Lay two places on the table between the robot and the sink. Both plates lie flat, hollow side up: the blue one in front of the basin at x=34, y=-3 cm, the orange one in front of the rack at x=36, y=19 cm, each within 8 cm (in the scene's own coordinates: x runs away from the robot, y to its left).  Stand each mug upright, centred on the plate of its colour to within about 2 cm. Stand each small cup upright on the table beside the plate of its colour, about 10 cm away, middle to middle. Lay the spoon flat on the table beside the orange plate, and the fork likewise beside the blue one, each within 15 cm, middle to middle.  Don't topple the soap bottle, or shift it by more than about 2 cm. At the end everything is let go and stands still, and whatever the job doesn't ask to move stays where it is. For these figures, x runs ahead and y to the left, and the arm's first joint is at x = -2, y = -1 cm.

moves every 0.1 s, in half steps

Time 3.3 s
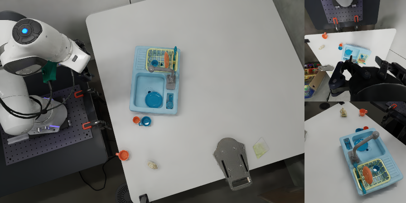C578 R436708332518598512478492597088e316641276

R533542489497488497485
R568584477494476498485
R598622466490462496471
R615646459486456498481
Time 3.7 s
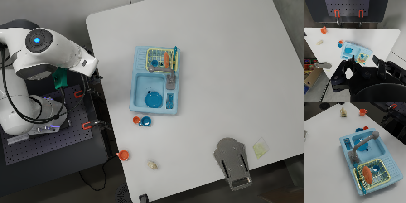C578 R444718330520597512467495594069e323635277

R622654457486456498472
R625656457486460498480
R625658457484460497477
R623660459484462494486
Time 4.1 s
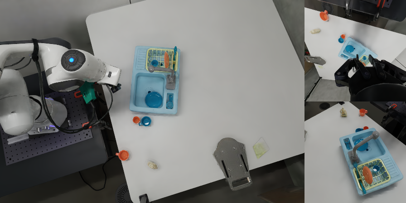C578 R459739324521597511450501586041e348622285

R621664470484462494477
R619668482484464494486
R616674498481462491490
R613680513479458487500
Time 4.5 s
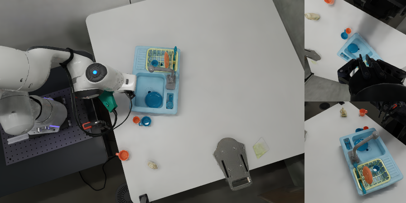C578 R473761321524597508436510576022e381620295

R605680525479458484500
R600678531479458484500
R586652527483466486500
R575626523486472488500
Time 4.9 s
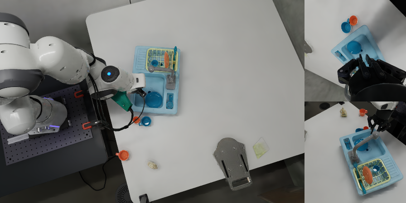C578 R483784325529595505425520563022e410631309

R558580513491480492500
R543542505495486493500
R531512501497492495500
R523498498498494496500
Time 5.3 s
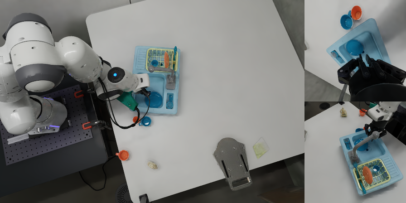C578 R488793327530595504422522558022e419638314

R517492499498494496500
R514494499498494496500
R510496498
R506498500
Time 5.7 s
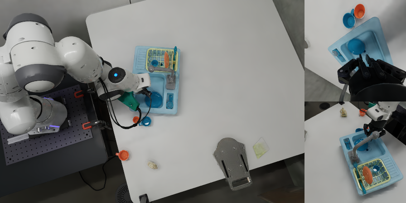C578 R489792326532595504421524557022e419638314

hold
hold
hold
hold
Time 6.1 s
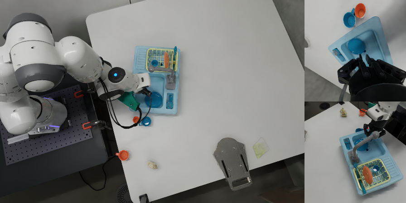C578 R490792327532595504421524556022e419639315

hold
R504534498
R508564499
R510586501
R513596503
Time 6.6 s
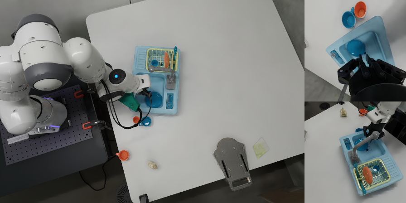C578 R490798326532595503420525555022e423643317

R512582505
R512566508
R511546509504504501500
R509534508506506500500
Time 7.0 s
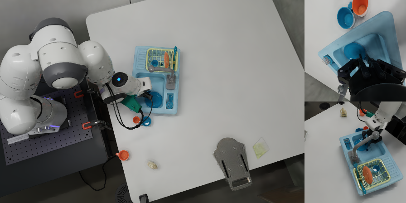C578 R491808325532595503420526554022e430652320

R506524508506506500500
R503520508506506500500
R502516510506506502500
R502516510506506502500
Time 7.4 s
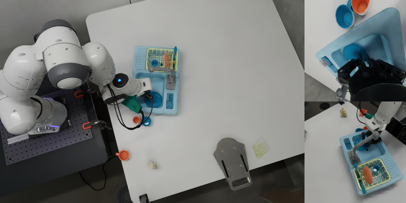C578 R491810325533594503420526553022e431654320

R502512510506508502500
R501512508506506502500
R499512507506506502500
R498512509506506502500
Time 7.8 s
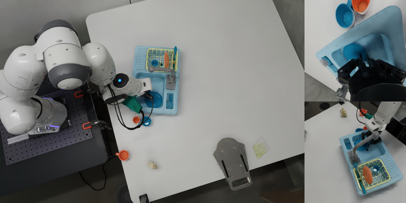C578 R492810326533594503420526554022e432654320

R498512509506506502500
R498512509506506502500
R496512507503506503500
R496512507503504503500
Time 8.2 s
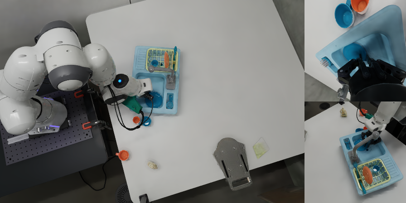C578 R492810326533594504421526555022e432655319

R496512507
R496512507
R496512507
R496512507
R496512507
R497508503
R499504502
R499504502502502501478
R500504500502502501478
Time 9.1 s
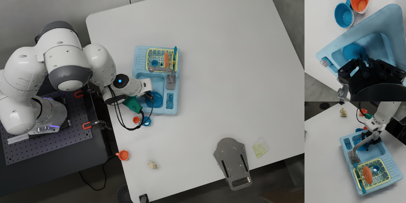C578 R492811326533594504421525555016e432655319

R499502502502502501480
R500500500502504501488
R500496500502504501489
R500492500502504501489
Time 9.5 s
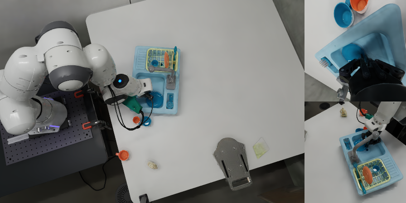C578 R492811326533594504421525555011e432655319

R500484500
R500474500
R497436500
R496400502
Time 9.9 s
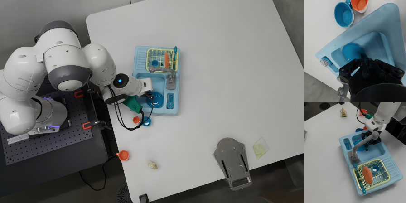C578 R493809326533594504421525556009e431653319

R492368501
R486346498500502503492
R478352494499500504495
R471364494
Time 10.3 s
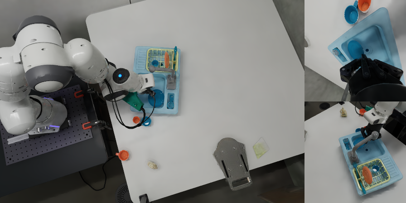C578 R495793327534594505422525557004e422642315

R468404494
R466438494
R466466494
R470482492
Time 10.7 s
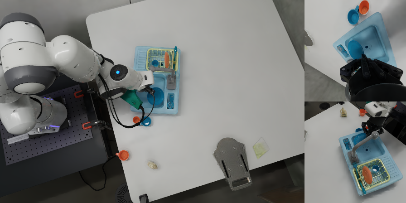C578 R494785327533594505422525558004e415635312

R474486493
R478484494
R483482496
R489484498
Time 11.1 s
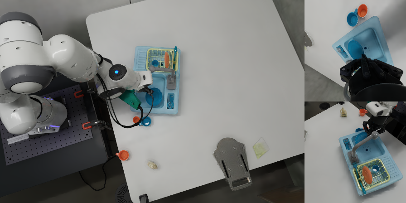C578 R492784327532595504421524557004e414634312

R493488499
R497494497
hold
R501504498
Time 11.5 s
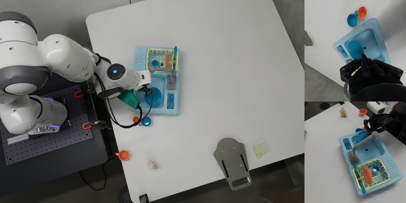C578 R490782326532595504421524556004e411632311

R503506500
R504504501
R504504501
R504504501
R504504501
R504504501
R504504501
R469466518502512513497
R434428533503524527497
R394398546506540542497
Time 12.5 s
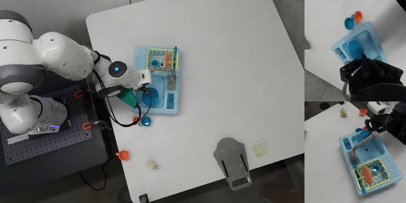C578 R486781328524597502422518560004e407630310

R363376554509550550497
R341402537497566537497
R328438512480578523497
R323504481464586511497
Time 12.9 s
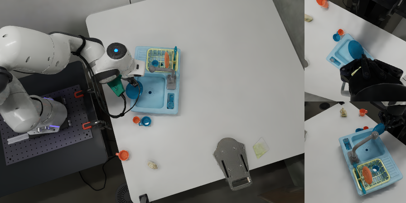C578 R468768334504600496439506579004e391622304

R317554460452592506497e467492498
R335588455446596504497
R358608453443598501497
R415632463443586483497e593554613
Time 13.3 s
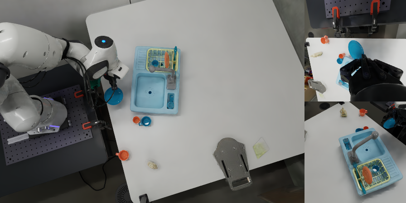C578 R445777328494596473475524594004e390622307

R469652478442570466497
R525658495442556454497
R566662510445546450497
R573652513459532459497
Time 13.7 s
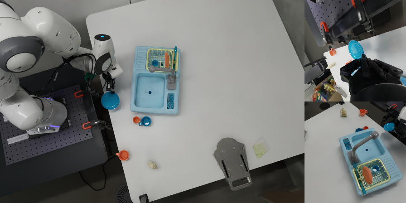C578 R444796328500587450508549587004e403634326

R566642510471520472497
R547618501482510484497
R534594498491506489497
R524570500497504492497
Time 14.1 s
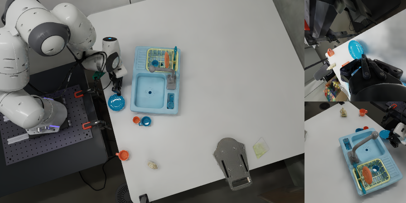C578 R449813328503581442516557580004e412649342

R517552502498502493497
R513538503500502494497
R509528505502500494497
R506520505502500494514
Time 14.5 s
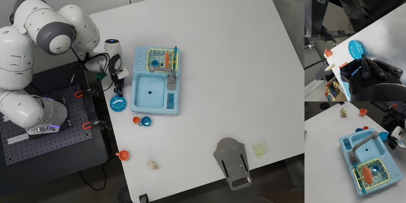C578 R450817328503581441517558580004e414654345

R505516504502500494514
R503514503502502494513
R503512503
R503510503
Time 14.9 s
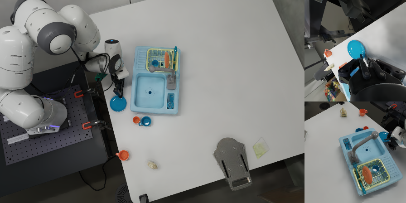C578 R450818328503581441517558580018e414655345

R503510503
R503508503
R502506501
hold
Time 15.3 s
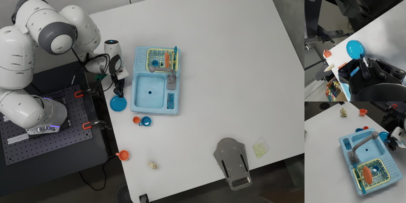C578 R451819328504581442519557580018e414656345

hold
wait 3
R499482507
R498468517
R497450524
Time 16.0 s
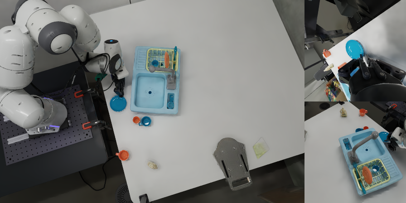C578 R451819329505581442519556581018e414655345

R495434524
R493408523
R487390521
R487366531512522489500
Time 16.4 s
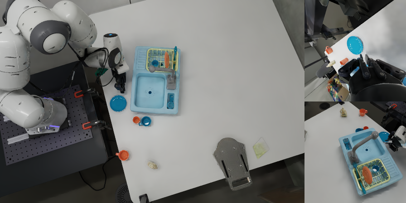C578 R454810334508581442521555581018e410649342

R487348542527542475500
R502348552533554465500
R515352556537560461500
R534378559540564460505
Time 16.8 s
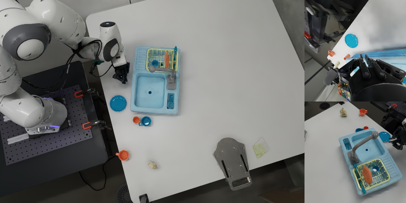C578 R460791343512587453549536580018e402636332

R548406558544568461505
R572434563547570461508
R593454567550570461500
R611466573546568463508
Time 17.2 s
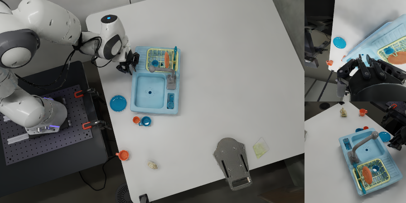C578 R473780353520593470578504563027e399631327

R623474578544566464500
R629484580546566466500
R633494581550566467500
R633502579550564470500
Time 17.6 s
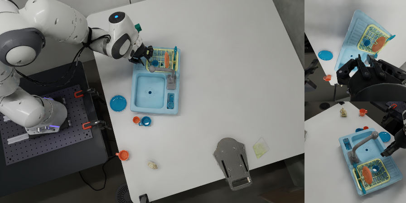C578 R492775365531594485591475532030e402634329

R633504576549562471500
R615506566542552476500
R599508554534544479500
R565508535520528489500
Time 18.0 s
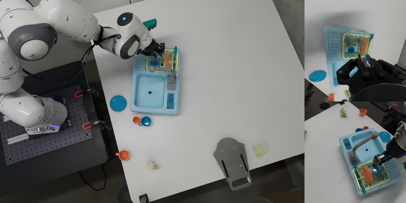C578 R508775374540591496592460503030e407641335

R538508520512518495500
R519504511507510498500
R509500508506506500500
R505500504504504501500
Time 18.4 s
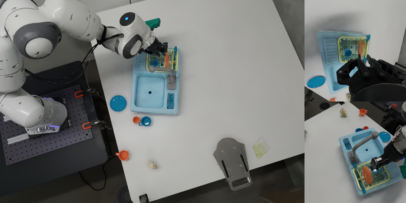C578 R511776376542591497591458498030e409643337

R503500503
hold
hold
hold
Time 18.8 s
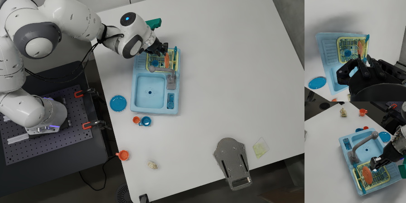C578 R511775376542591497591458495030e409643338

hold
hold
R514520502499500502500
R530538499499502504500
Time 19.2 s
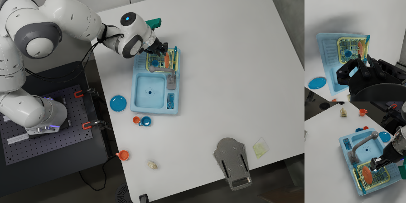C578 R512776376541591497591459495030e410644338

R541552499
R545560497500504506500
R541558499
R534552500
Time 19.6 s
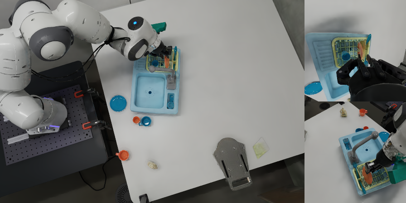C578 R517784376539592497592461494030e416650339

R527532502
R520514504
R523498504499498502470
R524490503499498502470
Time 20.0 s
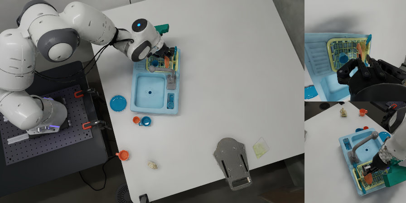C578 R520787376539592497592461494023e419654340

R517488499499500502473e501500498
R508490497497500500483e497498500
R500492497496500502492
R498492496
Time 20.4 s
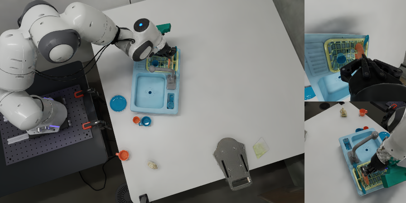C578 R522786376539592498592461494003e419654339

R494476495
R490462494
R488444492
R485428493
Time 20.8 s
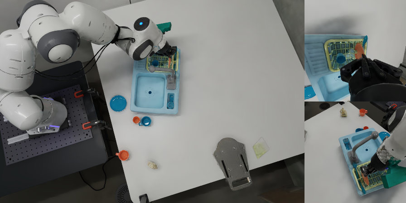C578 R523784377540592498592460494003e419653338

R482416490
R479412487
R475414483
R473420479495500503498
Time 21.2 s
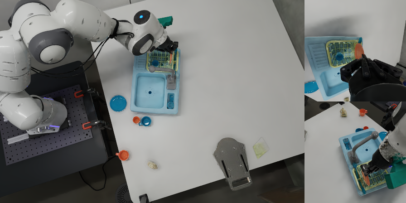C578 R524773378540592499591460493003e416648336

R472442478495500503498
R473462476495500503498
R473478476495500503498
R476486479495500503498
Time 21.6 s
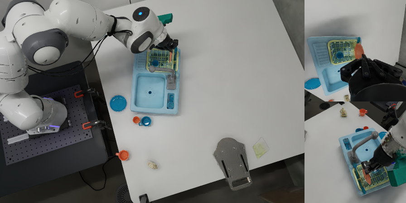C578 R523769378539592499592461493003e414644334

R477488480493500502498
R479486482493500502498
R482486484
R486486488
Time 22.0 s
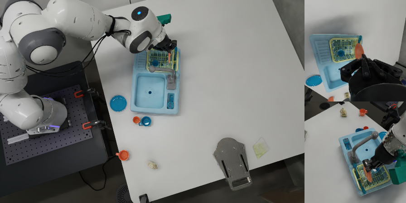C578 R521768376539592497592461495003e412643334

R492490493
R498496496
hold
R504506501
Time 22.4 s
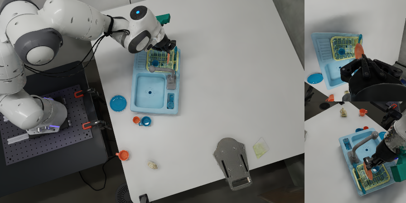C578 R520767375538592496592461495002e411641333

R503506503
R505504504
R505504504
R505504504
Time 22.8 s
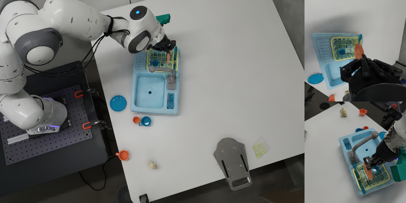C578 R519767375538592496592461494002e411641333

R505504504
R505504504
R506504502
R453492512486484517498
R401478520468470533498
R355470530458454548498
R329460535454446556498
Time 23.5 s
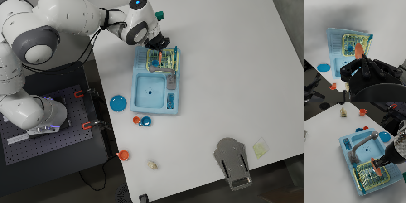C578 R506768377525596485597477511002e408640333

R321470530457442558498
R320488521459440562498
R327518516462440565498
R331540515464440569498
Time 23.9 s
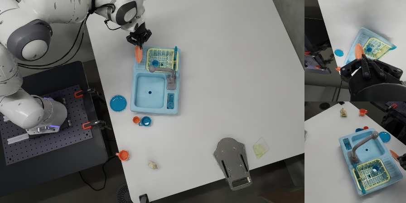C578 R479766380503594465592511539002e404638334

R345568519467442572498
R360590524468442576498
R384620527472446581498
R403642527475448587498
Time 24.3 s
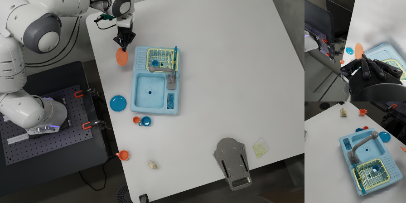C578 R457777380486583446568548555002e407648343

R425656528476452588498
R438662528479456588498
R457650531487468570498
R470634532492480554498
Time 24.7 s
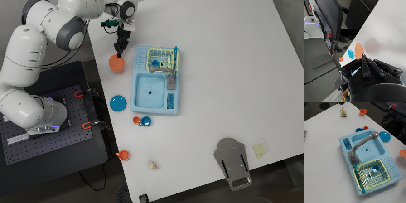C578 R448799380473566430535574557002e415672355

R485606529500490537498
R492582527503496524498
R496562526507500517498
R496548523508502515498
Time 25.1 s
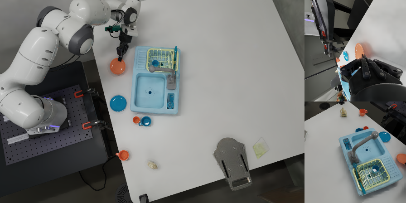C578 R447813382471563428527578556002e417688358

R493538520507502514498
R491532519507502514498
R490526518507502514498
R490520515507502514498
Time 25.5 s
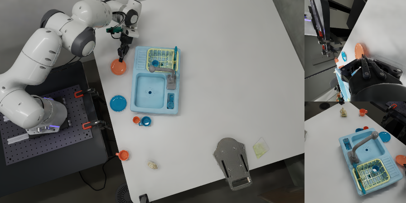C578 R448817382470562427527578556002e418693359

R488516516508502512516
R488516516509500514516
R488516516509500514514
R488512516509500514500
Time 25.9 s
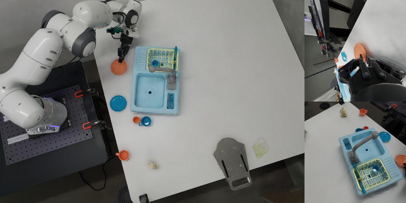C578 R448818382470562427527579556018e418694359

R488510516508502512500
R488508516508502512500
R490506512508502509500
R492502506505502507500
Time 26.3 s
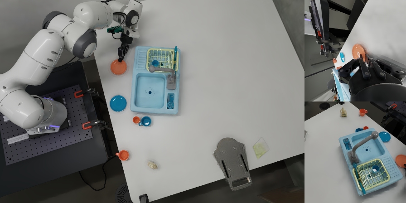C578 R447819384468563429524578558018e418695359

R495500503
hold
hold
hold
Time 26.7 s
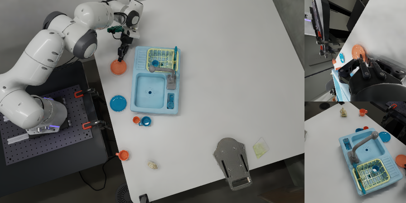C578 R447819384466563430523577559018e419695358

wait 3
R506486511
R513472522
R515456529
R516446533
R517424523500502497500
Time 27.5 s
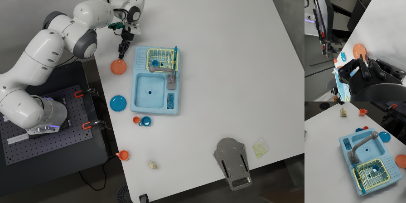C578 R449813388466563430524578559018e418694358

R516404512501504493500
R528372498503516476500
R540344484503528460500
R567338463505540449500
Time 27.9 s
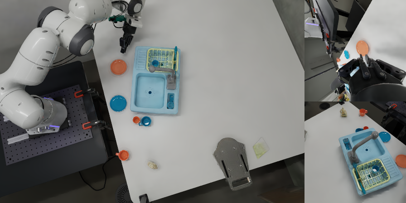C578 R455798391469567433536574558018e418684357

R587344446506544444500
R610378431510550443507
R624412422514554444507
R633446420515556447512
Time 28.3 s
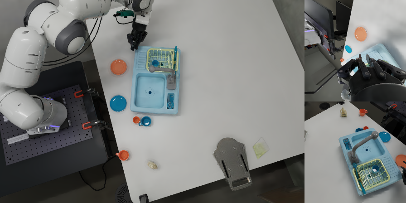C578 R475780384475579443566556549026e418666349

R638466421515554449506
R641482426515554449511
R644488432515554449507
R643498433521556452505
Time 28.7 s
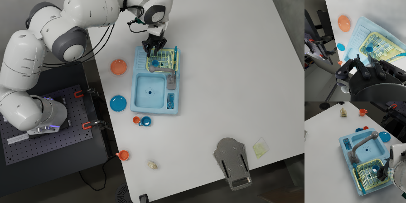C578 R499778373483588455588534532038e423662342

R643502433524560454500
R637512431528562455500
R634520428530564457500
R602536440523554464500
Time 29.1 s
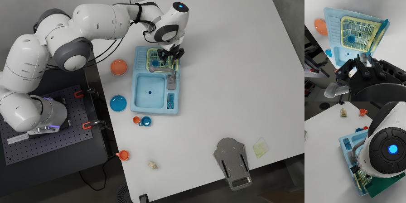C578 R521779363492596472599511507038e428662336

R573550452516542472500
R536560471510526482500
R514566483505516488500
R504548493502510491500
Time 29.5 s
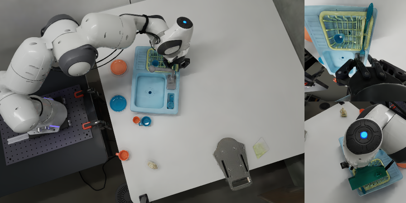C578 R528788357496597478600503495038e432665333

R503526497502506494500
R501508498501504496500
R503496500501504496500
R503494500501504496500
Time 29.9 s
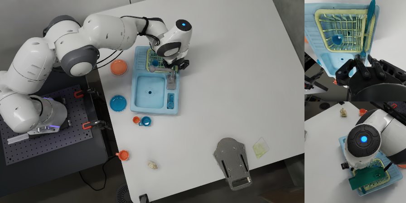C578 R528790357496597478600503494038e432667333

R503494500501504496500
R501494498
R500494497
R497496497
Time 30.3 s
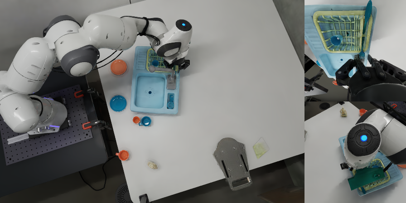C578 R529790357497598478600501493038e432666333

R494496498
R493496499
R493496499
R496496499
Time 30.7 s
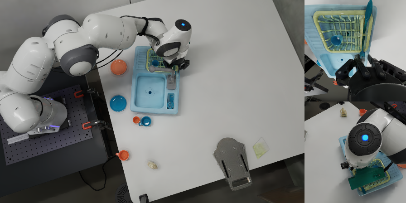C578 R528790357497598478600501493038e432666334

R498498499
hold
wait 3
R500510500
R500518500
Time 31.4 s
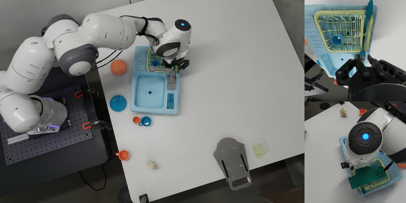C578 R528790357497598478600501493038e432666334

R503526500
R504532501500498500500
R506538502
R507542504500496500500
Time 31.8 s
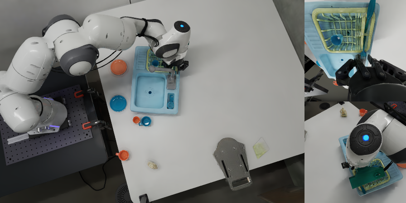C578 R527792356497597478600501493038e432666334

R506536505
R506528505
R508518507503496500462
R509510508503498500462
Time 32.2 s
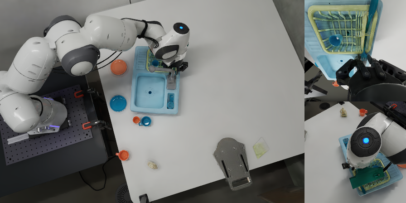C578 R527795356498597478600501493030e432667334

R508508507502498501465
R506506505502498501475
R506506505502498501478
R506506505502498501478
R506506505502498501478
R506506505
R506506505
R506506505
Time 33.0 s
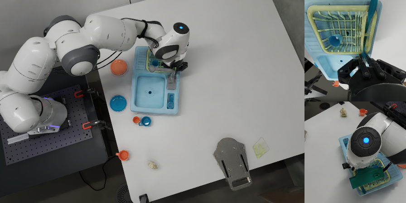C578 R527794356498598478600500493022e432667334

R506506505
R505506504
R504506501
R502504501
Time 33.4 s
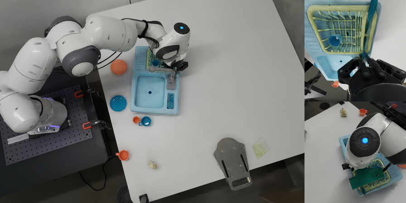C578 R528795357498598479600501494022e433668334

R502504501
R502504501
hold
hold
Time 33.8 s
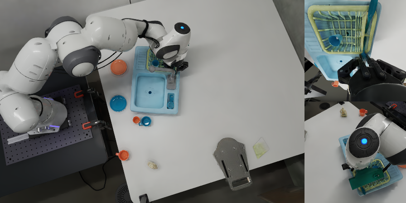C578 R528795357497598478600501494023e433668334

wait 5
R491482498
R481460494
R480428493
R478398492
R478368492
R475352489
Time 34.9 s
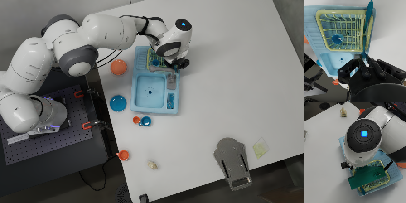C578 R529786358498598480600501494021e431664333

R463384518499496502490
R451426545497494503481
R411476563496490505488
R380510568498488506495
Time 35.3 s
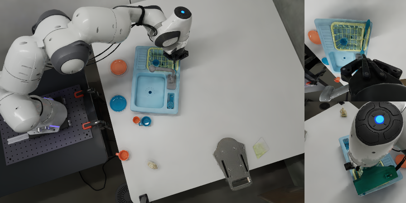C578 R525777367498598482600502498000e428659333

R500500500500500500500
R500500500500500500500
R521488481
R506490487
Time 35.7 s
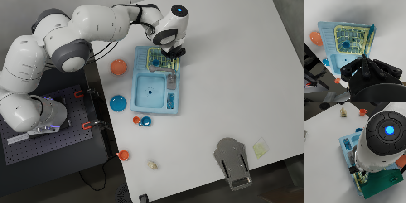C578 R524779369498598482600502500000e427659334

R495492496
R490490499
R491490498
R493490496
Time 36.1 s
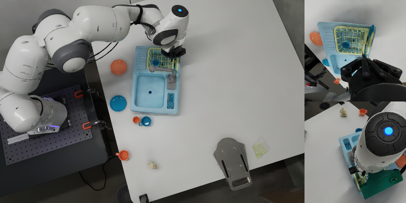C578 R524779369497598482600503500000e428660334

R492488493
R492490493
R510492474497504500518
R527496454496508499518
R541508438493512499534
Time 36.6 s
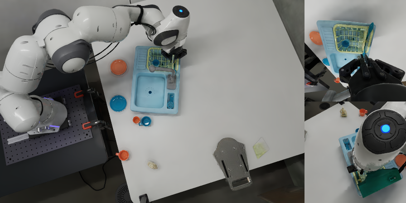C578 R525778366497598481600503498016e428660334

R550518430491516498525
R546536442493512496517
R537554455494510498509
R525566471497506497500
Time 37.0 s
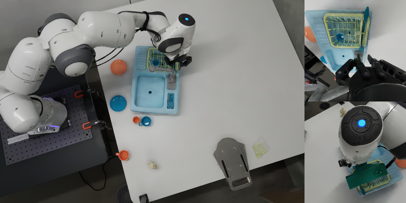C578 R529781357495598479600503493038e431662332

R520572483
R519554493
R520538499
R520520501500502494500
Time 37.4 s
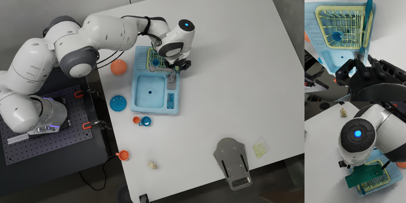C578 R529787355495597478600504493039e433666332

R519512503500502494500
R519510503500502494500
R516512500
R514512499
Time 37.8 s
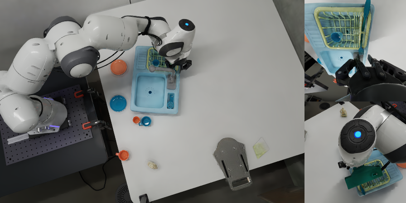C578 R530788356496597478600503493039e433666332

R510512498
R507508498
R504502498
hold
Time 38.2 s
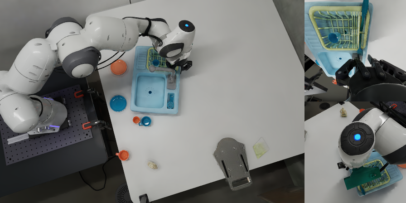C578 R531789356497597478600501492039e433668333

R501496498
R498496499
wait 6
R490500505
R484500510
R477500517502498501500
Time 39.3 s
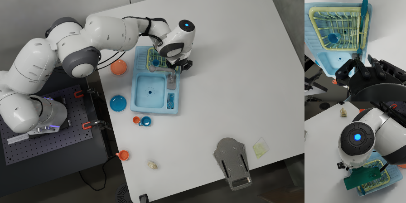C578 R531789356497597478600501492039e433668333

R472502520
R474500517
R480498511
R485496505
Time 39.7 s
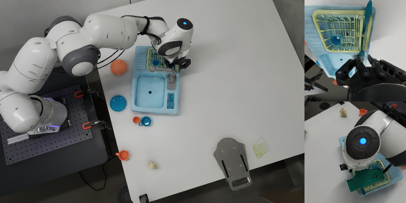C578 R529790358497597477600501493039e433668334

R487494502
R490492502
R492494503
R495496503
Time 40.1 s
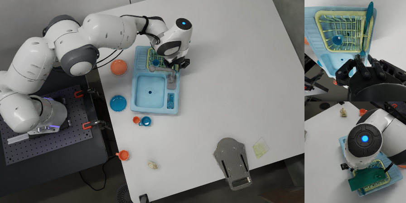C578 R528789359497598478600502493039e432666334

hold
hold
hold
R504502498
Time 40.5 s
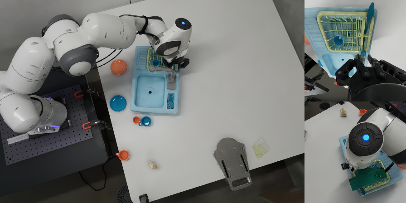C578 R528789358497598479600502493039e432666334

R504502498
R504502498
R504502498
R504502498
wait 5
R503512503
R505524504498498499500
R505532504
R505536504
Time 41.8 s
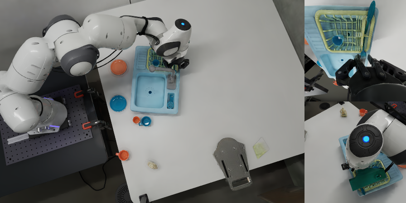C578 R528791358497598478600501493039e432667334

R506532502
R506524502
R507514504
R507508504
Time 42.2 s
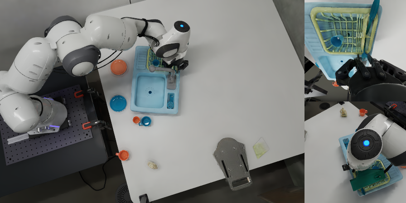C578 R527794358497598478600501494039e433668334

R509504505
R507504504
R507506504
R507506504
R506506502
R504504501
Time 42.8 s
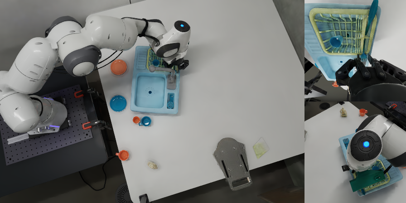C578 R528795359498598478600501494039e433669334

hold
hold
hold
hold
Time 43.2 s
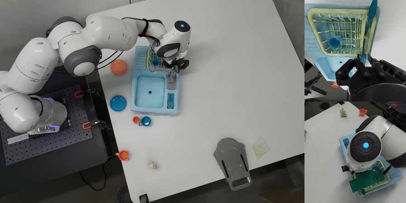C578 R529795359498598478600501494039e433670334

hold
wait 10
R500500500
R500500500500500500462
R500500500500500500462
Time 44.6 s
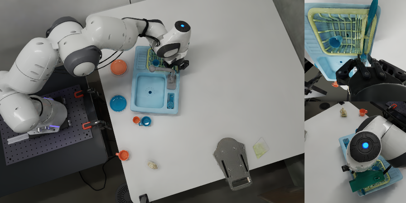C578 R528795359498597478600501494031e433670334

R500500500500500500464
R500500500500500500474
R500500500500500500478
R500500500500500500478
R500500500500500500478
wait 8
R496484499
R494468498
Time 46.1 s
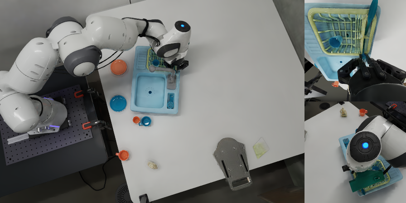C578 R528795359498597478600501493023e433669334

R491448498
R490434496
R487418497
R485408495
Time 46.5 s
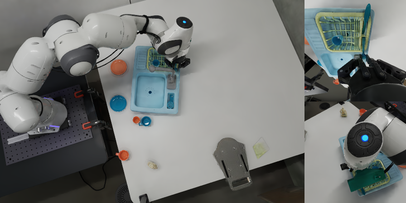C578 R529786359498598478600501493023e432665333

R484408497
R483412496
R481442494
R481468491
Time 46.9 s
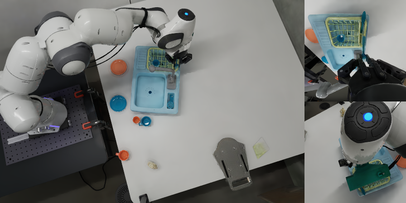C578 R530774360498598479600501492023e429660332

R482490490
R485502490
R487502491
R490500494
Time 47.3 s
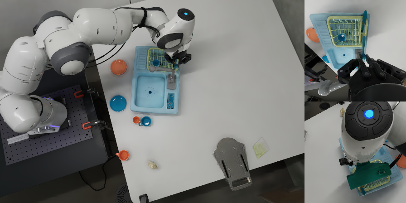C578 R528774359497597478600501492023e428658332

R491498495
R494496498
R498496499
hold
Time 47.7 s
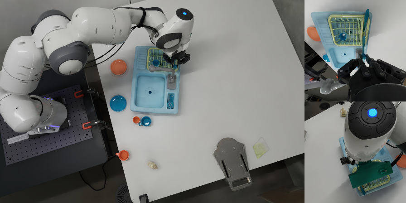C578 R527774358497597477600502493023e428657332

hold
R504502501
R503502503
hold
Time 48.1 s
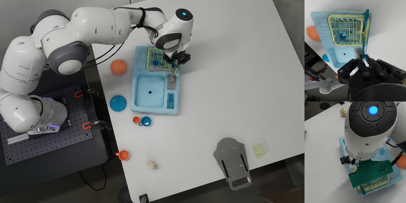C578 R527773358498597478600501494023e427657332

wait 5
R457502529505480510490
R410502555507460519490
R361504565510444528490
R331500560512436532490
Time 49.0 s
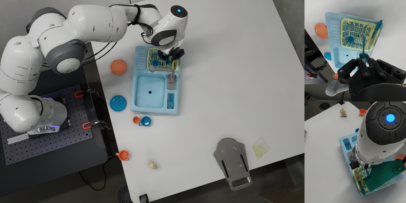C578 R516776366493598480599510513023e425654332

R316498531515434529490
R312498503519432524490
R312500472520434520490
R309502451521434518490
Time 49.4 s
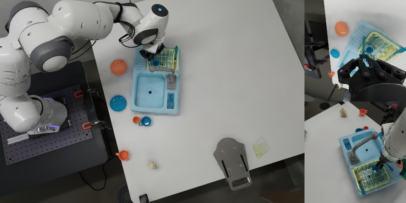C578 R491778370487598484586519547023e417643328

R312506432521436518490
R317508424522436517490
R327520416525434517490
R332530413527430518490
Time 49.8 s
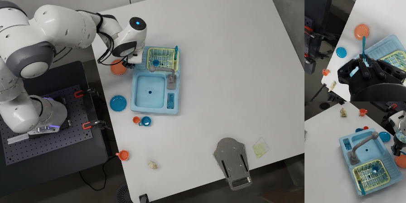C578 R466782360483598487562521576023e409634320

R359556406531428516490
R383578403533426510490
R423598406535426509490
R450612411534428506490
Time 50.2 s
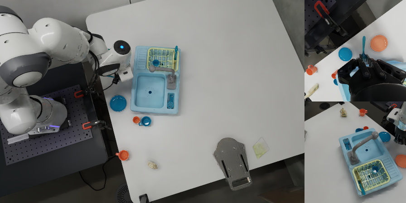C578 R449793345480598494526511596023e409632315

R476612436527446505490
R492612461520466504490
R498602487512482505490
R503592505507492504490
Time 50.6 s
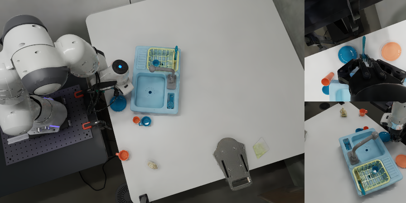C578 R445807336479598499506502600023e421639313

R508578515
R512568516
R514558512
R513550509
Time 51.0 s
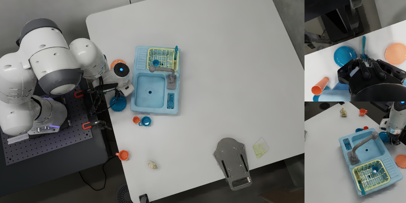C578 R445815337479598500505501600023e427646315

R513542509
R513534506
R512524505500502500516
R513518503500502500516
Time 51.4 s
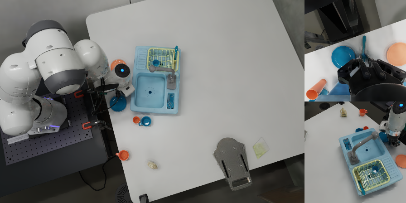C578 R445818338478598500504501600023e429649315

R511514502500502500516
R511512502500502500515
R511512502500502500506
R511512502
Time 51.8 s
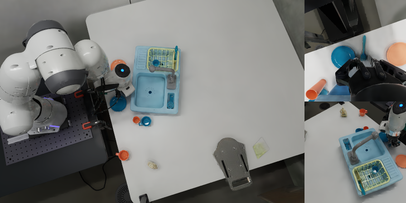C578 R445818338479598500504501600039e429649315

R510512501
R510512501
R507512501
R506510500
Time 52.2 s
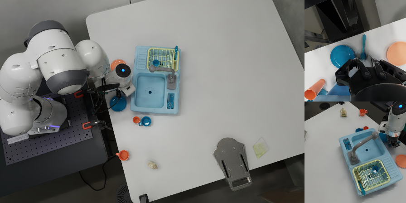C578 R446819338479598500504501600039e430650315

R504506498
R504502498
hold
hold
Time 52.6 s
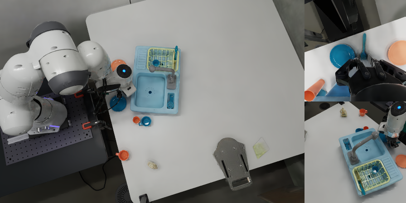C578 R447820338479598500505501600039e431651315

hold
R497496500
R497496500
R497496500
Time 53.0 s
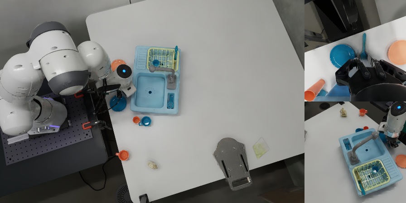C578 R447820338479598500505501600039e431650315

R497496500
R497496500
R497496500
R497468495
R496440489
R492418451499490504500
R485404413498480511500
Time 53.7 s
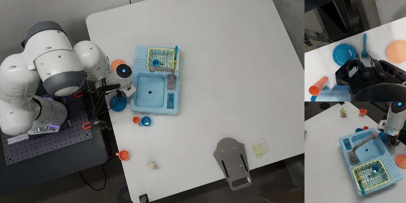C578 R447815335478598500504501600039e428647313

R485400371496472517500
R489404339496466520500
R500416323497464519512
R509428319498464517512
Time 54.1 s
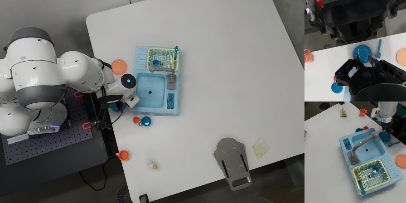C578 R447804313471595493490504599045e421637302

R522442323498466517524
R530452328500466516515
R541470331500468516526
R548484332500468516518
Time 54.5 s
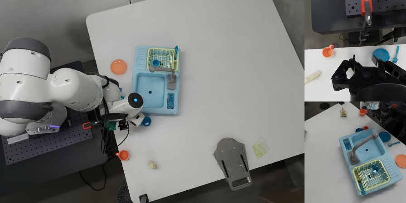C578 R452798286466593487475505597071e418635293

R549506331501468517513
R549526331501466517500
R545550335501466517500e574568464
R543564341501466517500e581582465
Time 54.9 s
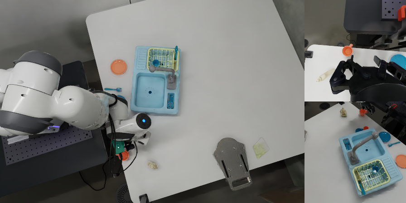C578 R457799260463591481462504592080e423639286

R536566370501470517500
R534562397501474514500
R527544439502482510500
R522528469502488507500
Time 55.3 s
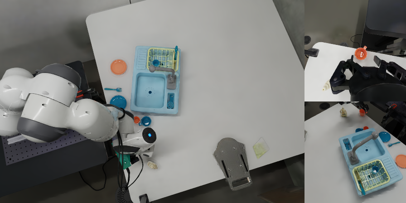C578 R460806245461589477454502589080e430647282

R516514488502490504500
R512506495502492504500
R510502498503494503500
R510502498503494503500
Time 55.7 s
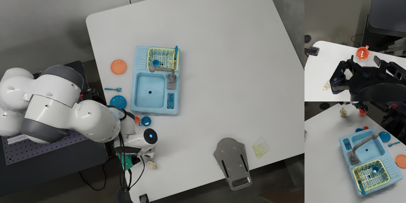C578 R461807244461589477452502588080e431648282

R507502498
R503502500
hold
hold
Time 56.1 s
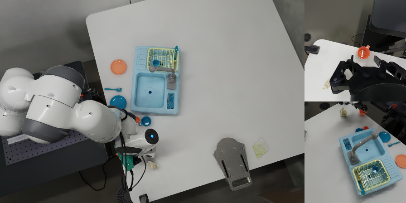C578 R462807243460589476450501586080e432649281

R499502504
R499500504
hold
hold
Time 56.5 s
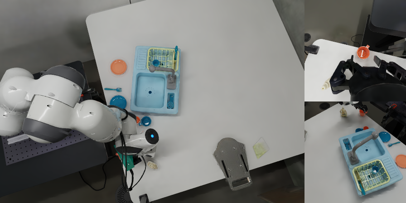C578 R462807244460589477450500587080e432649282

hold
hold
R488520495
R475540492
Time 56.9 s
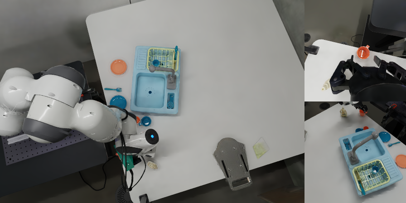C578 R461808244460589477451500587080e432650282

R469554489
R469562489
R478554492
R485542493
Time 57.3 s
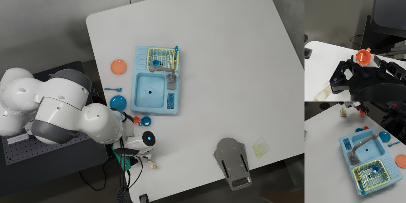C578 R457815242458588477451499587080e435654281

R494528495
R500520494
R503512497
R505510497
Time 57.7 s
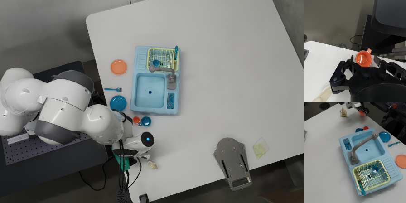C578 R455817242458588477451499587080e437656281

R505506497498498496460
R507504498498500496460
R507502498498500496460
R507502498498500496460
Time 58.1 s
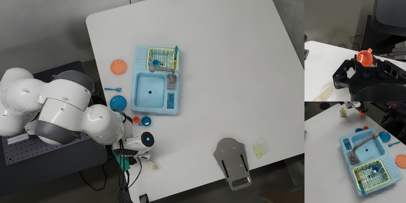C578 R456817242458588477451499587057e437656281

R506502500498500496460
R506502500498500496460
R506502500498500496460
R506502500498500496460
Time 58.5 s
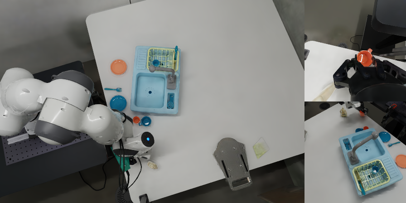C578 R456817242458588477451499587055e437656281

R506502500
R504502501
R504502501
R503502500
R502504501
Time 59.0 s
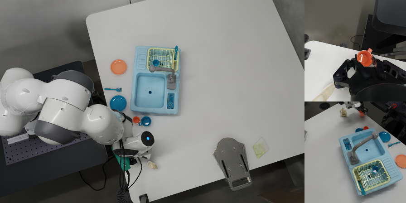C578 R457817241459588476450500587055e436656281

R499504502
R497504503
R497504503
R497504503
R495472515
R494440529
R484432579498508499490
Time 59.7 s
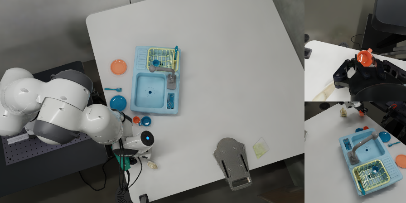C578 R458815243461589476451502587055e435654282

R474426628497514500490
R461430670497520503490
R450436692496522505490
R444440695496524505490
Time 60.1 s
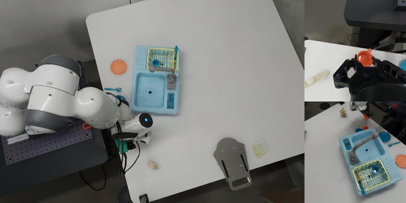C578 R456809265461589477458505591055e431647290

R441444690495524506490
R438448684498526506490
R439450680499526507490
R436454677500528506490
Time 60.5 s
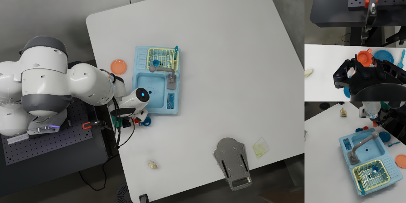C578 R451805294459589481468506595055e426642300

R437456676500526506490
R437458676500526506490
R439462677499526507490
R446468678501528508490
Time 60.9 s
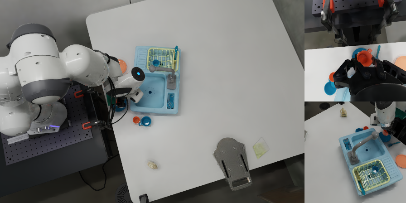C578 R445803321458590486480506598055e423640307

R453472679501528508490
R470480681503530508490
R482490683505530510490
R494504683506532511490
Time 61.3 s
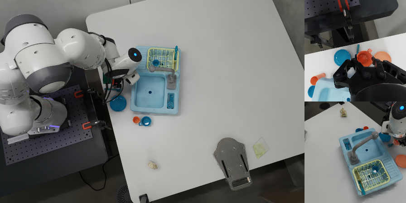C578 R442800348458591494495504600055e421640314

R500516683506534511490
R501540654505528512490
R499558626505524512490
R494572580502516513490
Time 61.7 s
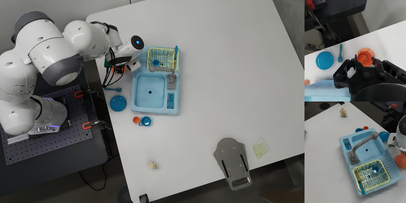C578 R443804369457590501507502600055e425647321

R492580546504510511490
R490570526502506510490
R491556516503504508490
R493536515502502507490
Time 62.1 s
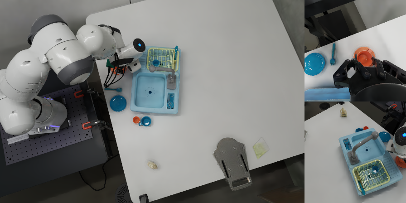C578 R443814372456590503510502599055e431655324

R494522510502502507490
R494510510502500507490
R493504508502500507490
R492500506500500506526
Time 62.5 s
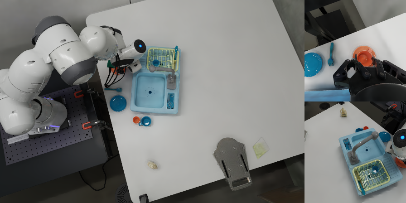C578 R444816373455589504511501599055e432658324

R490498505500500506526
R489496506500500506526
R488494505500500506519
R488494505500500506510
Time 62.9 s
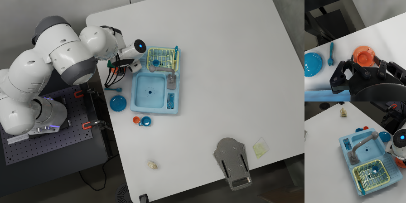C578 R444816373456589504511501599080e432658324

R489494504500500506500
R489494504500500506500
R489494504500498506500
R489494504
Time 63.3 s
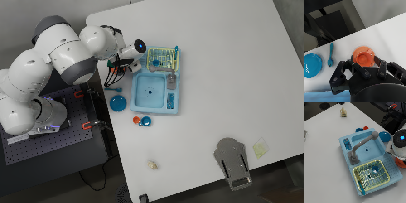C578 R443816374454589504512502599081e432658325

R493496502
R497496500
hold
R503498497
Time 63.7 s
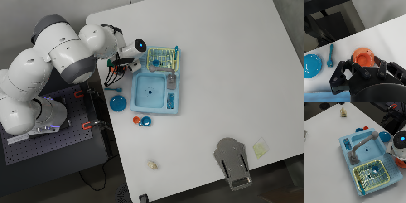C578 R442816374453588504511502599081e431658325

hold
hold
hold
hold
R518464497
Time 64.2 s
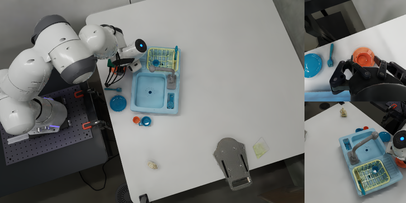C578 R443815374453588504510501599081e431657325

R536428495
R557394502504490495500
R570372508508480491500
R582356521513454482500
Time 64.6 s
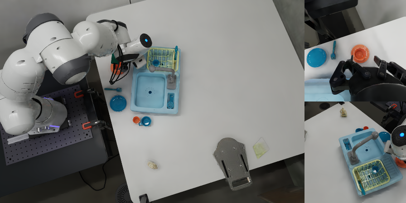C578 R451803376454589504505498600081e428651323

R589350532515434473500
R608364538518420468493
R623380541519412466493
R647416532518410470476
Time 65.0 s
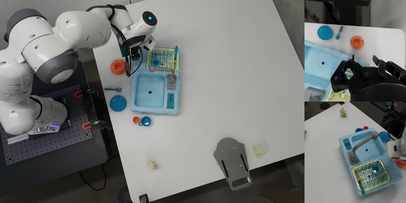C578 R467782382468595499466490593072e422643321

R665444527516412472482
R680474524514414475466
R692498523515414476476
R699520527514412478482
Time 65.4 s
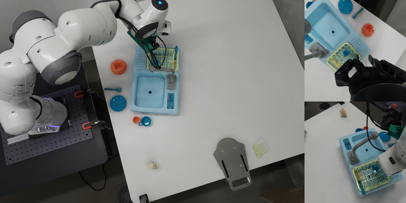C578 R491773385483599496427490568040e425647321

R702534533513410479491
R698546537513410479500
R695552544513408479500
R663562541510424482500
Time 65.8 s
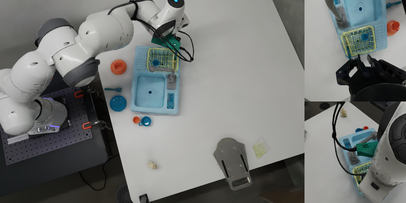C578 R517776388495600497404496528034e434661324

R636570536510438485500
R592580525506462490500
R561584518505480494500
R539562513504492495500
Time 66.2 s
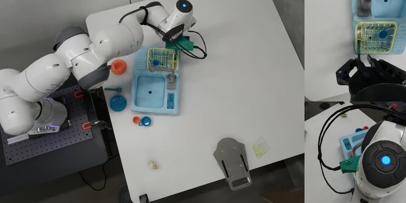C578 R528786391498600500400498508034e440675326

R529538512502496494500
R525518511502498494500
R523506510502498494500
R519506509502498494500
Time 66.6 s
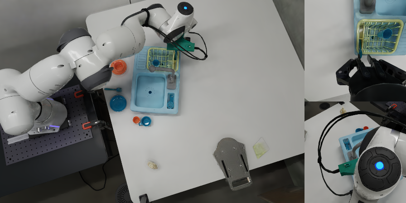C578 R530788392499600500400499507034e441679326

R518508507
R513510503
R510510504
R507508501
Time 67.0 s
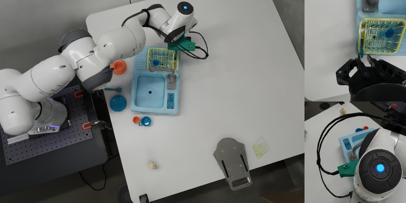C578 R531789392500600500400500506034e441680326

R506504502
R502500501
hold
R499496502
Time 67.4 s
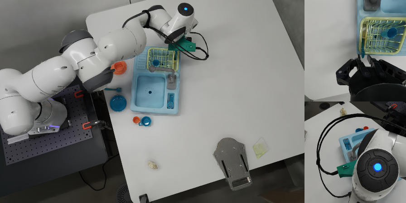C578 R532790392500600501400500506034e442681326

hold
hold
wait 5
R497510492
R495522485
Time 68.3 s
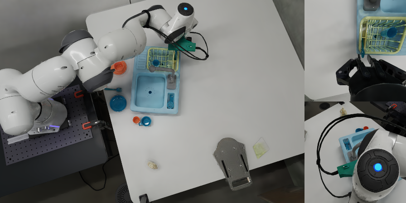C578 R532790392500600501400500506034e442681326

R495530485
R495536485
R496534489
R498530493
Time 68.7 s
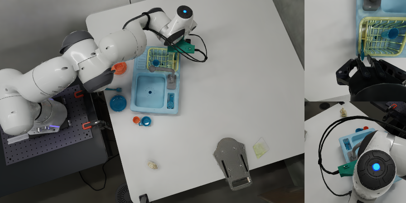C578 R531793391500600501400500506034e442682326

R500522494
R502514494
R502510494498498499466
R502506494498498499466
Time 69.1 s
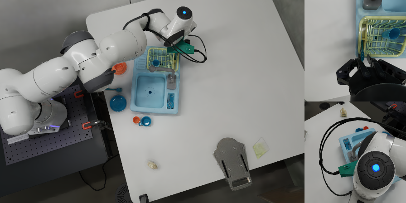C578 R531794391500600501400500506027e442682326

R502506494498498499469
R501504496498500499479
R503504497498500499486
R501504496498500499486
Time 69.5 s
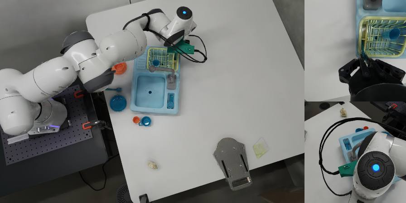C578 R531794391500600501400500506014e442682326

R501504496498500499486
R501504496
R500504497
R500504497
R500504497
R500504497
R500504497
R500504497
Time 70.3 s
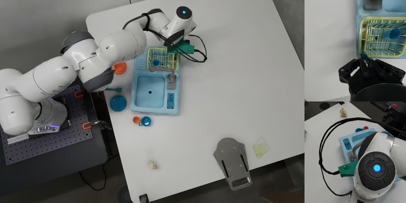C578 R531794391501600501400501506014e442682326

R500504497
R500504497
hold
R495484496
R492466493
R491442492
R488420492
R490394494
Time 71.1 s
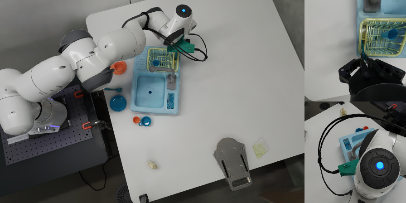C578 R532790391502600500400502506014e441679326

R487376494
R482366493
R478364494502500507490
R431390503498516514490
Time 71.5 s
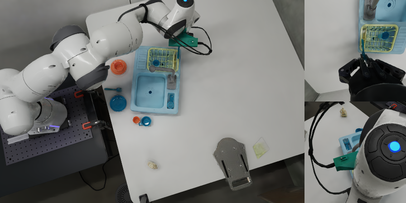C578 R533774390505600499400505507014e438670324

R387416511497530521490
R340454520493546526490
R309478525490552526490
R295504523486560528490
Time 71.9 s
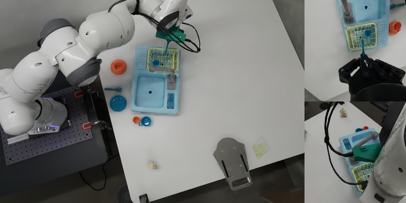C578 R516769393496600496404497528014e433660325

R292518520482564527490
R297532514481566525490
R307542512479566524490
R315552509479568524490
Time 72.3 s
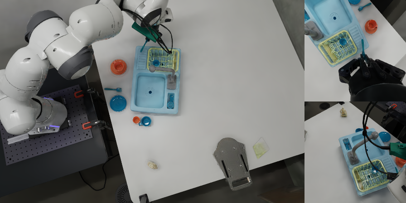C578 R487778397482598490419491558014e428655328

R322558510479568521490
R330566506479566519490
R337574504480562517490
R348584495478560516490
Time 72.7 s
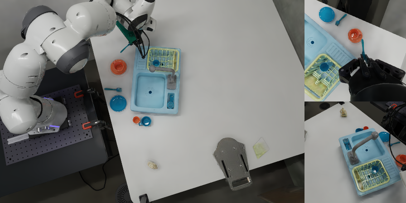C578 R463790397470594486443494582014e426655332

R359594491477560517490
R387594492481552515490
R413592499485542514490
R448582508494526510490
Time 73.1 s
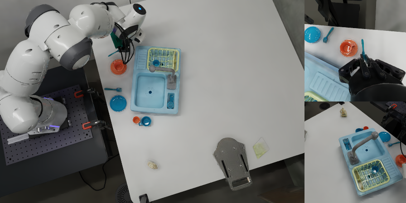C578 R447806394461591484465502594014e426659336

R470574516499516507490
R484560521502508507490
R489548525503506505490
R494536529503504505490e504538522
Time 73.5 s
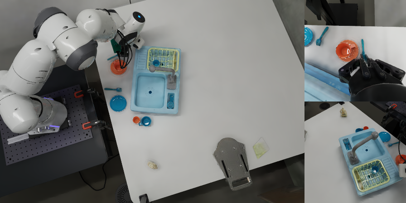C578 R445816392460590484469503595014e428666338

R494530532503502505490e503534521
R494520532503502505490
R491516532503500505490
R491510532505500507516
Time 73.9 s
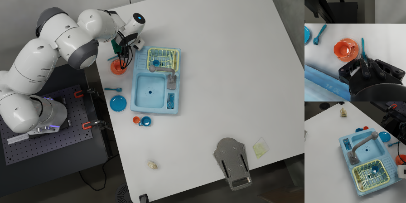C578 R446819392460590484469504595014e428668340

R491506529505500507516
R491500529505502507516
R491496529505502507508
R492494527506502505500
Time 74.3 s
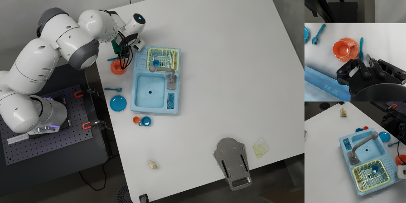C578 R446820393460590484469504595030e429669340

R492494527506500505500
R490494526505500507500
R489494525505500507500
R489494525505500507500
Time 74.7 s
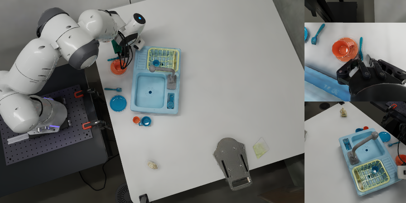C578 R446820394460590485470503595030e428669341

R489494522503500505500
R490496518503498505500
R492496509
R495498503
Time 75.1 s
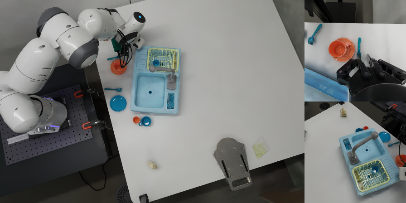C578 R445819396459590486470501595030e428669341

hold
hold
hold
hold
R503470497
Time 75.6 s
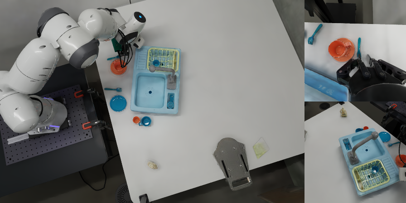C578 R445819396458590486469501595030e428669341

R503440497
R519402493498496496500
R535368488497492492500
R561342476494486489500
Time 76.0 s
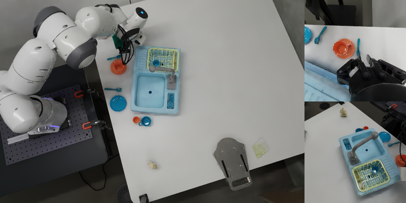C578 R448809397458590486468500595030e427664339

R578328465493484486500
R605340446492482485508
R629360434493482483508
R645388425492482485515
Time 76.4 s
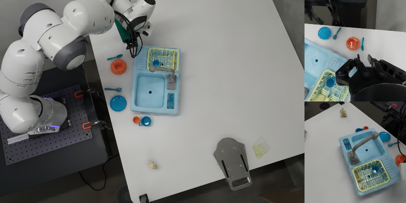C578 R462786393463591482461503592039e424654334

R655410423493484486508
R663448425492482488515
R671478428493482486508
R662530439493480486506
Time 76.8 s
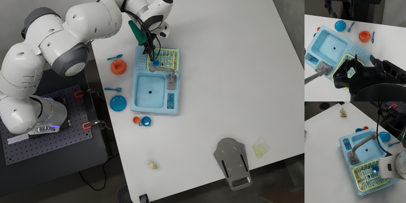C578 R485777382469593478455506589055e427655330

R650574450493478486500
R615592465494480489500
R589594480492484491500
R561564494495488490500
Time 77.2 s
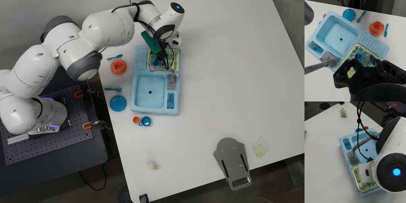C578 R499789375472593475449508585054e434666330

R546532502496492489500
R534508506498494490500
R530494505496494489500
R526492501496494489500
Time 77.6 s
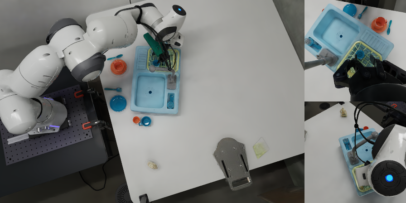C578 R502792375474593475447508585054e435670331

R521494500495496490500
R516498500497496492500
R510500501497498495500
R506502500
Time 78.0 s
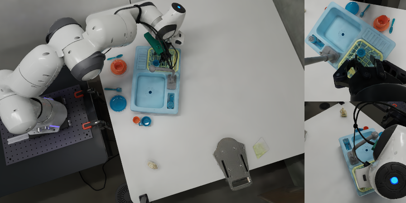C578 R504791375477594473446511583054e435670332

hold
hold
hold
hold
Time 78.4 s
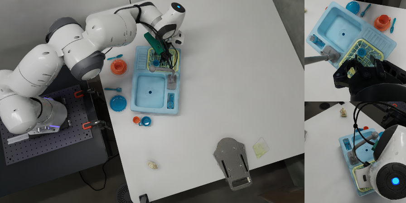C578 R504791375478594473445511583054e435670332

hold
hold
hold
hold
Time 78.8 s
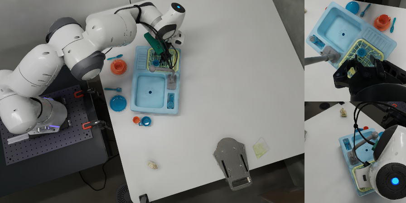C578 R504791375478593473446512583054e435671332

hold
R495518493500478500500
R489536485500456500500
R480554480502458501500
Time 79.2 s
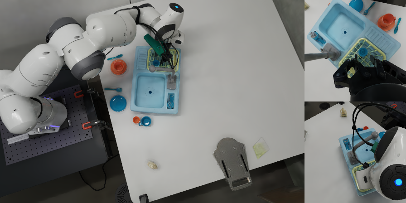C578 R505794374482594470439513578054e435671333

R473566476502472504500
R474556478502484504500
R481542479502490504500
R489526482503492503500
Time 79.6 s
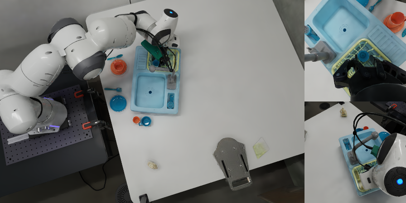C578 R502803372483593469434513574054e435673333

R492514485503494503500
R493504486503494503500
R495500488502494504500
R494496489502494504460
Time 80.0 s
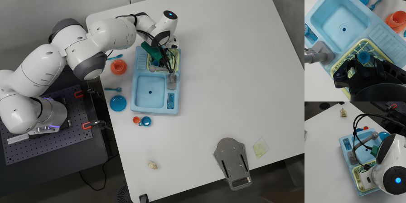C578 R502804372483594469434513574053e436673333

R495494490502494504460
R495492490502494504460
R495490490502494504460
R495490490502494504460
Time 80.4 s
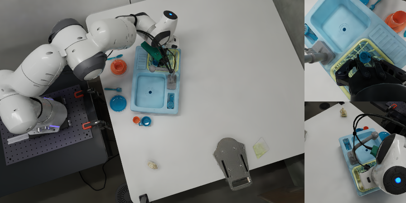C578 R502804372483594469433513573040e436673333

R495490490502494504461
R495490490502494504461
R495490490502494504490
R494492492
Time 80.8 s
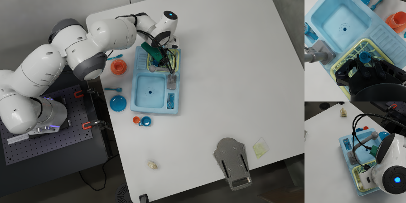C578 R502804371483594469432512572039e436673333

R492492493
R493492496
R491492498
R492494501
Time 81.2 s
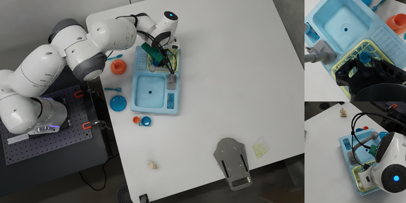C578 R502804370483594469431511571039e436673332

R493496502
R495498503
R497500503
hold
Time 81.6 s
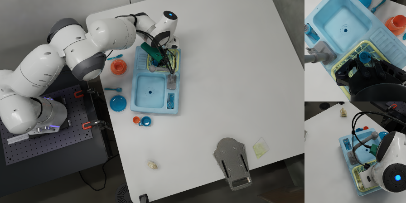C578 R502803371483594469431511571039e435671332

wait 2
R500474500
R500446500
R499410502
R497382500
R473366495500502500490
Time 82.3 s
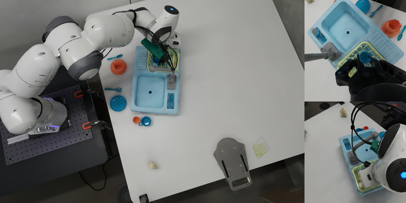C578 R503792371484594469431512572039e433665331

R450362488497502500490
R406368477494504500490
R372376468493506499490
R346392451491508498490
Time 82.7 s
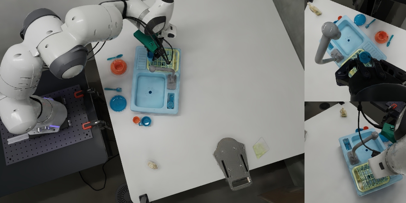C578 R493773369483593467431513571039e424650326

R332404434490510496490
R336440402493512496490
R347472377494512495490
R371516359498514493490
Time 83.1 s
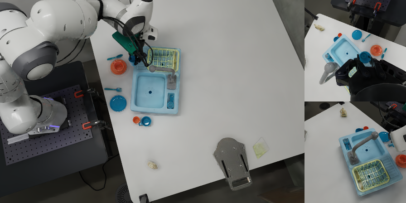C578 R470764357481591463433516572039e410634319

R391546347501514493490
R414568343504514493490
R429578343504512493490
R444584345502510491490
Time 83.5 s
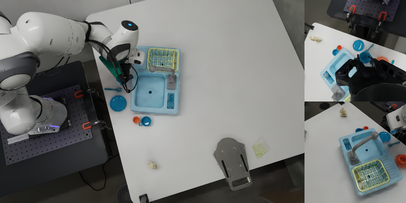C578 R455775334479591464438516577039e403628311

R453584350502508491490
R467586352504510493490
R478588354508510494490
R498594356510512495490
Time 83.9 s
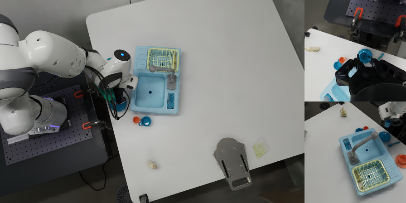C578 R447787310478592467442515580039e406628306

R514600359511512496490
R525608386510510498490
R531612413508506499490
R529608451
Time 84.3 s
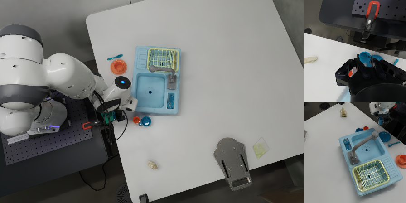C578 R446800293476593474448511585039e416633302

R531602477
R533586492
R534570495
R535552493
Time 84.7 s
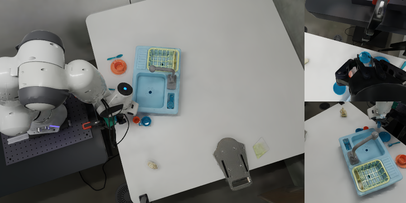C578 R446810292475594475447508585039e425641303

R533540492495498496490
R532528491495498496490
R531522492495500493490
R531516492495500493525
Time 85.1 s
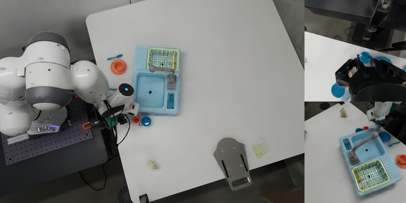C578 R447812292475593475447508584039e428643303

R529512491495500493525
R528510492497500495525
R528508492497500495518
R528508492497500495509
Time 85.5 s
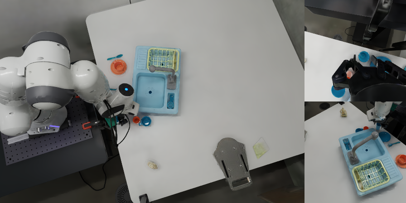C578 R447812292475593475447508584064e428644303

R528508492497500495500
R528508492497500495500
R528508492497500495500
R524508494495500496500
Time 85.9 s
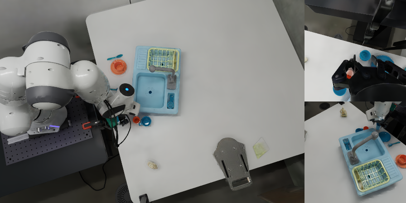C578 R449812292476594474447509584064e428644304

R515508495
R507510498
R500508500
R500504500
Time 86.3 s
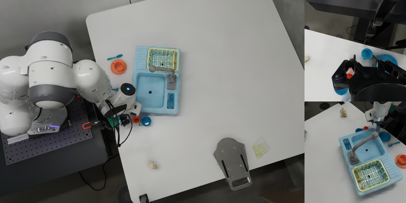C578 R450814291477593473447511584064e429645305

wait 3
R497496500
R497496500
R497496500
R497496500
R497496500
R497496500
R506462511
R517428520
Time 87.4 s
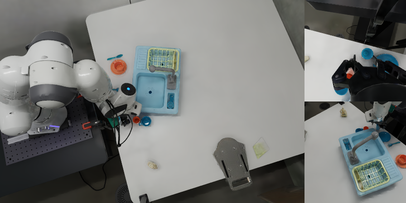C578 R451813292477593473447512584064e428644304

R522400524501508498500
R519380527504518498500
R515380513510542495500
R513388498517564493500
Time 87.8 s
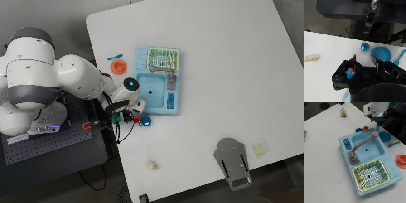C578 R457800295478595476459513590064e419636301

R515420468519576493500
R517448446520580496500
R526480427521582497494
R534506418523584501494
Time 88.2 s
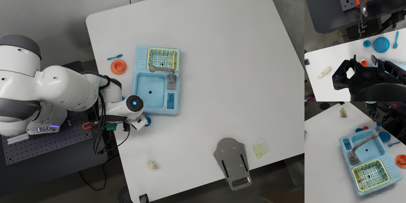C578 R461792285477597494501507600060e413631293

R548524438523586501493
R560540462524586503500
R563552513527586505500
R565560554529586509500
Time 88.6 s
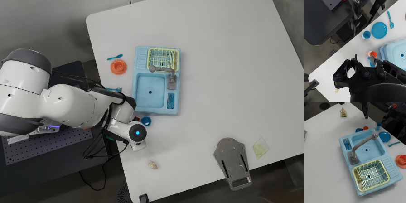C578 R468794277481597513544497590056e417635285

R557558578526574510500
R551552587523562510500
R536536568518540507500
R525522548513524506500
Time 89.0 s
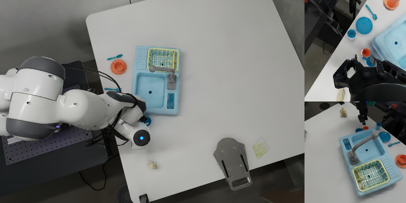C578 R474801286483595526567492574056e424640283

R516512527510514504500
R513506519509508502500
R510504519509506502500
R509504521509506502500
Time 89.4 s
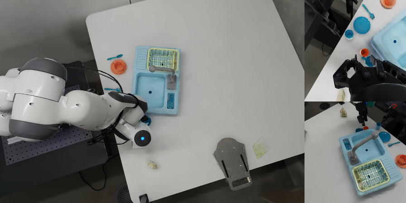C578 R475801287483595528570491571056e425641283

R506504518507504501500
R504504511
R500504506
R502502501
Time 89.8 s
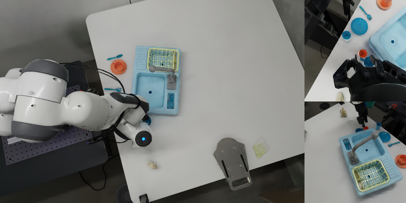C578 R475802289483594530571490569056e426642282

R500500500
hold
hold
hold
hold
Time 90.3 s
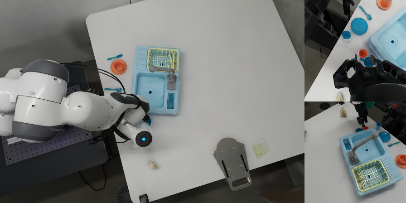C578 R476802289483594530571490570056e426642282

hold
hold
hold
hold
R497508503506512508500
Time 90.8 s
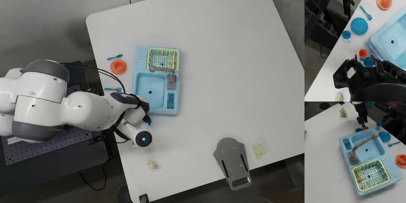C578 R475802289483594531571490570056e426642282

R493518508514522515500
R494532513514522515500
R495546515511518512500
R497556519506512508500
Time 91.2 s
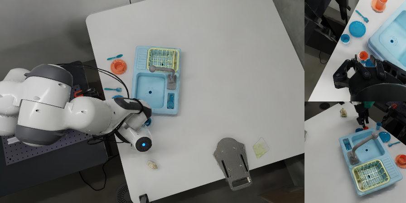C578 R474805290481590538577490563056e428645280

R496560526503506505500
R499554523
R503546515
R506536508
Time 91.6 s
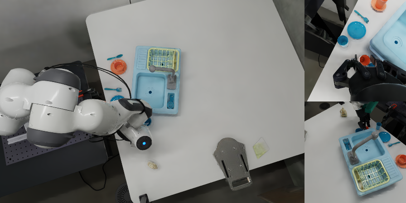C578 R472811294479589540578490561056e432649279

R507528504
R508520499
R507514498
R508510497497502497460
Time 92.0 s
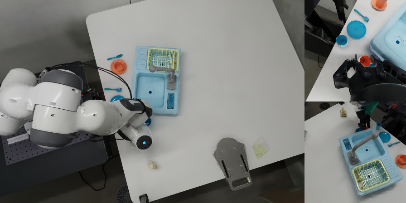C578 R472813295479589541579490561054e433651278

R507508495497502497460
R507508495497502497460
R507506495497500497460
R507506495497500497461
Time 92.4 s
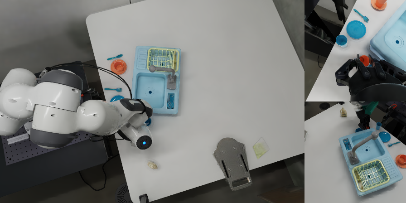C578 R472813295479589541579490561039e433651278

R507506495497500497461
R507506495497500497461
R505506494
R505506494
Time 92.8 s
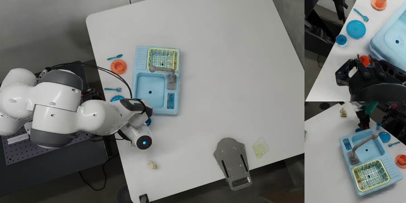C578 R473813295480589540579490561039e433651278

R504506495
R501506496
R500506497
R500506497
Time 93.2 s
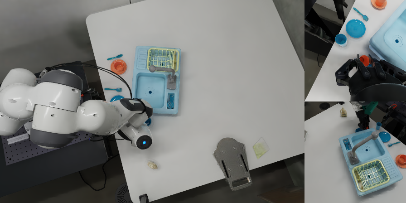C578 R473813295481590540579490561039e433651278

R500506497
R497506497
R497506497
R497506497
R497506497
R497506497
R494478495
R492450493
R475432473
R457416452497498500490
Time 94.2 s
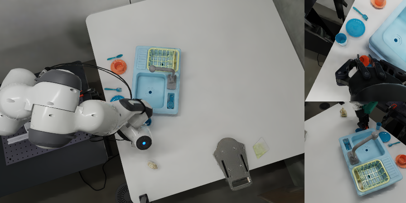C578 R474811293482590539579489561039e431649278

R419402438496494502490
R389392435496490502490
R375382497499478504490
R372376561502468504490
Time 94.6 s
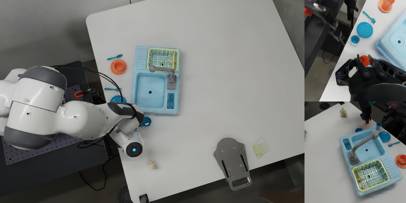C578 R463802284481591536576490564039e422640279

R385378620502462504490
R396382651500460503490
R408398667499462504490
R417414669497464503490
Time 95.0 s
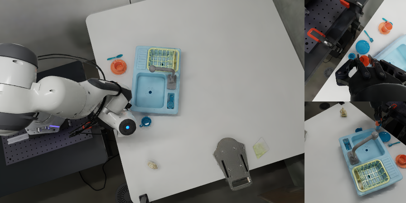C578 R452790305474591532561489578039e411630289

R434444668499472504490
R448472667500480506490
R472510661500486506490
R494542654500490506490
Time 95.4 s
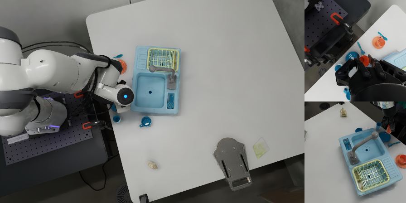C578 R446787330470591528550490586039e408628298

R512568645502494507490
R523588642503496508490
R522598609503498508490
R516604580503502508490
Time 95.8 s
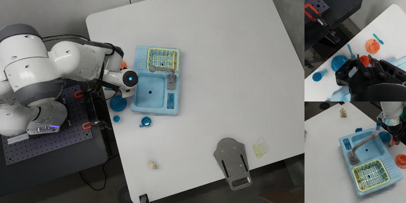C578 R448798348469591527545489589039e420637304

R508594546502504507490
R505580525502504507490
R503556515500504506490
R502538513
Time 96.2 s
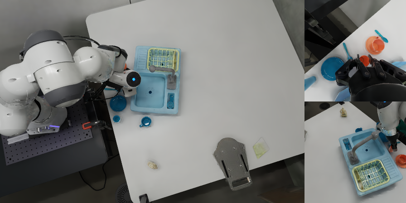C578 R449811352468590528547490588039e430647306

R502522510
R500512506
R499502504
hold
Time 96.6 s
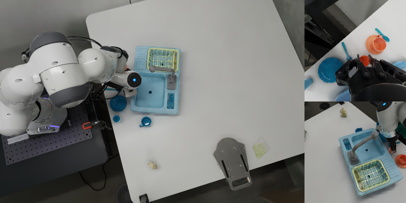C578 R449813352468590528547490587039e433650306

R499498504500498503526
R499496504500498503526
R499496504500498503526
R497494503500498503519
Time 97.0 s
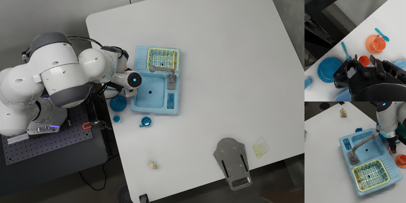C578 R450813353468590528547489587059e433650306

R496492502500498503510
R494492500
R494492500
R494492500
R494492500
R494492500
R494492500
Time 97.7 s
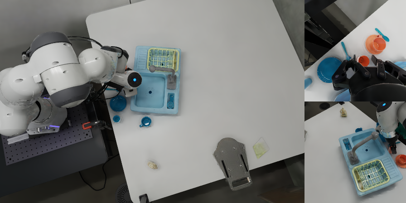C578 R449813353467590528547489588065e433650306

R496492502
R497492500
R500490500
R501492498
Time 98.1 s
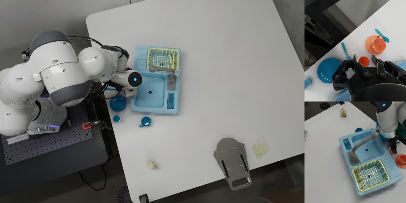C578 R449813353466590528547490588065e432650307

R501492498
R500496497
hold
R497500497
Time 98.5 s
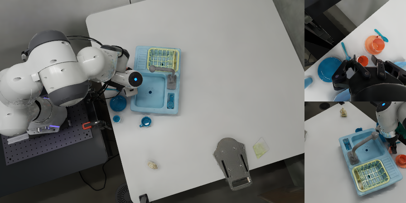C578 R450812353466590528547490588065e432649307

R496502499
R496502499
R496500499
hold
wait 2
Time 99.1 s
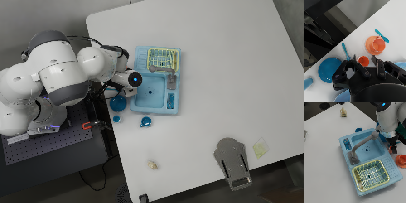C578 R449812353466590528547490588065e432649307

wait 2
R515468489
R527434478
R524408457503492497500
R518392439502486494500
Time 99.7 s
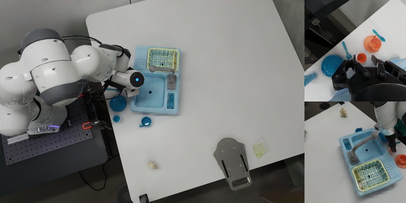C578 R453805351467590529546488588065e427644305

R493398401506466484500
R470408370508452478500
R467434339508444475500
R476454323508444475500
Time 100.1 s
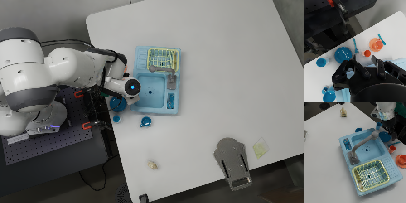C578 R451793334471592527525480595065e416633299

R499476319505440473500
R514490322505436470500
R529502326503436469507
R538512331503438469507
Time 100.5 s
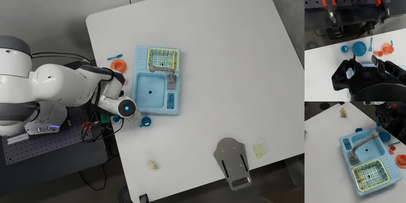C578 R453791308477595523493475597069e410629291

R548520335503438469509
R557524337503438469500
R576536351503432466507
R593548366506424463500
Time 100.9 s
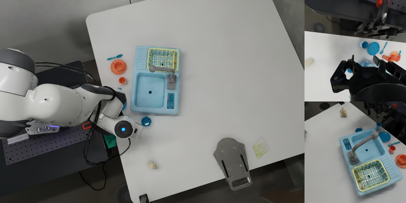C578 R460792284487597519459477588077e410630283

R612564414503420460505
R626576459499416459500
R630580521497422460500
R631582569497428463500
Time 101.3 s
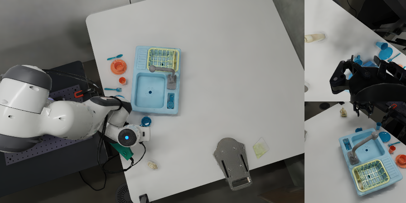C578 R474798276500599515425490566080e418637276

R611570583499444470500
R590560576500456476500
R563544547500472484500
R544532522499484489500
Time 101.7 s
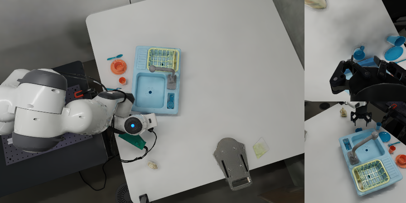C578 R484804287506599515413498549080e425643276

R532522506501492493500
R524518500501494493500
R521516500501496496500
R520516499501496496500
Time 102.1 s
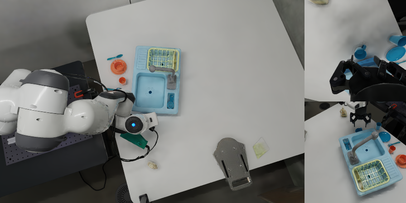C578 R486805287508599515412500547080e427645276

R516516500
R511514499
R506508502
R503502503
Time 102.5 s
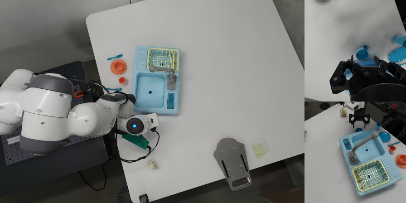C578 R488807287509598516411500546080e428647274

R502496504
R500494503
R499494502
R497496500
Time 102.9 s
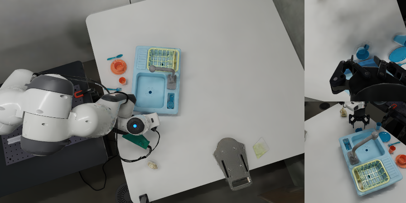C578 R488807287509598516411500546080e429648274

R496496499
R496496499
R496496499
R496496499
R496496499
R497520503
R499544507
R501558508
R504570511
R509566508
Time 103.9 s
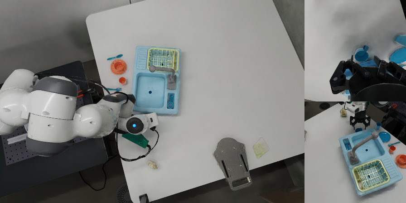C578 R487812289508598517411500546080e431650273

R512558505
R514546502
R514536499
R513528498
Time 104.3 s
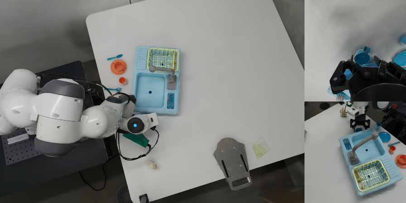C578 R487816290508598517411500546080e434655273

R511522496
R508516497498500499460
R508514497498500499460
R507512498498500499460
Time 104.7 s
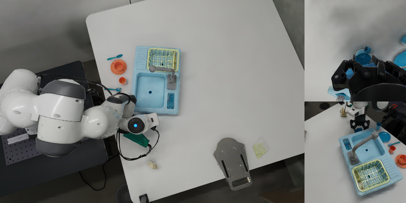C578 R488817289509598517411500546063e434655273

R505510497497502500460
R505510497497502500460
R505512497497502500460
R505512497497500500460
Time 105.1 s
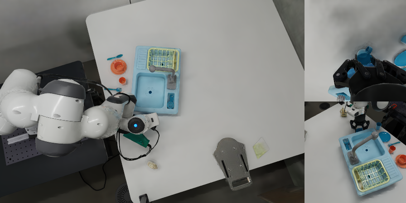C578 R488817289509598517411500546055e434655273

R504512498497500500460
R503512497
R503512497
R503512497
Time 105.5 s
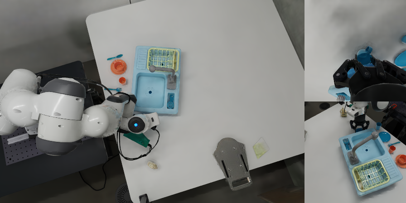C578 R488817289509598516411500546054e434654274

R503512497
R501512496
R501512496
R501512496
R501512496
R500512497
R492478493500498500490
R482444490497496500490
R440420474495482503490
R394398461490468505490
R349388451486454509490
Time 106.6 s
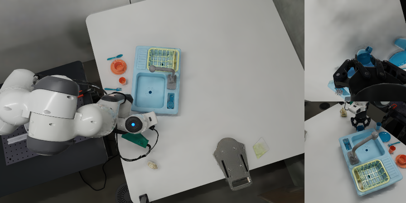C578 R484810287508599514408502539054e429648274

R321384447485446511490
R310390484487440512490
R309398519488438511490
R331418576492440509490
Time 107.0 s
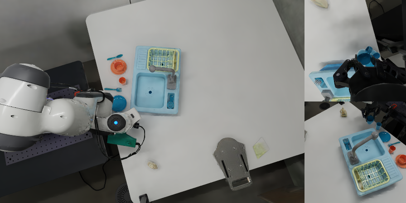C578 R461798285500600510401499513054e415634278

R355436618493444508490
R384462643498442506490
R407484653499440504490
R449518625509430502490
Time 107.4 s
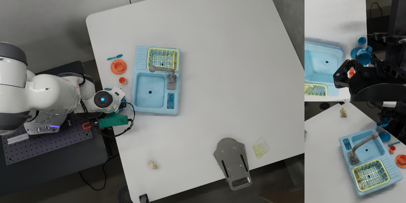C578 R445794307494599509402496483054e408628287

R487546597517420499490
R511576557520430499490
R525600532520442499490
R521608516516464500490
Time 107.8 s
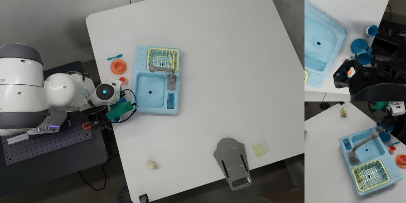C578 R445801316492599513412499452054e417634288

R512606510510478501490
R506586508506488502490
R505566507504490501490
R506544505503492500490
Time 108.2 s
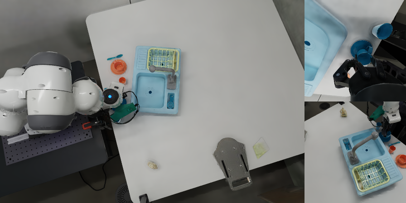C578 R445813317490598515414499448054e430645289

R507530501501494498490
R507518498501494498490
R505510497501494498490
R504502498501494498527
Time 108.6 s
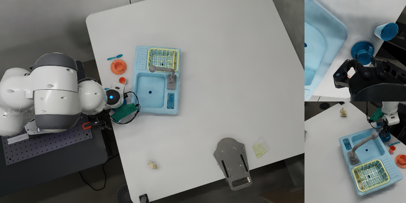C578 R446816318490598515414499448054e432648289

R503500497501494498527
R503496497501494498527
R503496497501494498520
R503496497501494498511
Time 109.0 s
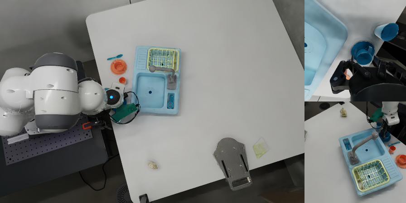C578 R446816318490598515414499448080e432648289

R503496497501494498500
R503496497501494498500
R501496498
R500496497
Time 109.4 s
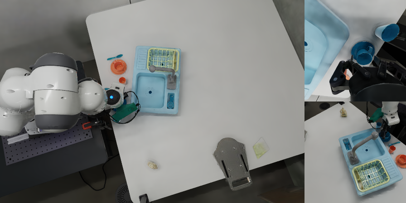C578 R446816318490598515416500446081e432648289

R500496497
R501496498
R500496500
R499496502
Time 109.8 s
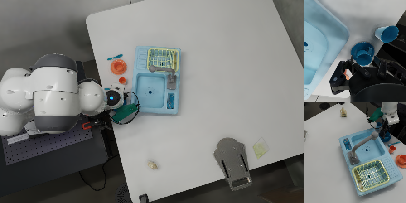C578 R447816317490598516416500446081e432648289

R499496504
R497496503
R497496503
R497496500
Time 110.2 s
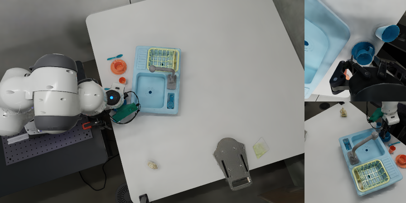C578 R447815317490598516416501446081e432648288

R497498500
R496498499
hold
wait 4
R503470500497502497500
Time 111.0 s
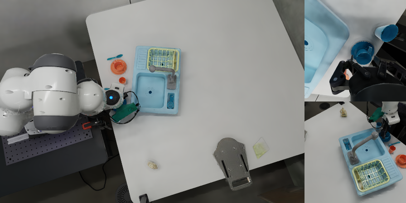C578 R446815317490598516416500446081e431647289

R503440500493502496500
R503410505490502494500
R503388508485502493500
R504376514482500493500
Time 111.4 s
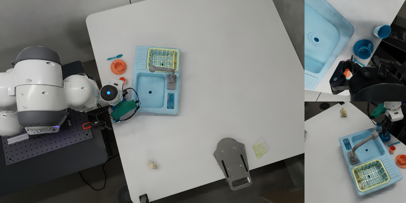C578 R448805319493599513416502445081e423639291

R507372517481502491500
R507386514482502493500
R503404508485504493500
R500438500490504496500
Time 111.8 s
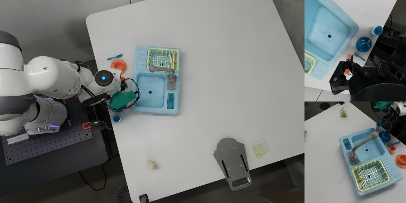C578 R449789322498600506417501445081e406627294

R498466496494504498500
R498486496
R498496499
hold
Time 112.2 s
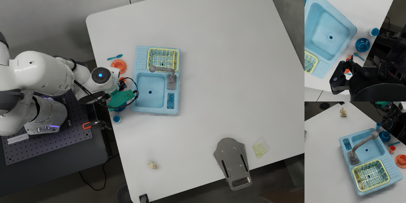C578 R449786321499600504416501445081e400624296

R500500506
R502500507
R503500505
R503500503
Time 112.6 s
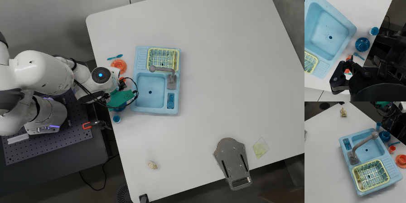C578 R448786322498600504416501446081e400624296

R504500501
R504500501
R504500501
hold
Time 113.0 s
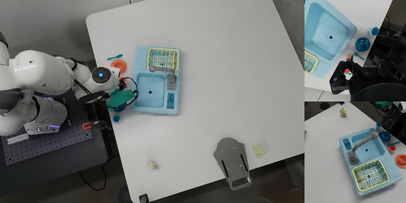C578 R449786322498600504416501446081e400624296

hold
hold
hold
hold
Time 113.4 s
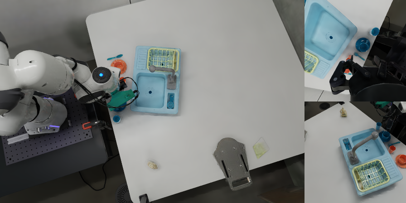C578 R449786322498600504416501446081e400624296

hold
hold
hold
hold
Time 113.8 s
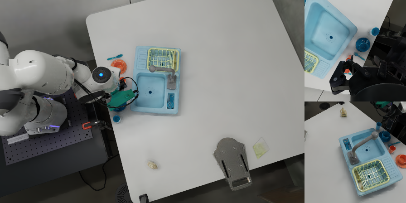C578 R449786322498600504416501446081e400624296

hold
hold
hold
hold
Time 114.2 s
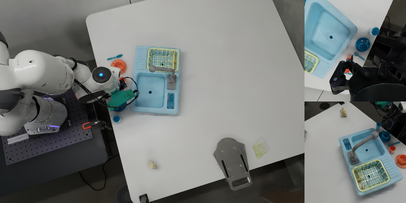C578 R449786322498600504416501446081e400624296

done
